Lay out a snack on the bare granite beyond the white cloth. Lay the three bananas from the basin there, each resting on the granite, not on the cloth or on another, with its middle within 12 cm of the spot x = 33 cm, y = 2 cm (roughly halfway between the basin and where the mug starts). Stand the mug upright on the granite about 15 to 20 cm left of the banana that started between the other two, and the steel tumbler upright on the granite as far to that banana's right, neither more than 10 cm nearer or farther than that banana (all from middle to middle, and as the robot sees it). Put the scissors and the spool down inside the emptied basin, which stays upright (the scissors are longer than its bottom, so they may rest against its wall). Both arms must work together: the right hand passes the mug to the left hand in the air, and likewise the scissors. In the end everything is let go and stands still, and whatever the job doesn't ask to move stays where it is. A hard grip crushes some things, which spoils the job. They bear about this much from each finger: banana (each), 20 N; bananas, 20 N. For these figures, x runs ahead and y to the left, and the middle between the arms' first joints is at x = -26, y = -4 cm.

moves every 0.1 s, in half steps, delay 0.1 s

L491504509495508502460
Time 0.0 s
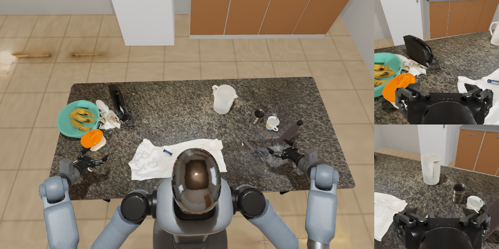C563 R614769366465558573590501543103e619740225 L390771353526560576595500468104e400738214

L482510518488518505460
L464518540478532511460e394408582
L450524553472540515474e376394625
L441528575470544518486
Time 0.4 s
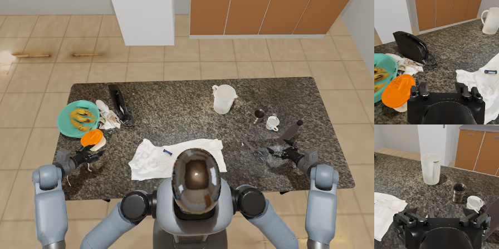C563 R614769366465558573590501543103e619740225 L386774360537571560585500447055e386728230

L432528586471544521494
L434526596472544524500
L433526598475542526500
L436524588479544527500
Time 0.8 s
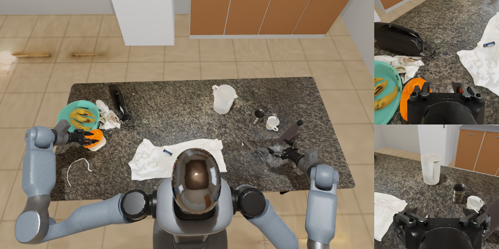C563 R614769366465558573590501543103e619740225 L375780378538588530561500421050e370718266

L436522579481544528500
L435520568484542530500
L418518561484550539500e532402650
L416508558488554544500e538418630
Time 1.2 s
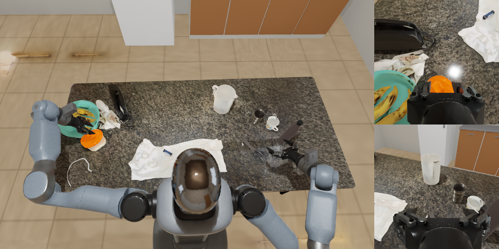C563 R614769366465558573590501543103e619740225 L366787391526596507531499405050e370712295

L424510542493546539500
L434526515495542536500
L445528510497546537500
L452526509502548535500
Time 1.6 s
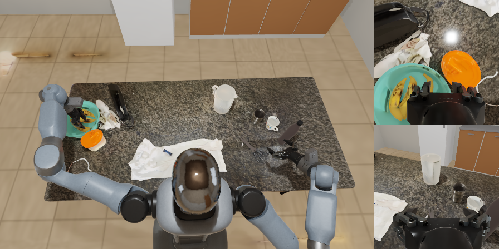C563 R614769366465558573590501543103e619740225 L350790397498600500497500400050e375703310

L458524512505548534500e500480487
L458524521507548533500e498482486
L456524529508548531500
L473518531507536522500
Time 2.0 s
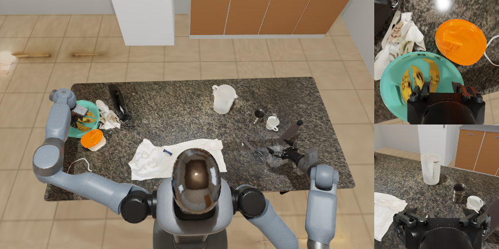C563 R614769366465558573590501543103e619740225 L340794402474596511462500407050e375701308

L481516519506524514500
L492510511503512506500
L501508498
hold
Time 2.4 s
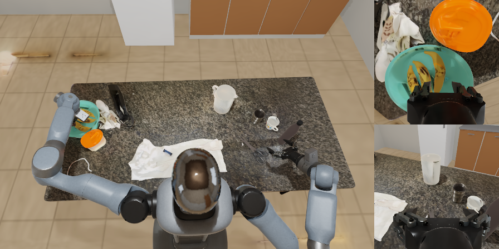C563 R614769366465558573590501543103e619740225 L337796405470594516453500412050e374702307

hold
hold
L495514502
L491528504498498499500
L483556507496496498500
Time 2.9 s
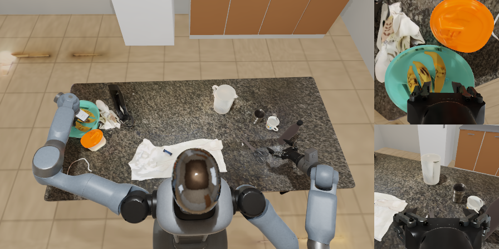C563 R614769366465558573590501543103e619740225 L337799405470594516454500411050e375703310

L477576510496494498500
L470580505495494497500
L470572505496494498500
L472556506
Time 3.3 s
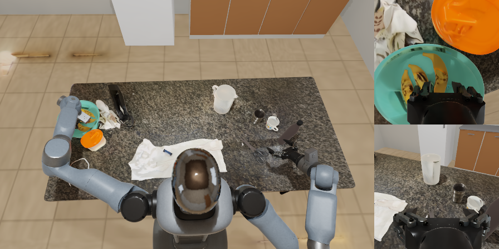C563 R614769366465558573590501543103e619740225 L333814408472595513456499410050e378706318

L479548505
L487536504
L489530503
L491522504500500500494
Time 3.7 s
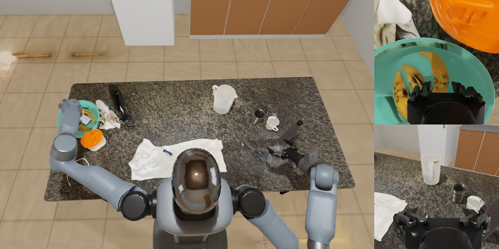C563 R614769366465558573590501543103e619740225 L330822409472595512457499410050e380711323

L494518503500500500494
L496510503500500500488
L499504502500500500488
L501500503500500500488
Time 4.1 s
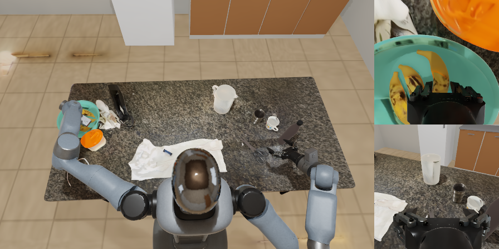C563 R614769366465558573590501543103e619740225 L329824409472595512457499410037e381712325

L502500501500500500488
L500500500500500500488
L500500500500500500488
L500500500500500500488
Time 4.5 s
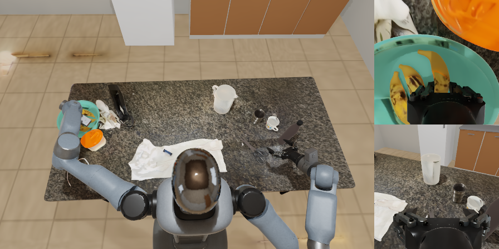C563 R614769366465558573590501543103e619740225 L329824409472595512457499410032e381712325

L500500500500500500494
L500500500500500500494
L500488500500500500494
L500478500500500500504
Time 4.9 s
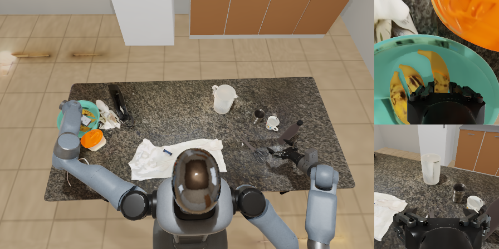C563 R614769366465558573590501543103e619740225 L329824409472595512457498410032e380712324

L499454502
L498436499
L507404499
L520386497
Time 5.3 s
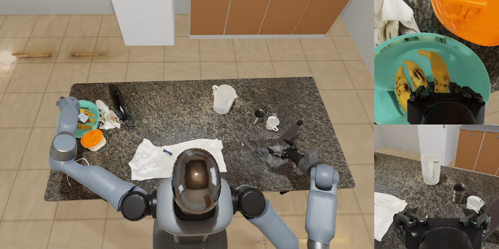C563 R614769366465558573590501543103e619740225 L330811408471595511457498410032e379707320

L530390498
L540408496
L532438494
L523458499
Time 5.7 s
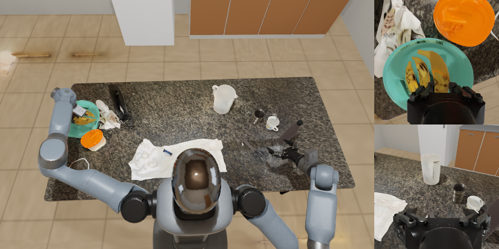C563 R614769366465558573590501543103e619740225 L336792407471595512457498410032e377700314

L510482498
L503494499
hold
hold
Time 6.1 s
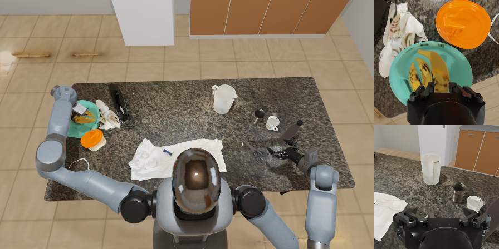C563 R614769366465558573590501543103e619740225 L337791407472595512457498410032e376699312

L496498500
L496498500
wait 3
L512492502500504500500
L527484505500508500500
L561470509500516500500
L584458512500522500500
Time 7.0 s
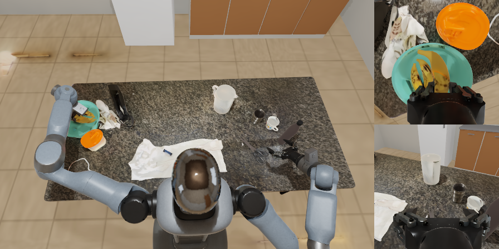C563 R614769366465558573590501543103e619740225 L341787407472595513453498412032e376698310

L614452519500528500500
L631454521500532500500
L642466522500534500500
L645474524500534500500
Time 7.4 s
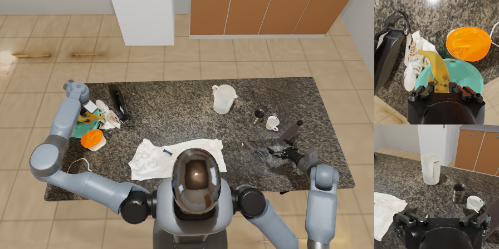C563 R614769366465558573590501543103e619740225 L365778411475595519436499423032e377694309

L647486521498534499500e522464523
L645492520500534500500e525464529
L643500520500532500500
L642508518499532502500
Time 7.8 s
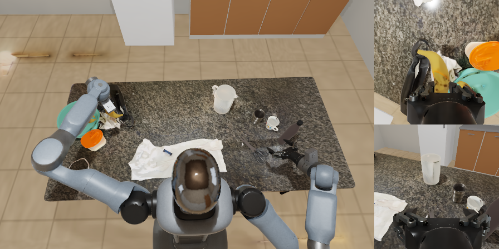C563 R614769366465558573590501543103e619740225 L393776416480595524421499439032e381688314

L644516519499534502500
L643522516498534499500
L639530514498532499500
L638534516499532502500
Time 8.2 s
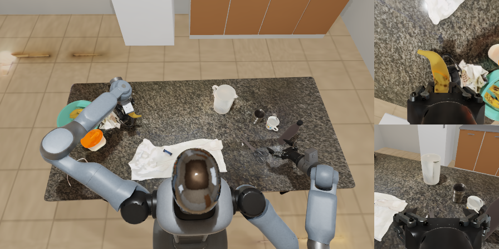C563 R614769366465558573590501543103e619740225 L421780420486595528409499458032e389685324

L638542516499532502500
L637544515498532499500
L635546514498532499500
L634546516498532499500
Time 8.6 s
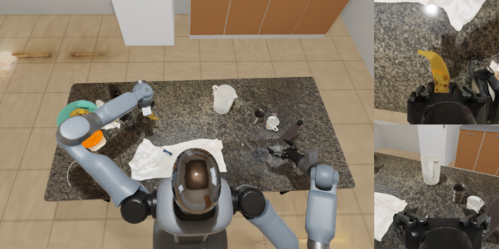C563 R614769366465558573590501543103e619740225 L449788424492595530402499480032e400685337

L634546516500532500500
L631546517499532502500
L632548515497530501500
L630548518498528499500e579538561
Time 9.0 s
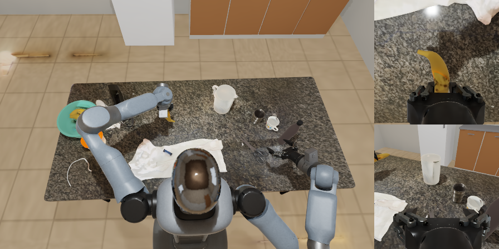C563 R614769366465558573590501543103e619740225 L476797427499595531400498502032e414689350

L621562518500522500500e579550557
L618574516500514500500
L587586510498506499500
L557588507
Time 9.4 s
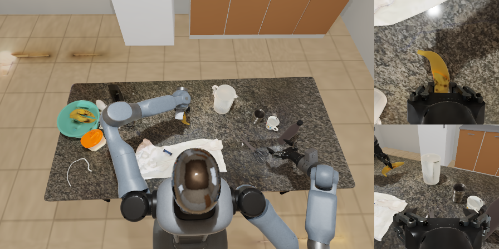C563 R614769366465558573590501543103e619740225 L496808430503595531401498514032e428697359

L521574507
L513558500e507556513
L506538501e495548506
L506532497
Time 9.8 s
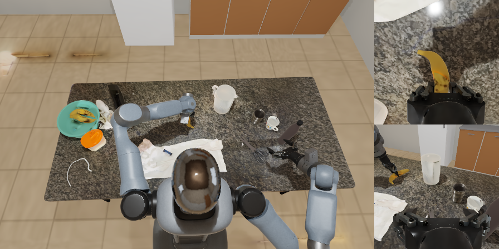C563 R614769366465558573590501543103e619740225 L502823431503595531401498514032e434707363

L503514499500500500517
L504504500500500500517
L505502498500502500513
L506502497
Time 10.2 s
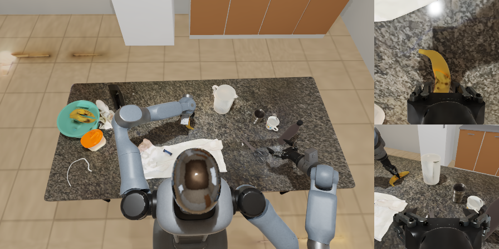C563 R614769366465558573590501543103e619740225 L502824432502595531401498514048e433710364

L505502496
L505502496
L505502496
L502502496
hold
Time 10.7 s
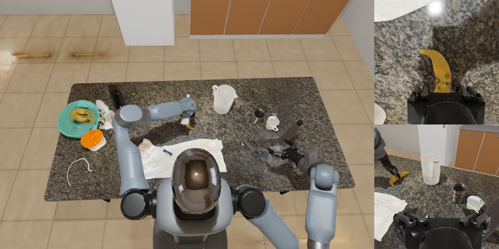C563 R614769366465558573590501543103e619740225 L502824431503595531401498514048e434710364

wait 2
L500492496
L499482493
Re506458492 L493454487
Re507444490 L488434485
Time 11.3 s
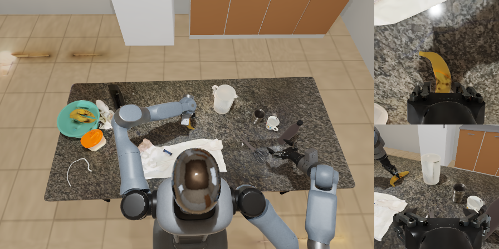C563 R614769367465558574590501543103e619739225 L502821429503595530401498514048e430707362

R502504496 L455420483501496498500e437464474
L422418482501494498500e415462460
Re507452495 L389430487500486500500
Re507438495 L386440490500480500500
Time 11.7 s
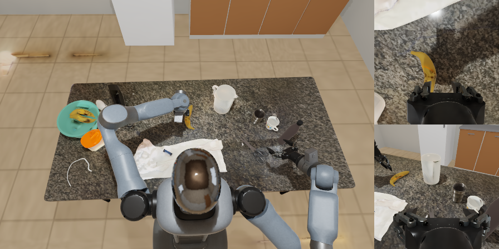C563 R614769366465558574590501543103e620734224 L488805426502595530400499509048e418700356

R501504498 L377450494501472498500
L373452497503468499500
Re505456498 L374452495503468499500
Re505448498 L375450493501466498500
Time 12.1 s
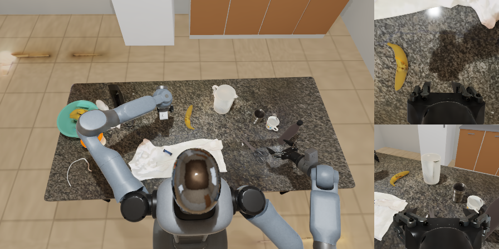C563 R614769366465558573590500543103e620728223 L463796425496595531401500488048e402695344

R498508508498506499485 L371450496501466498500
R497506519498512499485 L373450497503466499500
R486512536496524500489e512472511 L373452497503466499500
R485516551496534500500e523470521 L373452497504466497500
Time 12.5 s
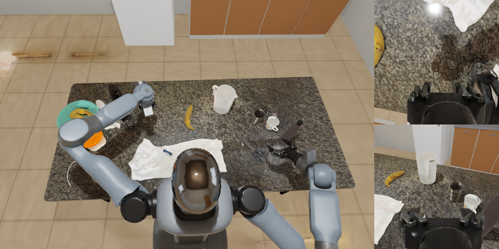C563 R616770371474560576595500532089e623725225 L437786423490595529406501465048e391693332

R474526554492538498500 L368456499504464497500
R473528560491544500500 L364462497503464499500
R466526566493544501500e572492596 L364470497503464499500
R468528565493544501500e585466630 L361476498503464499500
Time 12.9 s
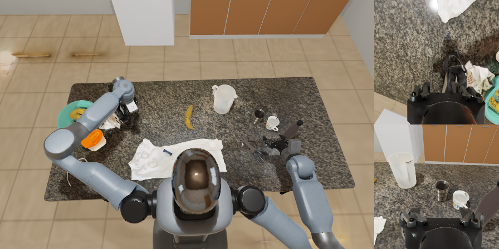C563 R613774384499563578600500501089e632725239 L411779422484595528417503444048e383694322

R472538562488548501500e586464667 L358484496503464499500
R475542561487550504500e576472700 L358488496503464499500
R477542562488552505500e554472720 L357498493503464499500e490498477
R480542560488550505500 L359504494503464499500e494496486
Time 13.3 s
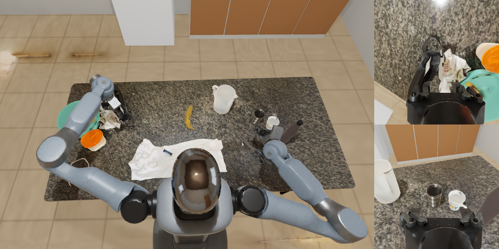C563 R609779398524567570594500467089e644720273 L384777421479595525433505426048e379696316

R486544556488550505500 L359516494503464499500
R491544556488550505500 L359526494503462499500
R489546555487552507500 L365548490503462499500
R492548554487554507500 L371560491503462499500
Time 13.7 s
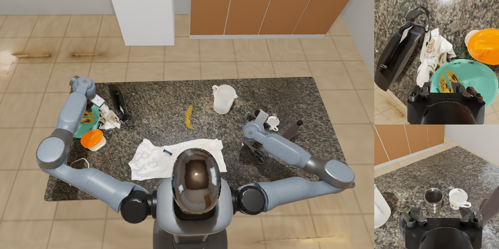C563 R606784411543571555578501437089e641713313 L358783421474594521453507412048e379698316

R493544548489550508500 L390566490500468500500
R495544540489546508500e427450613 L407562492501472503500
R502532526494534503500 L439544495502480501500
R503526515495524502500 L458530494500486500500
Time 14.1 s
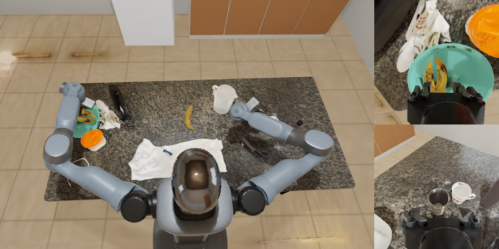C563 R603788422552575540560501420089e631707335 L342794419471594517469507405048e379702320

R502532492494516503500e478490525 L478510500500494500500
R501526485494510503500e490494511 L490502502
R501522480494506503500 L497498501
R497524480495504502500
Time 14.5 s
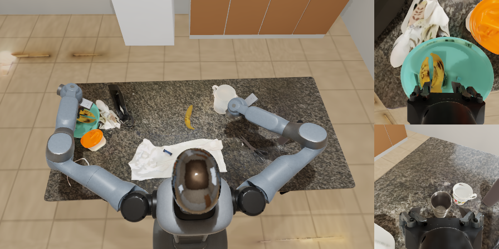C563 R604789425555575537554501416089e626704340 L338796419470594516473507404048e380704322

R497524480495504502500
R495526479494504503500
R497518485496504503500
R500510491
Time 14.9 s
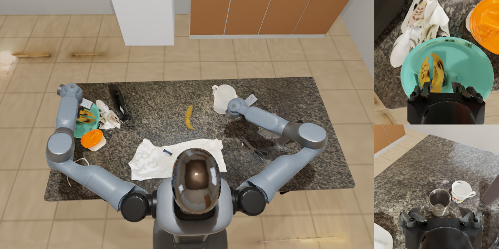C563 R604791423555576535553501415089e626704340 L338796419470594516473507404048e380704322

R500506496
hold
hold
hold
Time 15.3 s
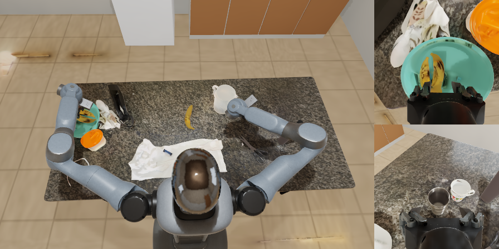C563 R604792422555577534553500415089e626705340 L338796419470594516473507404048e380704322

hold
R505508503 L495512504
R511516506 L491526509
R520532513 L481556515503500499500
R531544518e495498506 L472576519
R542554520e494500508 L469582511500500500500
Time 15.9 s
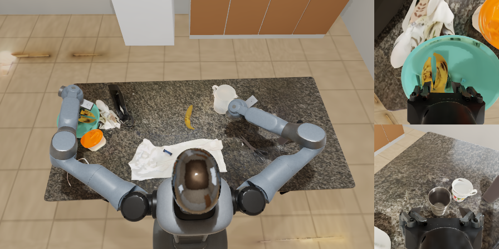C563 R607798424554577534553500415089e626706341 L335806422471594518472510404048e382708326

R543552525 L469572511502500501500
R536546521 L472558506
R530540516 L477550501
R522528514 L483536502
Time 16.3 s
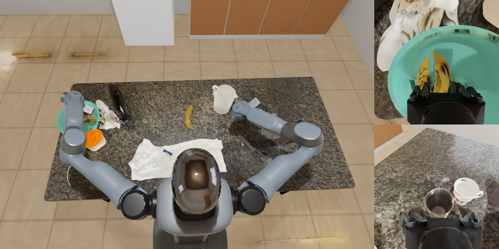C563 R614807429554577534552501415089e625708342 L331819424471594519472510404048e385716332

R518522509 L486530502
R512516506498500499494 L488522501500500500494
R510514507498500499494 L491520500500500500494
R506508505500498500488 L494510499500500500488
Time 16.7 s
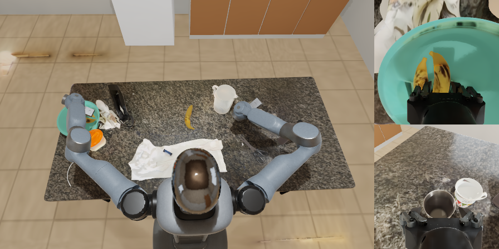C563 R617810430555577533552500415084e625710343 L329824425471594519472510404044e387720335

R504504502500498500488 L497504501500500500488
R502500501500500500488 L499500502500500500488
R499500502500500500488 L498502499500500500488
R499500502500500500488 L498502499500502500488
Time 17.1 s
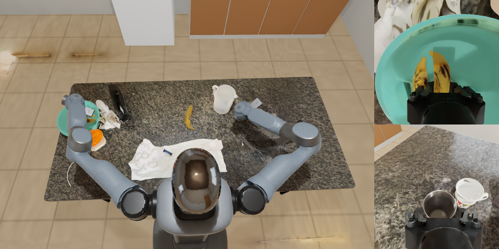C563 R617811430555577533552500415071e625710343 L329824425471594519473510404034e388721335

R500500500500500500488 L498500499500502500488
R500500500500500500488 L501500498500500500494
R500500500500500500494 L499500497500500500494
R500500500500500500494 L499502497500500500494
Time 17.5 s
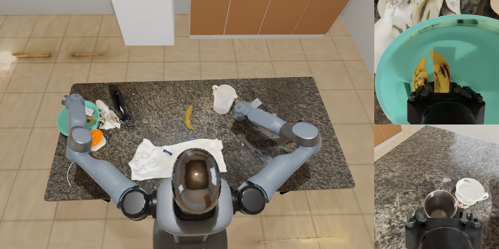C563 R617811430555577533552500415068e625710343 L329824425471594519472511405033e388721335

R500494500500500500494 L498490499498500499504
R500486500500500500504 L498480499
R500470500 L499452502
R499460502 L502430505
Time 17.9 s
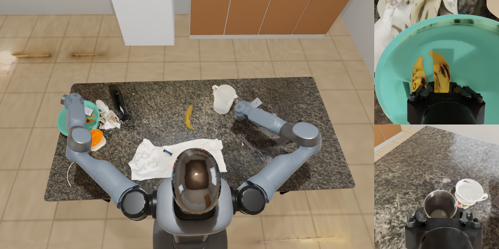C563 R617809430555577533552499415068e625709342 L329821424472594517472509404033e387718334

R493442505 L508402502
R490428506 L519386499
R485428510 L532390499
R484436510 L540406496
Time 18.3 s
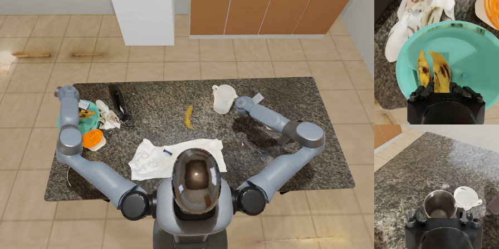C563 R616796431555577533552500415068e626705341 L332800423471594518473510404033e384708328

R486456506 L534438495
R487468507 L522456500
R495486502 L510480498
R496494503 L502490501
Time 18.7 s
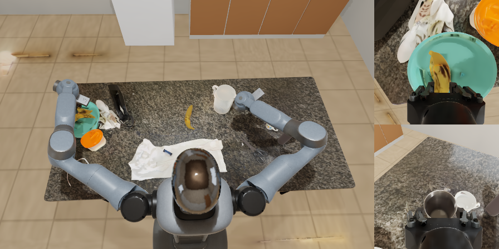C563 R614790432555577533552500415068e626702341 L336791423472594518472510405033e382703324

R500498500
hold
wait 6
R492500498500496500500 L513492500502504501500
R487502495500492500500 L525486500500508500500
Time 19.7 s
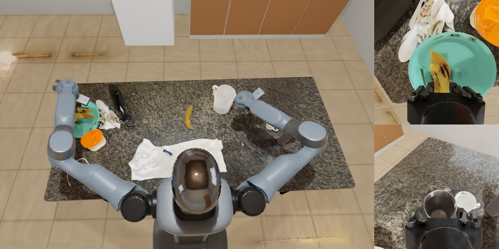C563 R613790432555577534553500415068e626702340 L337790422471594519471510405033e381702322

R472504490500484500500 L559472499501518498500
R463506485500480500500 L581460500500526500500
R446510478500470500500 L613454500500532500500
R434512475500464500500 L634456502500538500500
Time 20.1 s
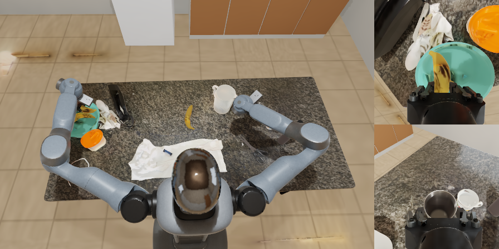C563 R606790430549576542565500424068e628702337 L351782422474594523458510410033e379699316

R425514467499460502500e515488476 L645466503499540497500
R420512467499458502500e512486477 L645476503499540497500
R421512465500458500500 L645488503500540500500
R417514464500456500500 L645496503500540500500
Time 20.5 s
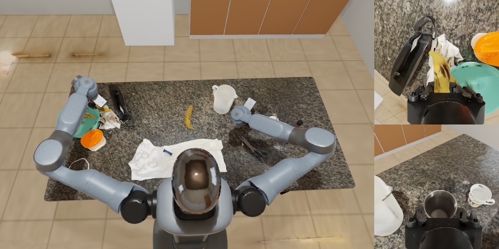C563 R591792424535576554584500446068e631701333 L378777423481594529435511424033e378695313

R417516465498456499500 L648504505500540500500
R416514470497458501500 L647508507500540500500
R416512479499458502500 L647516504498540499500
R418510484500458500500 L642526504497538501500
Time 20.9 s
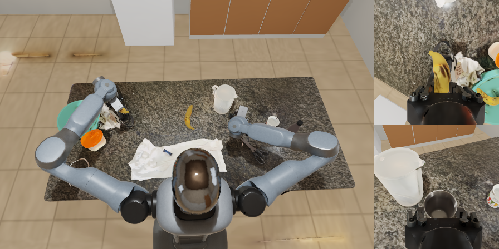C563 R574795419517576562597500474068e633701330 L407778424490594533417511445033e381693317

R417512490500458500500 L639536505499538502500
R415510498499458502500 L639542505500540500500
R417510508499458502500 L636548503498538499500
R421510517500458500500 L636552503497538501500
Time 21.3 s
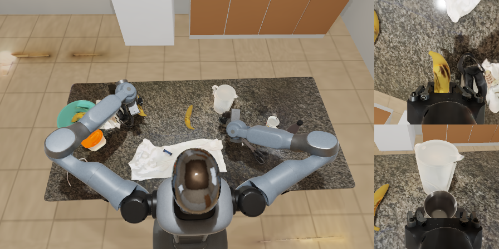C563 R556796418496576565600501505068e631700332 L434785426499594535406511468033e387692327

R426508529498460499500 L633554504497538501500
R428508534498460499500 L631556503498538499500
R431512541501466498500 L628558506498536499500
R435520538500474500500 L628560506498534499500
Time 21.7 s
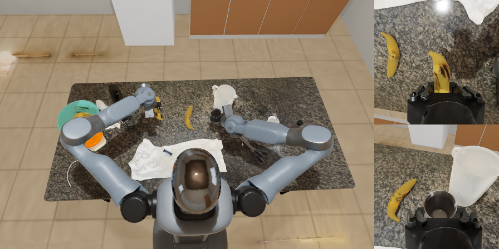C563 R541798424478577561594500534068e626699338 L461795428508594534401510495033e398695340

R446530530500484500500 L621570507498526499500
R462538525 L610582506497518501500
R477542513e478526529 L579590505497510501500
R490538506e488526519 L550592504
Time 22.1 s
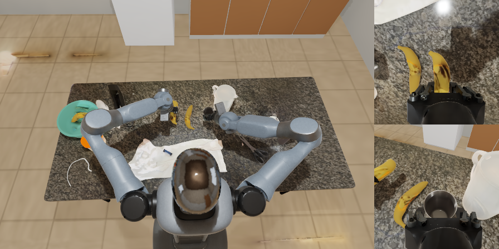C563 R532804429474577559591500541068e620700346 L481808429512594532401510509033e409700351

R497530505 L519576503
R496524503 L513560498
R496520503 L506538501
R497518501 L504530500
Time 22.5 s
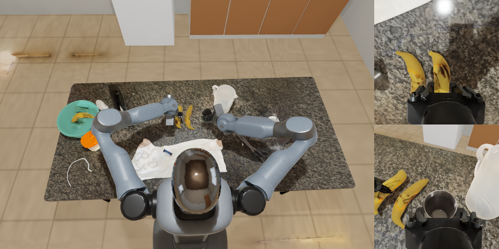C563 R531809429474577559592500540068e619704348 L486822429512594531401510509033e414707356

R497510501500500500521 L504516500500500500516
R500504500500500500521 L504508500500500500516
R500502500499500502517 L503502499500500500512
R500504500499500502505 L504502497
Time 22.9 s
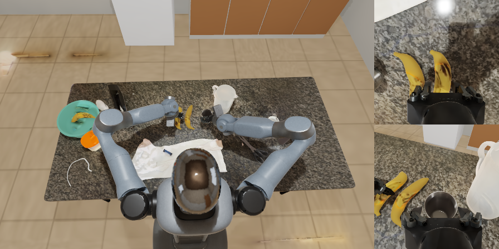C563 R531810429474577559591500540088e618704349 L486824430512594532401510509047e415709357

L504504497
L504504497
L502504496
hold
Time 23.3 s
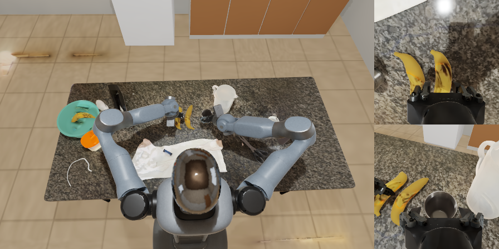C563 R531810430474577559592500540088e618704349 L486824430512594532401510509047e415709357

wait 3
R503492495 L498490495
R504486488 L497478492
R508472480 L489450487
R511464470 L480430483
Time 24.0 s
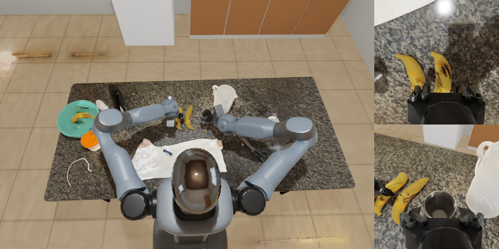C563 R532808428474577559592500540088e621703346 L486821427512594531401510509048e412706354

R526446459 L446414483501494498500
R536434449 L414410484501490498500
R561432453496498498500 L385418492501474498500
R579438458495496497500 L379430493502464496500
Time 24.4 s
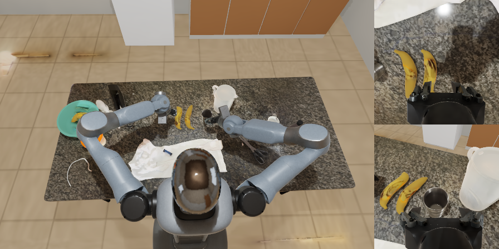C563 R540797419474578557591500541088e630700333 L470804425510594532401511498048e401698344

R599448475491496495500 L375438498502456496500
R604460482486494493500 L372438499502452496500
R615466497484494492500 L374436500505454496500
R618470503484496492500 L371436500505452496500
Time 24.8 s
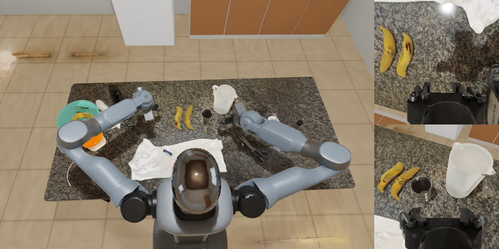C563 R561789413475584547589500546088e638696317 L444792424502593536407514467048e389695331

R621478507484496492500e473384474 L369440499505452496500
R630478509484496487500e459374488 L368444501504452497500
R638482516485498485500 L362454500504450497500
R629492513484496487500 L361460502506450497500
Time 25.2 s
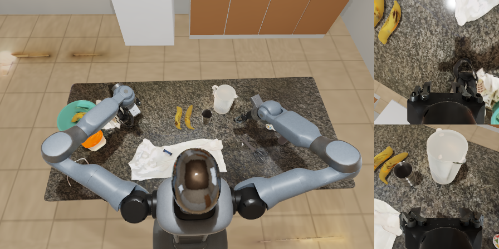C563 R584787413479591535586501551088e634681313 L417781424491593536424517437048e381695319

R626500514483496489500e463452523 L356472499506450497500
R628502515484496487500e458456537 L355478497504450497500
R629506516485496485500 L355488497504450497500
R625510516484496487500 L352494499505450498500
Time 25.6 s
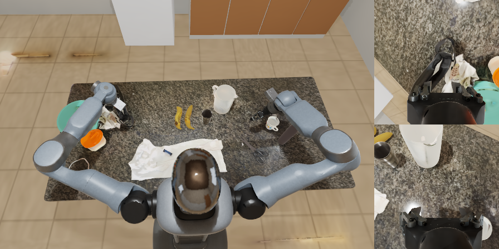C563 R608788415485596522583501555088e627673319 L389777423480592534451521415048e377697312

R622510517484496487500 L351512496504450500500
R622510517486494488500e451496572 L352524497504450500500
R603508515488496489500e453500568 L361546502504450500500
R593506512490498488500 L364558506504450500500
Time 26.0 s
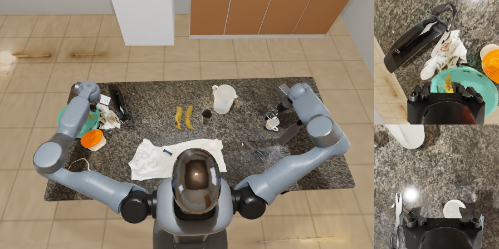C563 R630790417491599510581501559088e620673330 L360782423469591529483525405048e377700313

R561502509495498493500 L390568508504456500500
R542502506497500494500 L405568509504460502500
R518500505e480498521 L435550507502472501500
R505500503e480494517 L456530506502482501500
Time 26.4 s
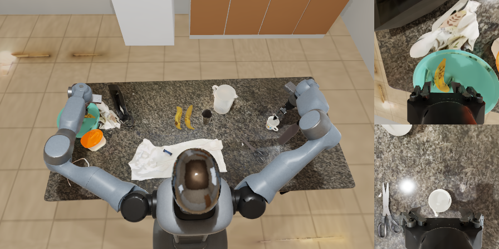C563 R638791418494600508580500560088e616675336 L343795425463590521509526404048e379704320

R504500500 L476510503502490501500
L493504501
hold
hold
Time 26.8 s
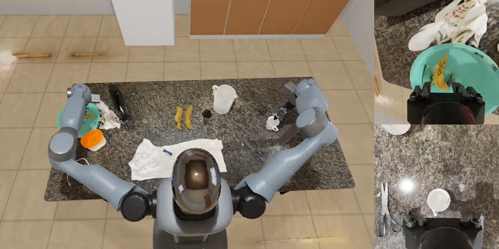C563 R639791418495600507580500560088e615674337 L340797425461590520513527405048e381706324

hold
R499508502 L493510510
R499516502 L487522516
R497538501 L472546524503500504500
R496552503 L458564532504498505500
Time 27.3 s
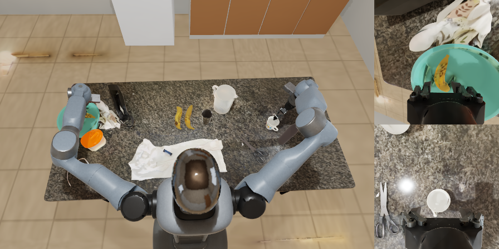C563 R639794419495600508580499560088e615676339 L338801429461589522512529405048e383709327

R497564501e495530527 L457574522
R496566503e494534529 L457570514501496503500
R500556500 L462556503
R497546501 L471548499
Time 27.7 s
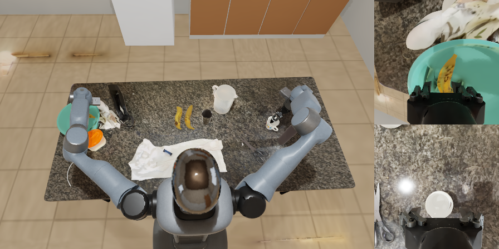C563 R638807419495600507580500560088e614681343 L331816432459589522513529405048e387717334

R500534504 L478534500
R499528502 L483528498
R501520503500500500494 L488520498502500501494
R499516502500500500494 L489518499502500501494
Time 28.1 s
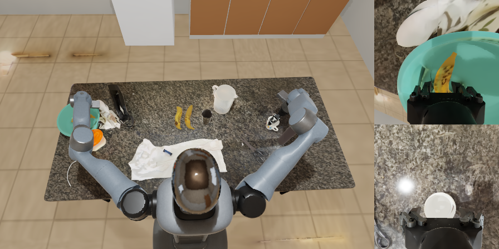C563 R638812420495600507580500560087e614685345 L328822432459588522513530406046e389722337

R499508502500500500488 L494510499500500500488
R499502502500500500488 L496502498500500500488
R499500502500500500488 L502498501500500500488
R500500500500500500488 L500500500500500500488
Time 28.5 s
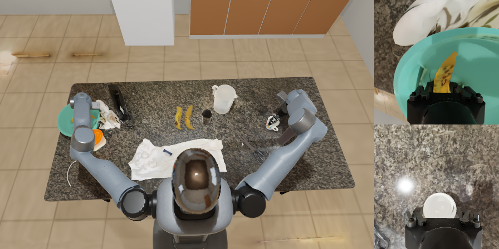C563 R638813420495600507580499560073e614686346 L327823432459588522514530406035e390723337

R500500500499500502488 L500500500500500500488
R498500499499500502494 L500500500500500500488
R500500500500500500494 L500500500500500500488
R500500500500500500494 L500500500500500500494
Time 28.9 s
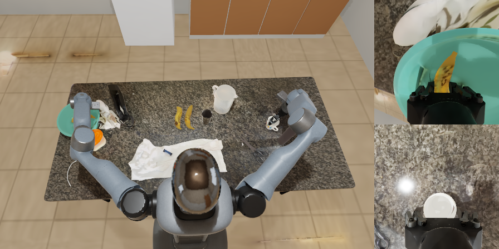C563 R638813420495600507580500560073e614686346 L327823432459588522514530406032e389723337

R500500500500500500504 L500500500500500500494
R500492500 L501488498500500500494
R500486500 L499478497500500500504
R500470500 L498452495
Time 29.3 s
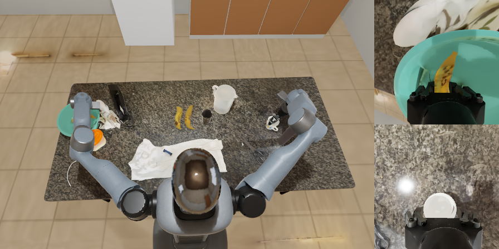C563 R637812420495600507580500560073e614685345 L328821432459588522513530406033e388721336

R500458500 L497434492
R492440507 L510404489
R485426512 L524386483
R477428517 L535390485
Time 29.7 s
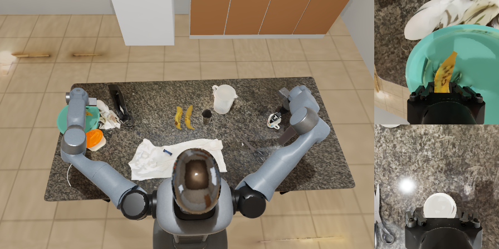C563 R636802420495600506580500560073e613680343 L328804429458588521514530406033e384712330

R477438517 L544408485
R484460510 L536440487
R489472508e474480507 L524460492
R496486503e480486508 L510484494
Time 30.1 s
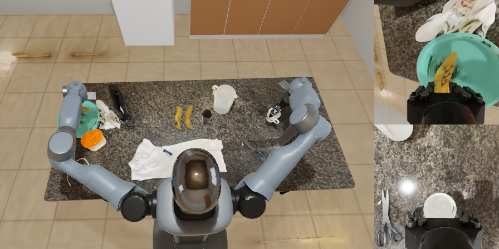C563 R632793423494600507580500559073e610675343 L335790426459588522513530406033e381704323

R502492501 L501492498
R503498499 L496498498
L496498498
L496498498
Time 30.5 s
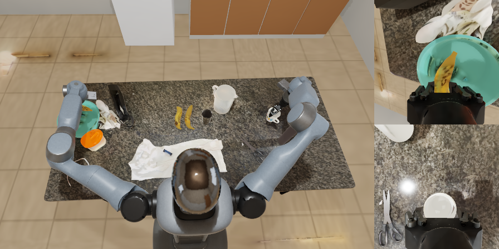C563 R632792423495600507580500560073e608674343 L336789426459588522513530406033e380703322

L496498498
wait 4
R492496498 L513494498500506500500
R483494493 L527486496500512500500
R466490487 L560472493500524500500
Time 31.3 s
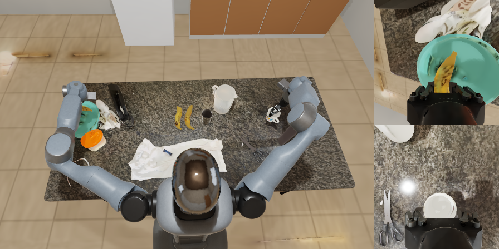C563 R631791422495600507580500560073e607672342 L337788425459588524510530405033e379703319

R451486481 L585462493498534499500
R429478476e466450482 L619460492499546497500
R416476470e456442481 L636460494501552498500
R405476466500496500500 L648472494500554500500
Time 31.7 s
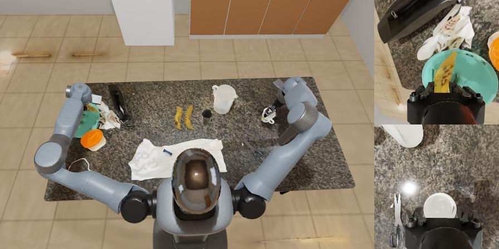C563 R618787419495600508580500560073e604665339 L357780423468588534483530406033e375700310

R401480464500494500500 L649478499500554500500
R394482469499484502500 L650488502500554500500
R391484475499478502500e443460493 L647492504501554498500
R393490480502474501500e437464499 L647502504501554498500
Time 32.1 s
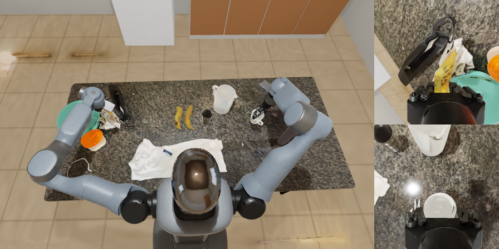C563 R598783413493599508575500567073e596656335 L386777423482588543449530419033e374699305

R395492481502472501500 L643506507500552500500
R396496484499472502500 L645518508500552500500
R393496489501472503500 L645526508500554500500
R391498493501472503500 L637540506497552501500
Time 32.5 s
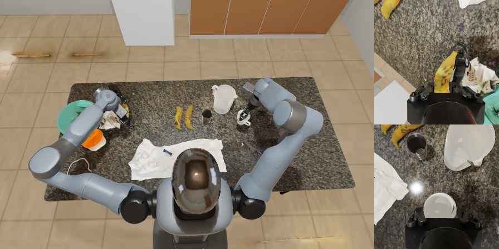C563 R577781411490599507560500580073e586651334 L414780425499588547423530443033e376698310

R394500492502472501500 L637546511498552499500
R393500494502472501500 L634554511498552499500
R392500491501472503500 L628560510498550499500
R392500491501472503500e488508514 L624564513500550500500
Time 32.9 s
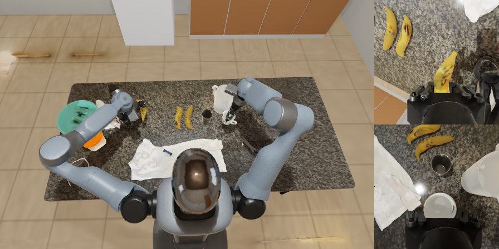C563 R555780410488599507543499590073e580650336 L441790428517588544408530475033e382698322

R392500491499472502500e494512520 L621566511500548500500
R391500493500472504500 L613578509497538501500
R393500494501472503500 L606588513497528501500
R399498495501474503500 L575594508498514499500
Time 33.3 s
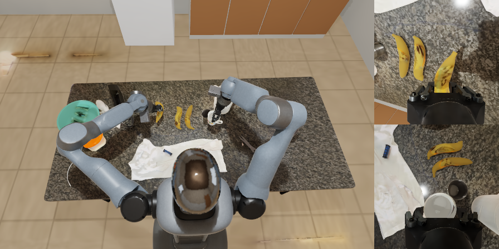C563 R534780408485599504524500597073e576652340 L465805430528588538404529503033e391702336

R401498496499474502500e489522530 L546592506
R420500499499480502500e503526529 L521576504
R428500496500484504500 L515558501
R454500498501490503500 L506538501
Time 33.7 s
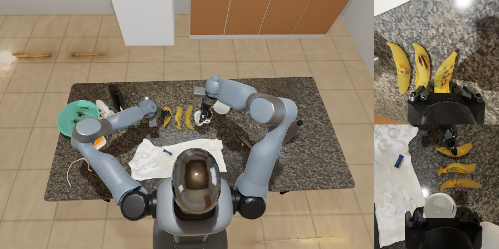C563 R517780407483599502509500600073e572654344 L471820431529588537405530504033e397708344

R467498499499492502500 L506528501
R487500500e509510509 L506514501500500500516
R493500501e514510507 L504506500500500500516
L503502499500500500512
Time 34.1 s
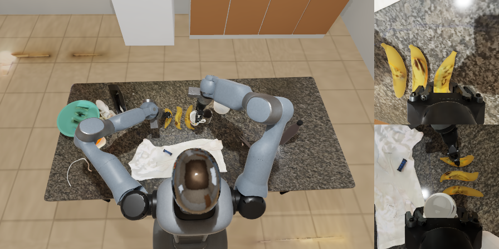C563 R513780407483598501505500600073e571656346 L471823431529588537405530503045e398710345

L503502499
L504502497
L504502497
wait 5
L497490496
L493480492
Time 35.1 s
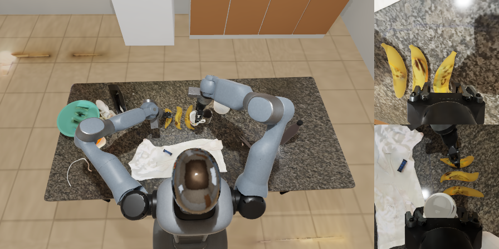C563 R513780407482598501505500600073e572656346 L472823430529588537405530504047e397709344

L487452482
L484432474
L500426470484486501540
L513430466467474503540
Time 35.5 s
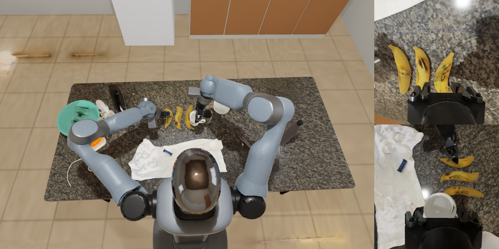C563 R513780407482598501505500600073e572656346 L469813425527591533404529496058e396704342

L525436479461468502530
L518448491457460500511
L514456494454458496500
L517456498456458493500
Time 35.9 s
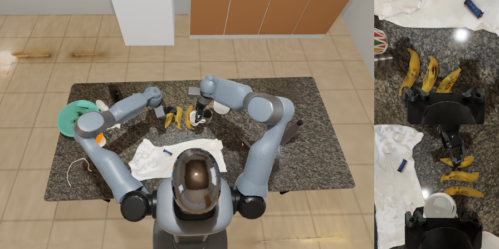C563 R513780407482598501505500600073e572656346 L475803418522597507410523463088e404698347

L516456499459458488500
L519460499459456483500
L518464496459456479500
L521464495461456475500
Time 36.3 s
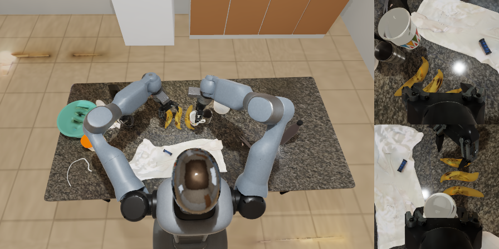C563 R513780407482598501505500600073e572656346 L481794415535592484429515432088e409700351

L522464493463456472500
L520464492465456468500
L518466491469456464500e457520475
L520466488472456463500e448518466
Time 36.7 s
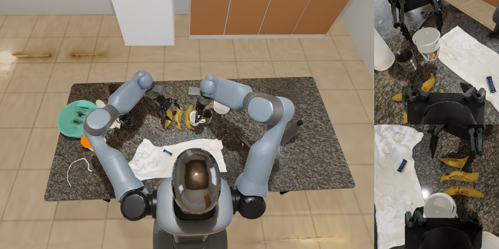C563 R513780407482598501505500600073e572656346 L488785412562575477457508410088e404706349

L520468483476458460500
L526466480478460457500
L523472478482464461500
L522474480489470465500
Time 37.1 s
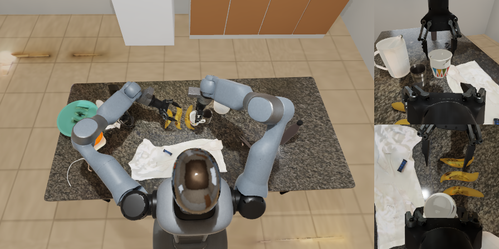C563 R513780407482598501505500600073e572656346 L492778410586550490487501401088e394711341

L515484485495484479500
L505498491498496495500
hold
L498498504
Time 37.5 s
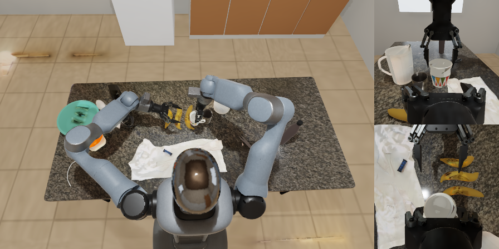C563 R513780407482598501505500600073e572656346 L494777408591542494494499400088e388714336

L498498504
L498498504
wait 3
L509506500
L521512499
L548526494
L571538490
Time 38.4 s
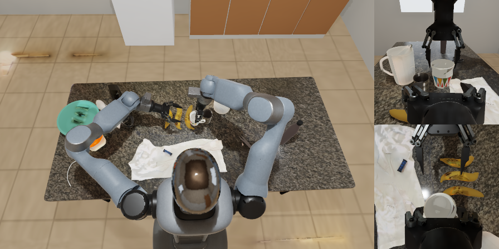C563 R513780407482598501505500600073e572656346 L498778409591542496496501400088e390715338

L574540487
L566536487
L549526492
L540520492
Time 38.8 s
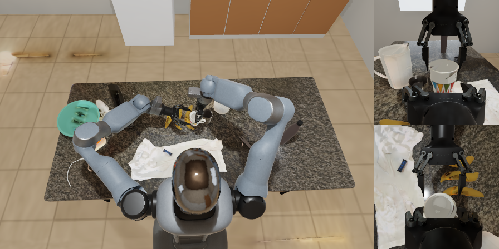C563 R513780407482598501505500600073e572656346 L510784408591542496495500400088e394717342

L527514496
L521512495
L511508497500502500460
L506506497500502500460
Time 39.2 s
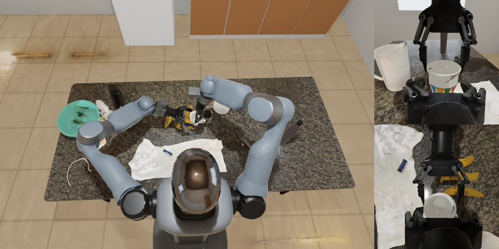C563 R513780407482598501505500600073e572656346 L515787407591542495495500400078e397718345

L503502499500500500460
L502502501500500500460
L502502501500500500460
L503502499500500500460
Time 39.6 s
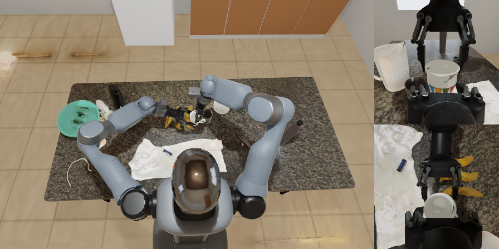C563 R513780408483598501505500600073e572656346 L515787407590542495494500400064e397719345

hold
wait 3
R498500499500500500515
R498500499500500500515
R502500501501500498511
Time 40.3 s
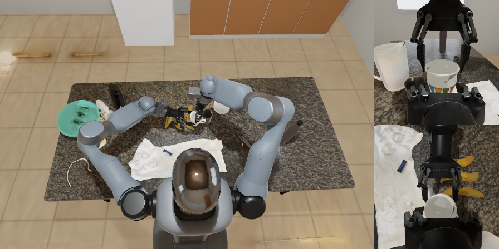C563 R512779407482598500506501600084e572656346 L515788407590542495494500400064e397719345

R504502502 L500496500
R504502502 L500496500
R504502502
hold
R504490500
R504478500
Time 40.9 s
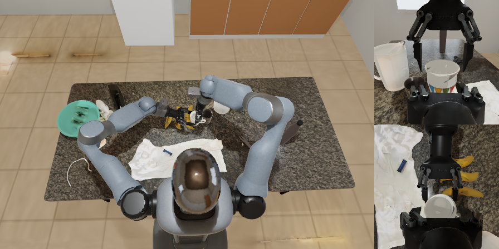C563 R513779407483599501506500600087e572655345 L516787407590542495494500400064e397719345

R513454498 L487500504500494500490
R522438496e532480469 L475504509500488500490
R560454484501504503494e562480458 L447508520499474497490
R587484467500506504494 L430512522499466497490
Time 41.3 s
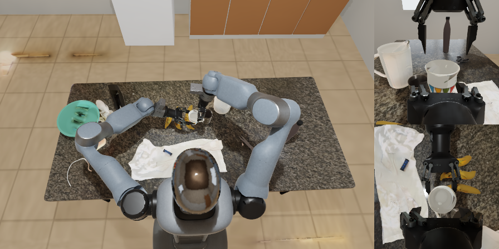C563 R519769406482598502506500600086e579653339 L511787410591542504504501400064e392719339

R614522451500516504488 L403520526499456497490
R615540445501524507488 L393522528500450496490
R621552437498530508489 L383524529498446495490
R618552438498530508494e590510432 L386522528501446494490
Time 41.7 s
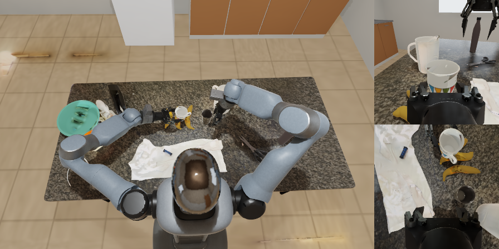C563 R543776397479598506522499597071e597652328 L487791418584539537540500408064e380720324

R617552439500530509500e583514428 L388520529503446495490
R618550442503530508500 L389522528500446496490
R618550442503530508500 L390530528500446496490
R614550442502530510500 L390536528503444495490
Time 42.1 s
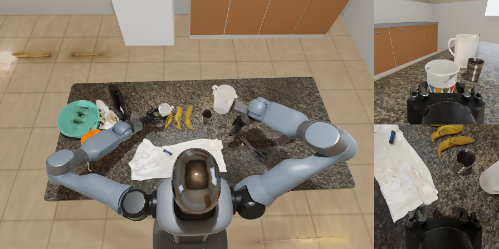C563 R568786386476596513543499590069e615657313 L463795427564536568573500432064e374722311

R616550443503532508500 L401560525502458496490
R616548446503532508500 L415576521501474498490
R615548448504530509500 L439584518499486502490e515508540
R621548450505532507500 L461584509e520506549
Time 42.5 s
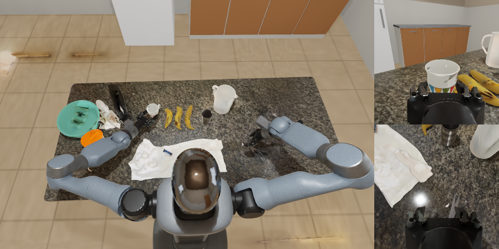C563 R592796375474594520561500579069e626662297 L446809432547534581587499450064e374725310

R609542455504530505500 L484564505
R599538462504526505500 L487548504
R569526475504518502500e510510476 L491536500
R550518483502512501500 L496526498e513498527
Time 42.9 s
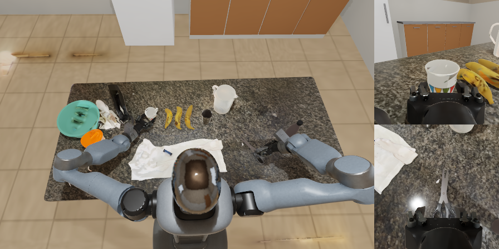C563 R612804367476593527574500567069e628664290 L444818432547535581587500450064e376727317

R520506497 L496514498502500501525e509492521
R510502498 L500504500502502501525
L499500502500500500522
L498504499500500500508
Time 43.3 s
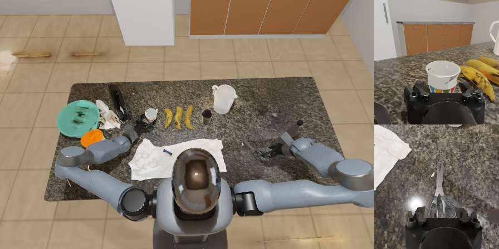C563 R614805366476593528576500565069e629665288 L443820433547534581587500450087e378727319

L501504498
L501506498
L499506497
L499504497
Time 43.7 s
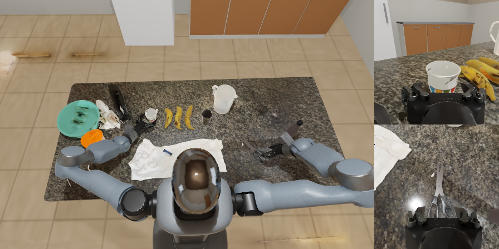C563 R614805367476593528576500565069e629665288 L443820433547534581586500450088e378727319

hold
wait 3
L496496491
L490492484
L477484466
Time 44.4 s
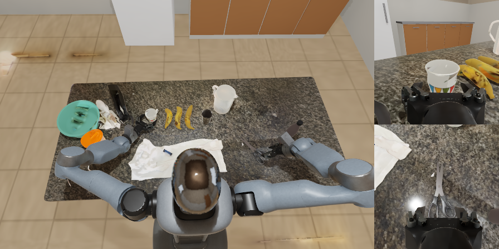C563 R614805367476593528576500565069e629665288 L442820431547534581586500450088e376726316

L471476451
L479470424497506501500
L495464405495512502500
L513468414487530507460
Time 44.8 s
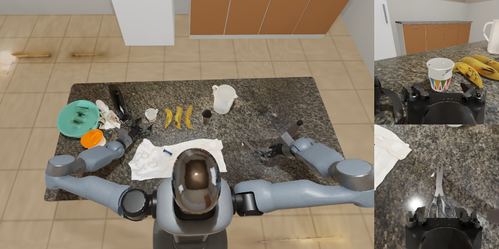C563 R614805367476593528576500565069e629665288 L437815416550536579584501446088e372722305

L529476432482546513460
L525472452484552517464
L521478455485552519483
L522480457487552520494
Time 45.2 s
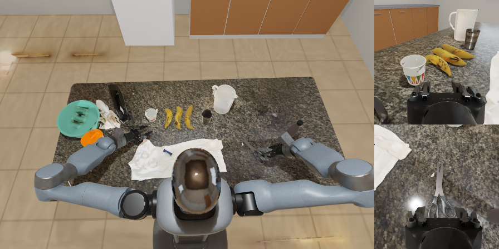C563 R614805367476593528576500565069e629665288 L444812402569552550559499419044e370717298

L530480459489552521500
L532482460492552525500
L533484459493552526500
L536484458496554525500
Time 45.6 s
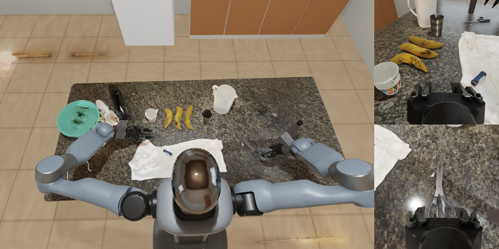C563 R614805367476593528576500565069e629665288 L451810391572567517523499403043e372712305

L536486458498554526500
L536486458500554527500
L537484456502554526500
L538484452505554525500
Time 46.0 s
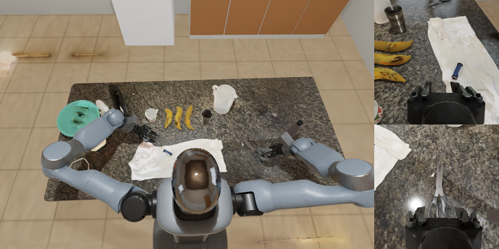C563 R614805367476593528576500565069e629665288 L458808382559580490484500401043e378704317

L539486451508556524500
L536488458508546520500
L528490467506534514500
L512494481503518506500
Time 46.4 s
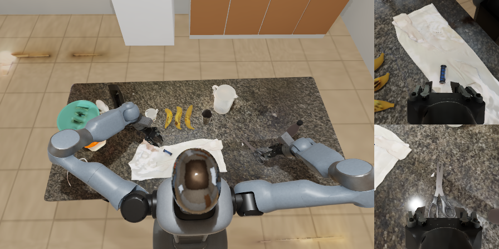C563 R614805367476593528576500565069e629665288 L464806374541589478454500411043e384698326

L506494492502506501500
hold
hold
hold
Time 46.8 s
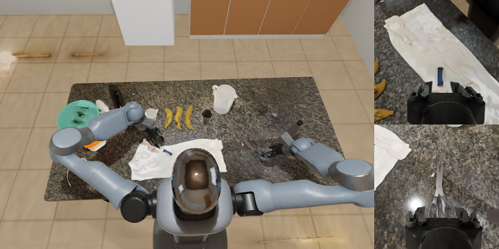C563 R614805367476593528576500565069e630666289 L465805373540589478451500413043e385697327

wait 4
R497512505 L505510498
R494524511500498500500 L509522496
R489550517500496500500 L520544488497502501500
R485566524500494500500 L527560483497504501500
R483568520 L525560482
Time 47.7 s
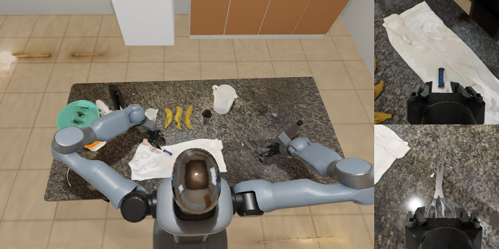C563 R612814370474593528574500568069e634673291 L468813372540589478450500413043e386699330

R486562522 L523554483
R490548515 L519542485
R490536511 L516534486
R495526509 L511526492
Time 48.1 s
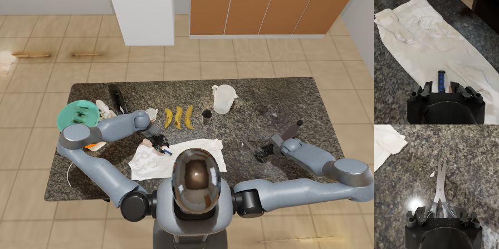C563 R609824373474593528573500568069e640684295 L472821369540589477450500413043e389702334

R495520506 L508520493
R498510504501500498460 L504512497500500500460
R499504502500500500460 L503506499500500500460
R500502500500500500460 L501502498500502500469
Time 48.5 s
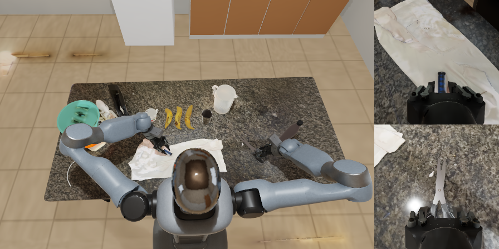C563 R609826374474593528573500568039e641688295 L473824368540589477450500413019e390703335

R501502498500500500461 L501502498500502500482
R501502498500500500464 L501502498500500500482
R499502497498500499464 L500502500500500500482
R501502498498500499464
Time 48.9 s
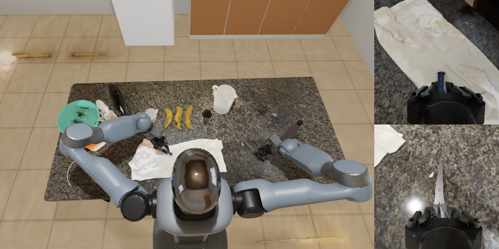C563 R609826374475593528573500568037e641687295 L473824368539589477450500413019e390703335

R501492498 L500490500
R499482497 L500480500
R496454500 L497454501
R488432505 L495434502
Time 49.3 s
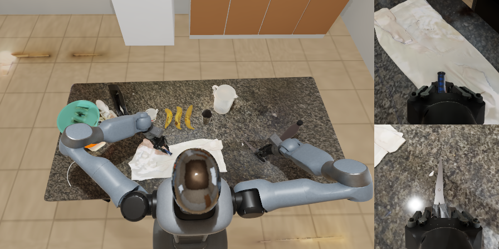C563 R609822373475593527574500568037e639683294 L472820368539589476450499414019e389702333

R477420509 L482420509e474480459
R464416508 L470416509e470484453
R465436507 L472436510
R474456507 L483456507
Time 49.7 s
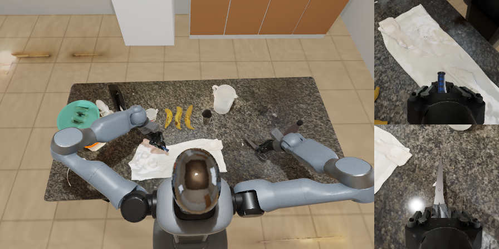C563 R604807375475593528574500568037e635674292 L468805369539589477450500413019e385698327

R486480502 L493480501
R494488503 L499490502
R497496501 L500496500
R497496501 L500496500
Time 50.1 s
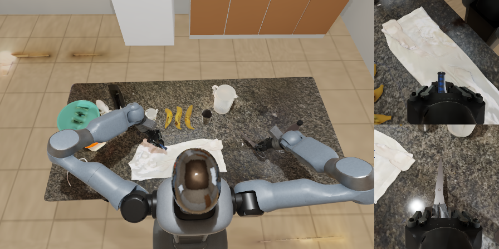C563 R603805375475593527573500568037e633671291 L467803369539589477450500413019e384697325

R497496501
R497496501
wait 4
R495496502 L488492505500492500490
R489494503500498500490 L474486511500484500490
R480486503502494501490 L443474522500468500490
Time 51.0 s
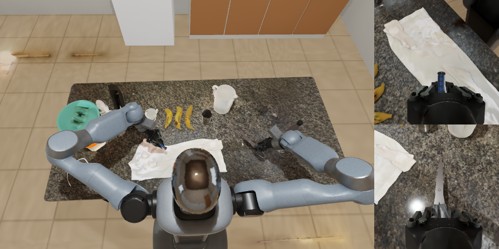C563 R601804375475593527573500568037e633671291 L464801370541589479454500411019e381698320

R474482502502492501490 L421464531499456502490
R461474505502488501490 L400452540500444500490
R453470507502486501490 L390444546502438501490
R443464509502484501490 L382444549502434501490
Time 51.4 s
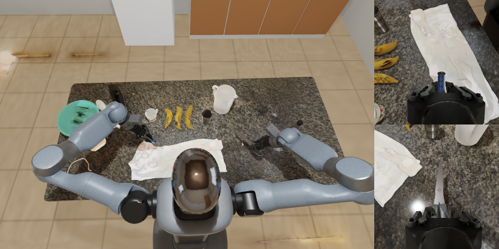C563 R596800376472592526569500573037e632670291 L448793376545589492485499401019e374700306

R437460508502482501490 L384442550502434501490
R430460509502480501490 L379448550500434500490
R427464509500480500490 L377454551500434500490
R426468513499480502490 L372464550502434501490
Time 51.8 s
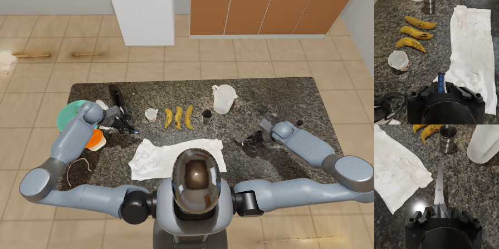C563 R581791378468592523557499582037e631668293 L421782387542589516537499407019e369707288

R425472515501480503490 L371468552502434501490
R425478515501480503490 L368478553502434501490
R424480517501480503490e474480554 L367486552503434499490
R423484518502480501490e468476562 L349492552499428502490e529360504
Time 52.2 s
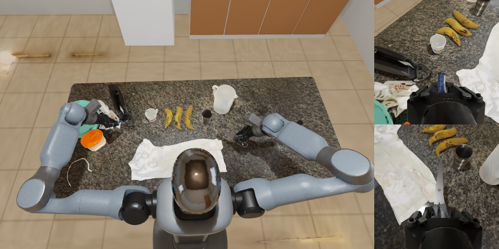C563 R564786381463591518545500589037e629667301 L401778397534588532571498430019e370704283

R425488522502480501490 L325492555500420504490e537364519
R423494523501480503490 L318500550498422508490e536398535
R424496525501480503490 L343512542497430505490
R424498525500480500490 L358526539496434503490
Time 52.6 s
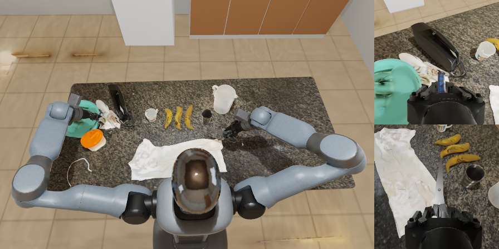C563 R549783385459590514532500595037e622664314 L370777408512588545597498477019e375686289

R424498525500480500490 L361536538496436503490e523478573
R423498527501480503490 L379568534497446505490e516500581
R423498527501482503490 L395594529497456505490
R424498528501482503490 L427626514496476503490
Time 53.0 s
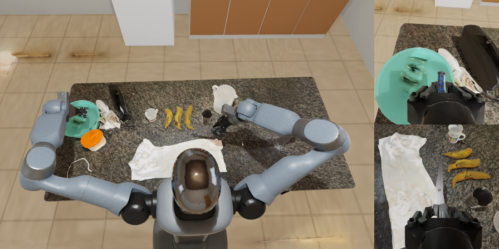C563 R533783390457590508518500598037e613663327 L347790416494589546599498516019e378685303

R425498526501482503490e460514558 L444632512498490504490
R435498525501484503490e467516550 L466626505e511550574
R441498523501486503490 L472610501e515548566
R453498521502488501490 L481580501
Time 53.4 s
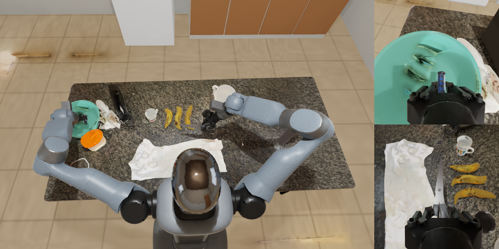C563 R519782394455589503506500600037e605664337 L340814418492589545598499520019e379695315

R462500516500492500490 L483560498
R476500512500494500490 L491536504
R484500510 L494526503
R492500507 L496514503499500502518
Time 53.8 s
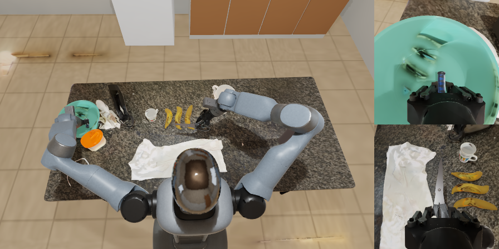C563 R513782396455589500501500600037e600664342 L338823418491589545598499521019e380701321

R495500504 L497504501499500502518
Re508508502 L498498504500502500516
Re508508502 L498498504500502500505
L496500500
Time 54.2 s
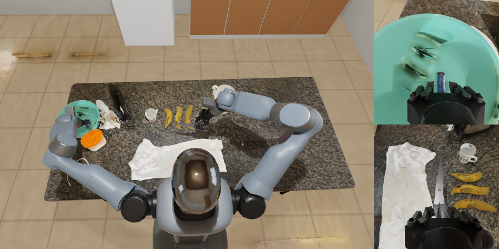C563 R512782396455589500501500600037e599665342 L338823418492589545598499520036e381702322

hold
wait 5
L501490498
L502478496
L503452490
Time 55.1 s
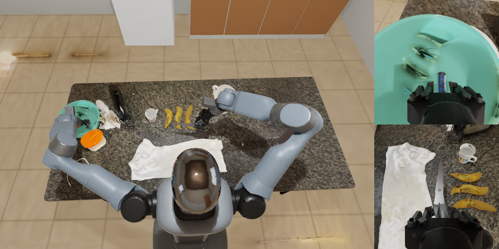C563 R512782396455589500501500600037e600665342 L338822418491589545598500520036e380699320

L503436481
L507404479
L514384473
L526370475503508499511e505420430
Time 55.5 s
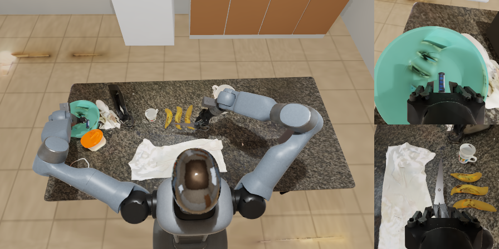C563 R512782396455589500501500600037e600665342 L338804413490589544598501520036e379689310

L542374475504518500511e515418436
L573392477504530500507
L601414480505538498500
L628448484506542497500
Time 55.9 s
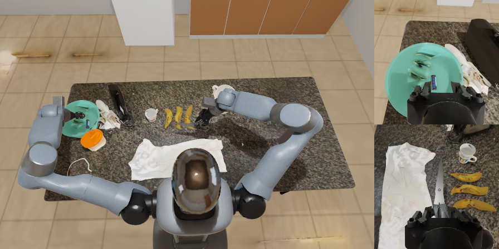C563 R512782396455589500501500600037e600665342 L348783409497588547600501505046e381677299

L639466489508544497500e529448475
L647486487506544497500e529454488
L643492485504544497500
L644500483505544496500
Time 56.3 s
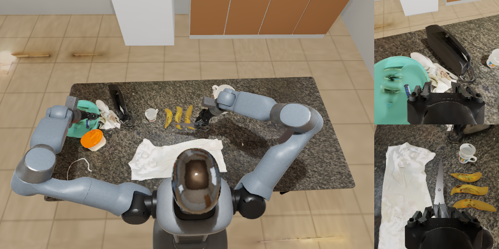C563 R512782396455589500501500600037e600665342 L378777407515586550595500470046e386668293

L644498487506544497500
L647496487505544496500
L647496487505546496500
L644496487505546496500e491514509
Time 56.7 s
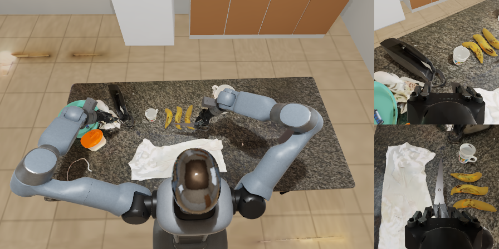C563 R512782396455589500501500600037e600665342 L406776404532583546581501441046e386667293

L642498484503544495500e488520514
L643494485504544493500
L643492485504544493500
L641492486504544493500
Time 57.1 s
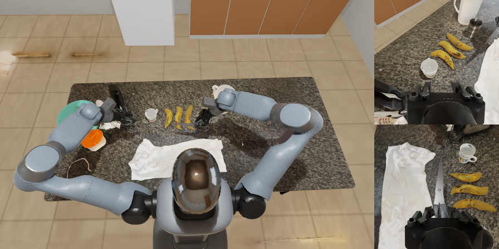C563 R512782396455589500501500600037e600665342 L434775402548580535559500419046e387668298

L639490485503544495500e510510555
L639492485501544494500e513512561
L641490486502544492500
L635490487501544494500
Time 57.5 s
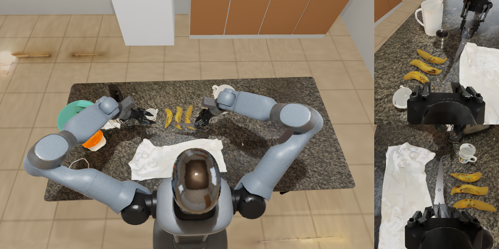C563 R512782396455589500501500600037e600665342 L463773399560577519530500405046e391669311

L633488488501544494500
L619490492501538494500e540512575
L603492493500532496500e534518565
L570494496500522496500
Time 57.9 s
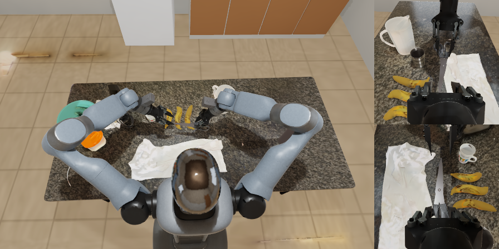C563 R512782396455589500501500600037e600665342 L487771396566575501502499400046e399669324

L547494500502516496500
L519498503501506498500
L508498502
hold
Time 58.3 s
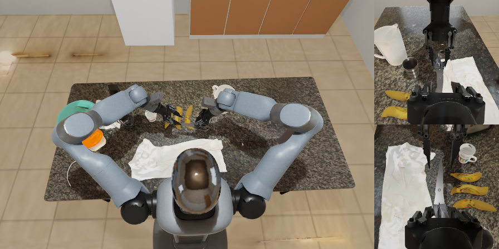C563 R512782396455589500501500600037e600665342 L493770396567574497496500400046e403671330

hold
L511510501
L520522501
L539542495
L551554493
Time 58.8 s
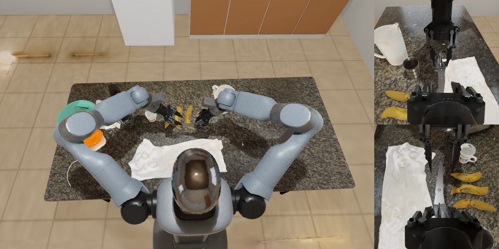C563 R512782396455589500501500600037e600665342 L497774397567574498497501400046e405672333

L548550491
L536538492
L525524495
L521520495
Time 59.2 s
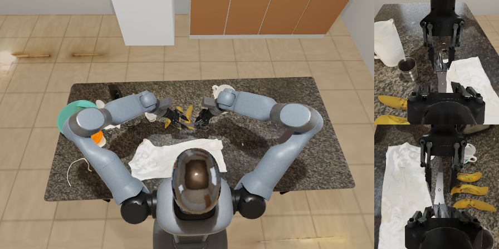C563 R512782396455589500501500600037e600665342 L504783396567574497496500400046e408675339

L513510498500502500460
L505502498500502500460
L502498501500500500466e492506498
L502498501500500500480e492506498
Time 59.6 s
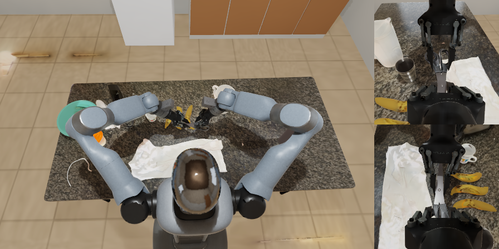C563 R512782396455589501501500600037e600665342 L506784396567575497495500400021e409676340

L501498498500500500480
L501498498500500500480
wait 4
R500500500500498500524
R500500500500498500524
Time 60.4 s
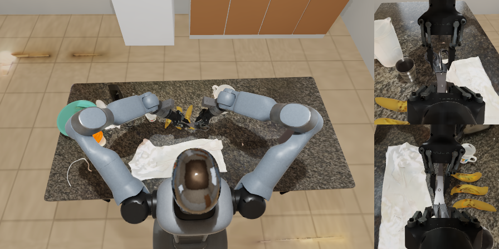C563 R512782396455589500501500600038e600665342 L506784395567575497496500400021e409676340

R500500500500500500522
R501500498500500500507
hold
hold
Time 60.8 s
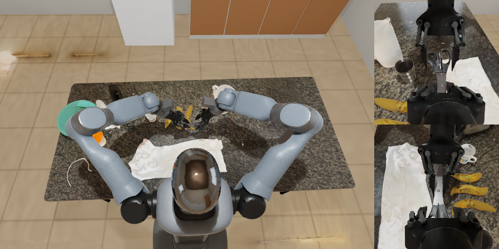C563 R512782396455589500501500600060e600665342 L506784395567574497495500400021e408676340

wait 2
R504492500
R509482500
R521464499 L485498503500494500490
R530450498 L468498506500490500490
R559444486501508503540 L435496507499480502490
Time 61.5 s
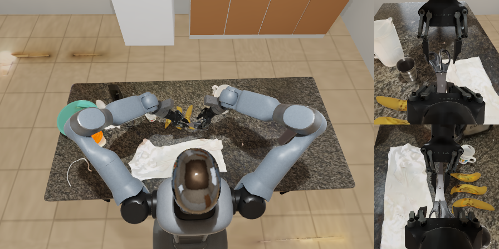C563 R516776396455589500500500600060e605664336 L503784396567574499499500400021e405676336

R585446472500516504540 L412494508499472502490
R604466453500528509533e617526383 L388490511499464502490
R606480445501536512514e626552363 L375492511498460504490
R606494436501538512500 L367490512498458504490e418524398
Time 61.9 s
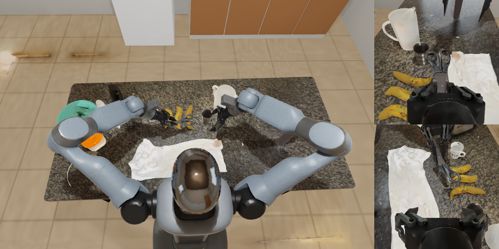C563 R537768389451587510520500598103e623669315 L480782400563576515524500403021e393676323

R603492437503536511500 L367488512498458504490e420536397
R587494446503532511500 L369486513499456502490
R568492456505526512500e523530370 L371486514498458504490
R545490470505518507500e484464410 L368488515498458504490
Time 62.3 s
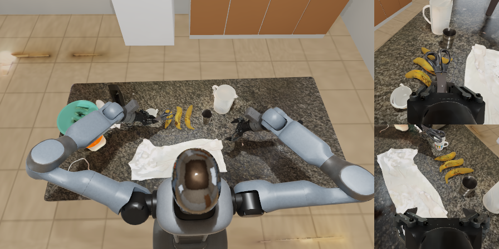C563 R556768378449583523542501591103e639681288 L452780402554578533553499415021e380682303

R539492482504514502500 L366486518498458504490e464540418
R517498489 L364486519499456502490e471540426
R506500497e481466497 L363486521499456502490
Re478462507 L362490518498456504490
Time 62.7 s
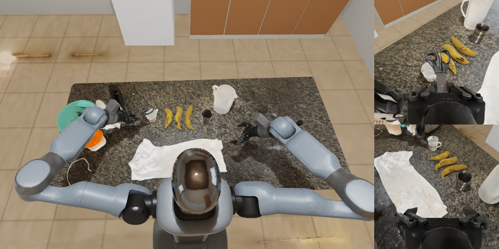C563 R560767376449581528547500588103e636676278 L424778406540580546576499435021e374688288

L361490520498456504490
L362492518499458502490e501492476
L359492519499458502490e508476489
Re486476506 L353494518495456504490
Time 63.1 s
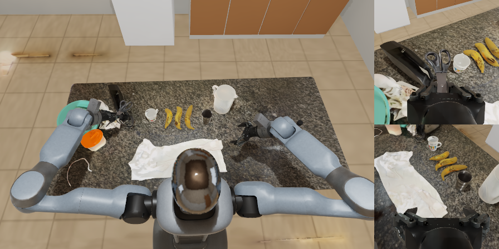C563 R561767376449582528547500588103e634672278 L396777409523581554592499461021e372691282

Re483472507 L355498519496456503490
L355504519496456503490
L355510514495456502490e511476531
L355516514495456502490e514468543
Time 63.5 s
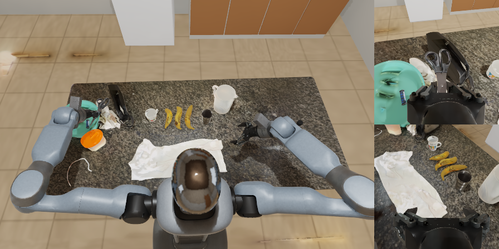C563 R561767376450582528547500588103e632670279 L368778413506583556600498492021e373690285

L350518514495458504490
Re488482505 L365546513496466503490
Re490484506 L374564513497472501490
L404598506497482501490e511516578
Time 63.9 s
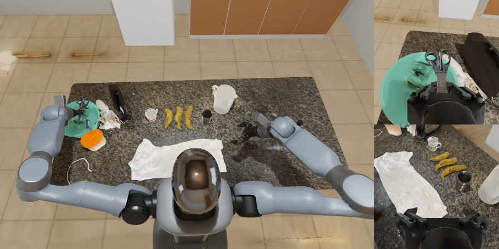C563 R561767376449582528547500588103e632669279 L345784416493584554599499515021e374689293

L427618505498492504490e510528580
L459620497
L471610496
L487578502
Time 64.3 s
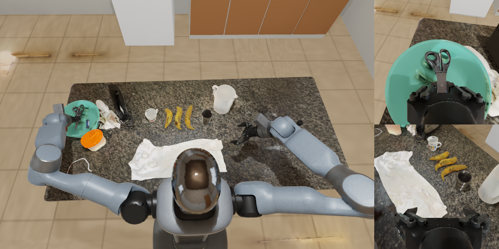C563 R561767376449582528547500588103e631668279 L332808417489584554598499521021e376696307

L490556502
L494536503
L496526503
L498512504500500500522
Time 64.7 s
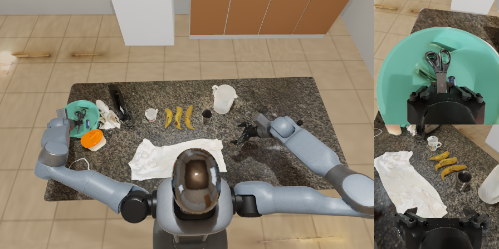C563 R561767376450582528547500588103e631668279 L330817416489584553598500521021e376701312

L502504505500500500522
L503500504500500500519
L504502502500502500506
hold
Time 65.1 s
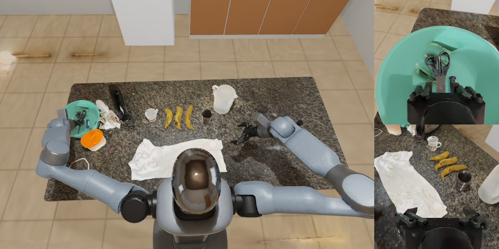C563 R561767376450582528547500588103e631668279 L330817417489584553598500521042e376701313

hold
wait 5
L501488498
L501478494
L505452487
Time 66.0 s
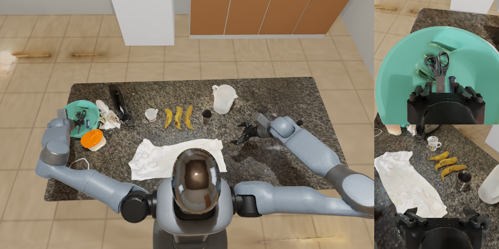C563 R561767376450582528547500588103e631668279 L330815417489584554598500520042e376700310

L506436476
L510402472
L517384464499504497500
L528376451496512498540
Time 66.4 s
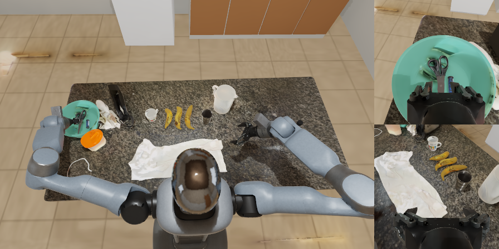C563 R561767376450582528547500588103e631668279 L331798410489585552598501519042e375691299

L536380440493518496540
L544408433493518496540e528418447
L544430433494516499532e542408463
L536462444494512499520
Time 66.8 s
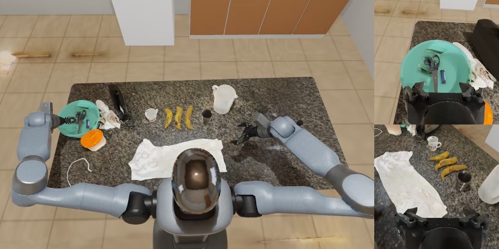C563 R561767376450582528547500588103e631668279 L338778397496587549600501507093e378679286

L525482461496508498510
L515494481e519470503
L507494495e514476512
L502502496
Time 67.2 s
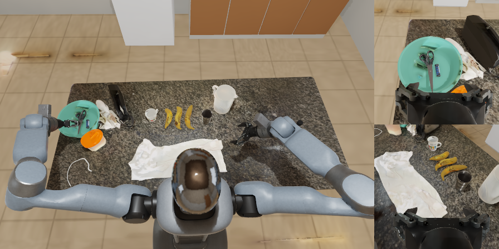C563 R561767376450582528547500588103e631668279 L341774393498588548600501503103e382672284

L504506497
L504504500
L503504499
hold
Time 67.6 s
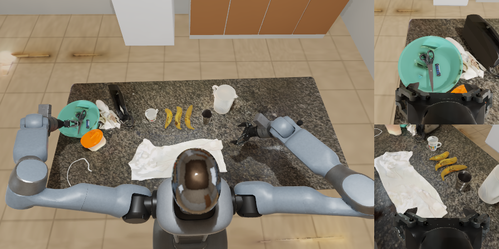C563 R561767376450582528547500588103e631668279 L341775392498588547600500503103e382671284

hold
hold
hold
hold
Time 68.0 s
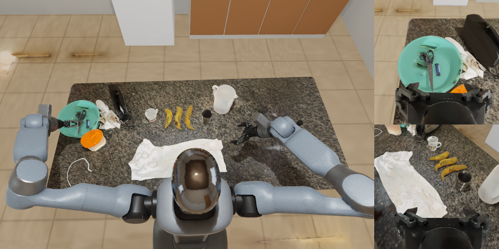C563 R561767376450582528547500588103e631668279 L341775392498588547600500503103e382671284

hold
hold
hold
hold
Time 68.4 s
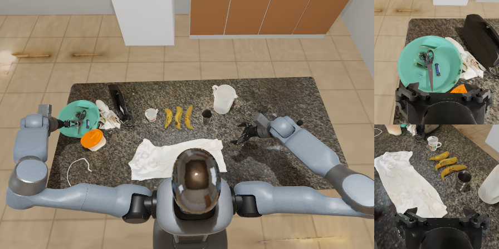C563 R561767376450582528547500588103e631668279 L341775392498588547600500503103e382671284

hold
hold
hold
hold
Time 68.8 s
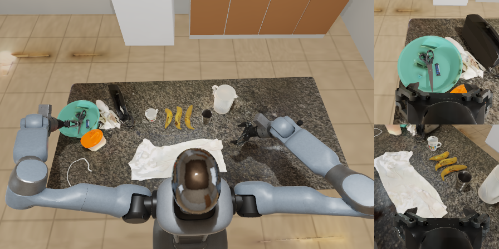C563 R561767376450582528547500588103e631668279 L341775392498588547600500503103e382671284

done
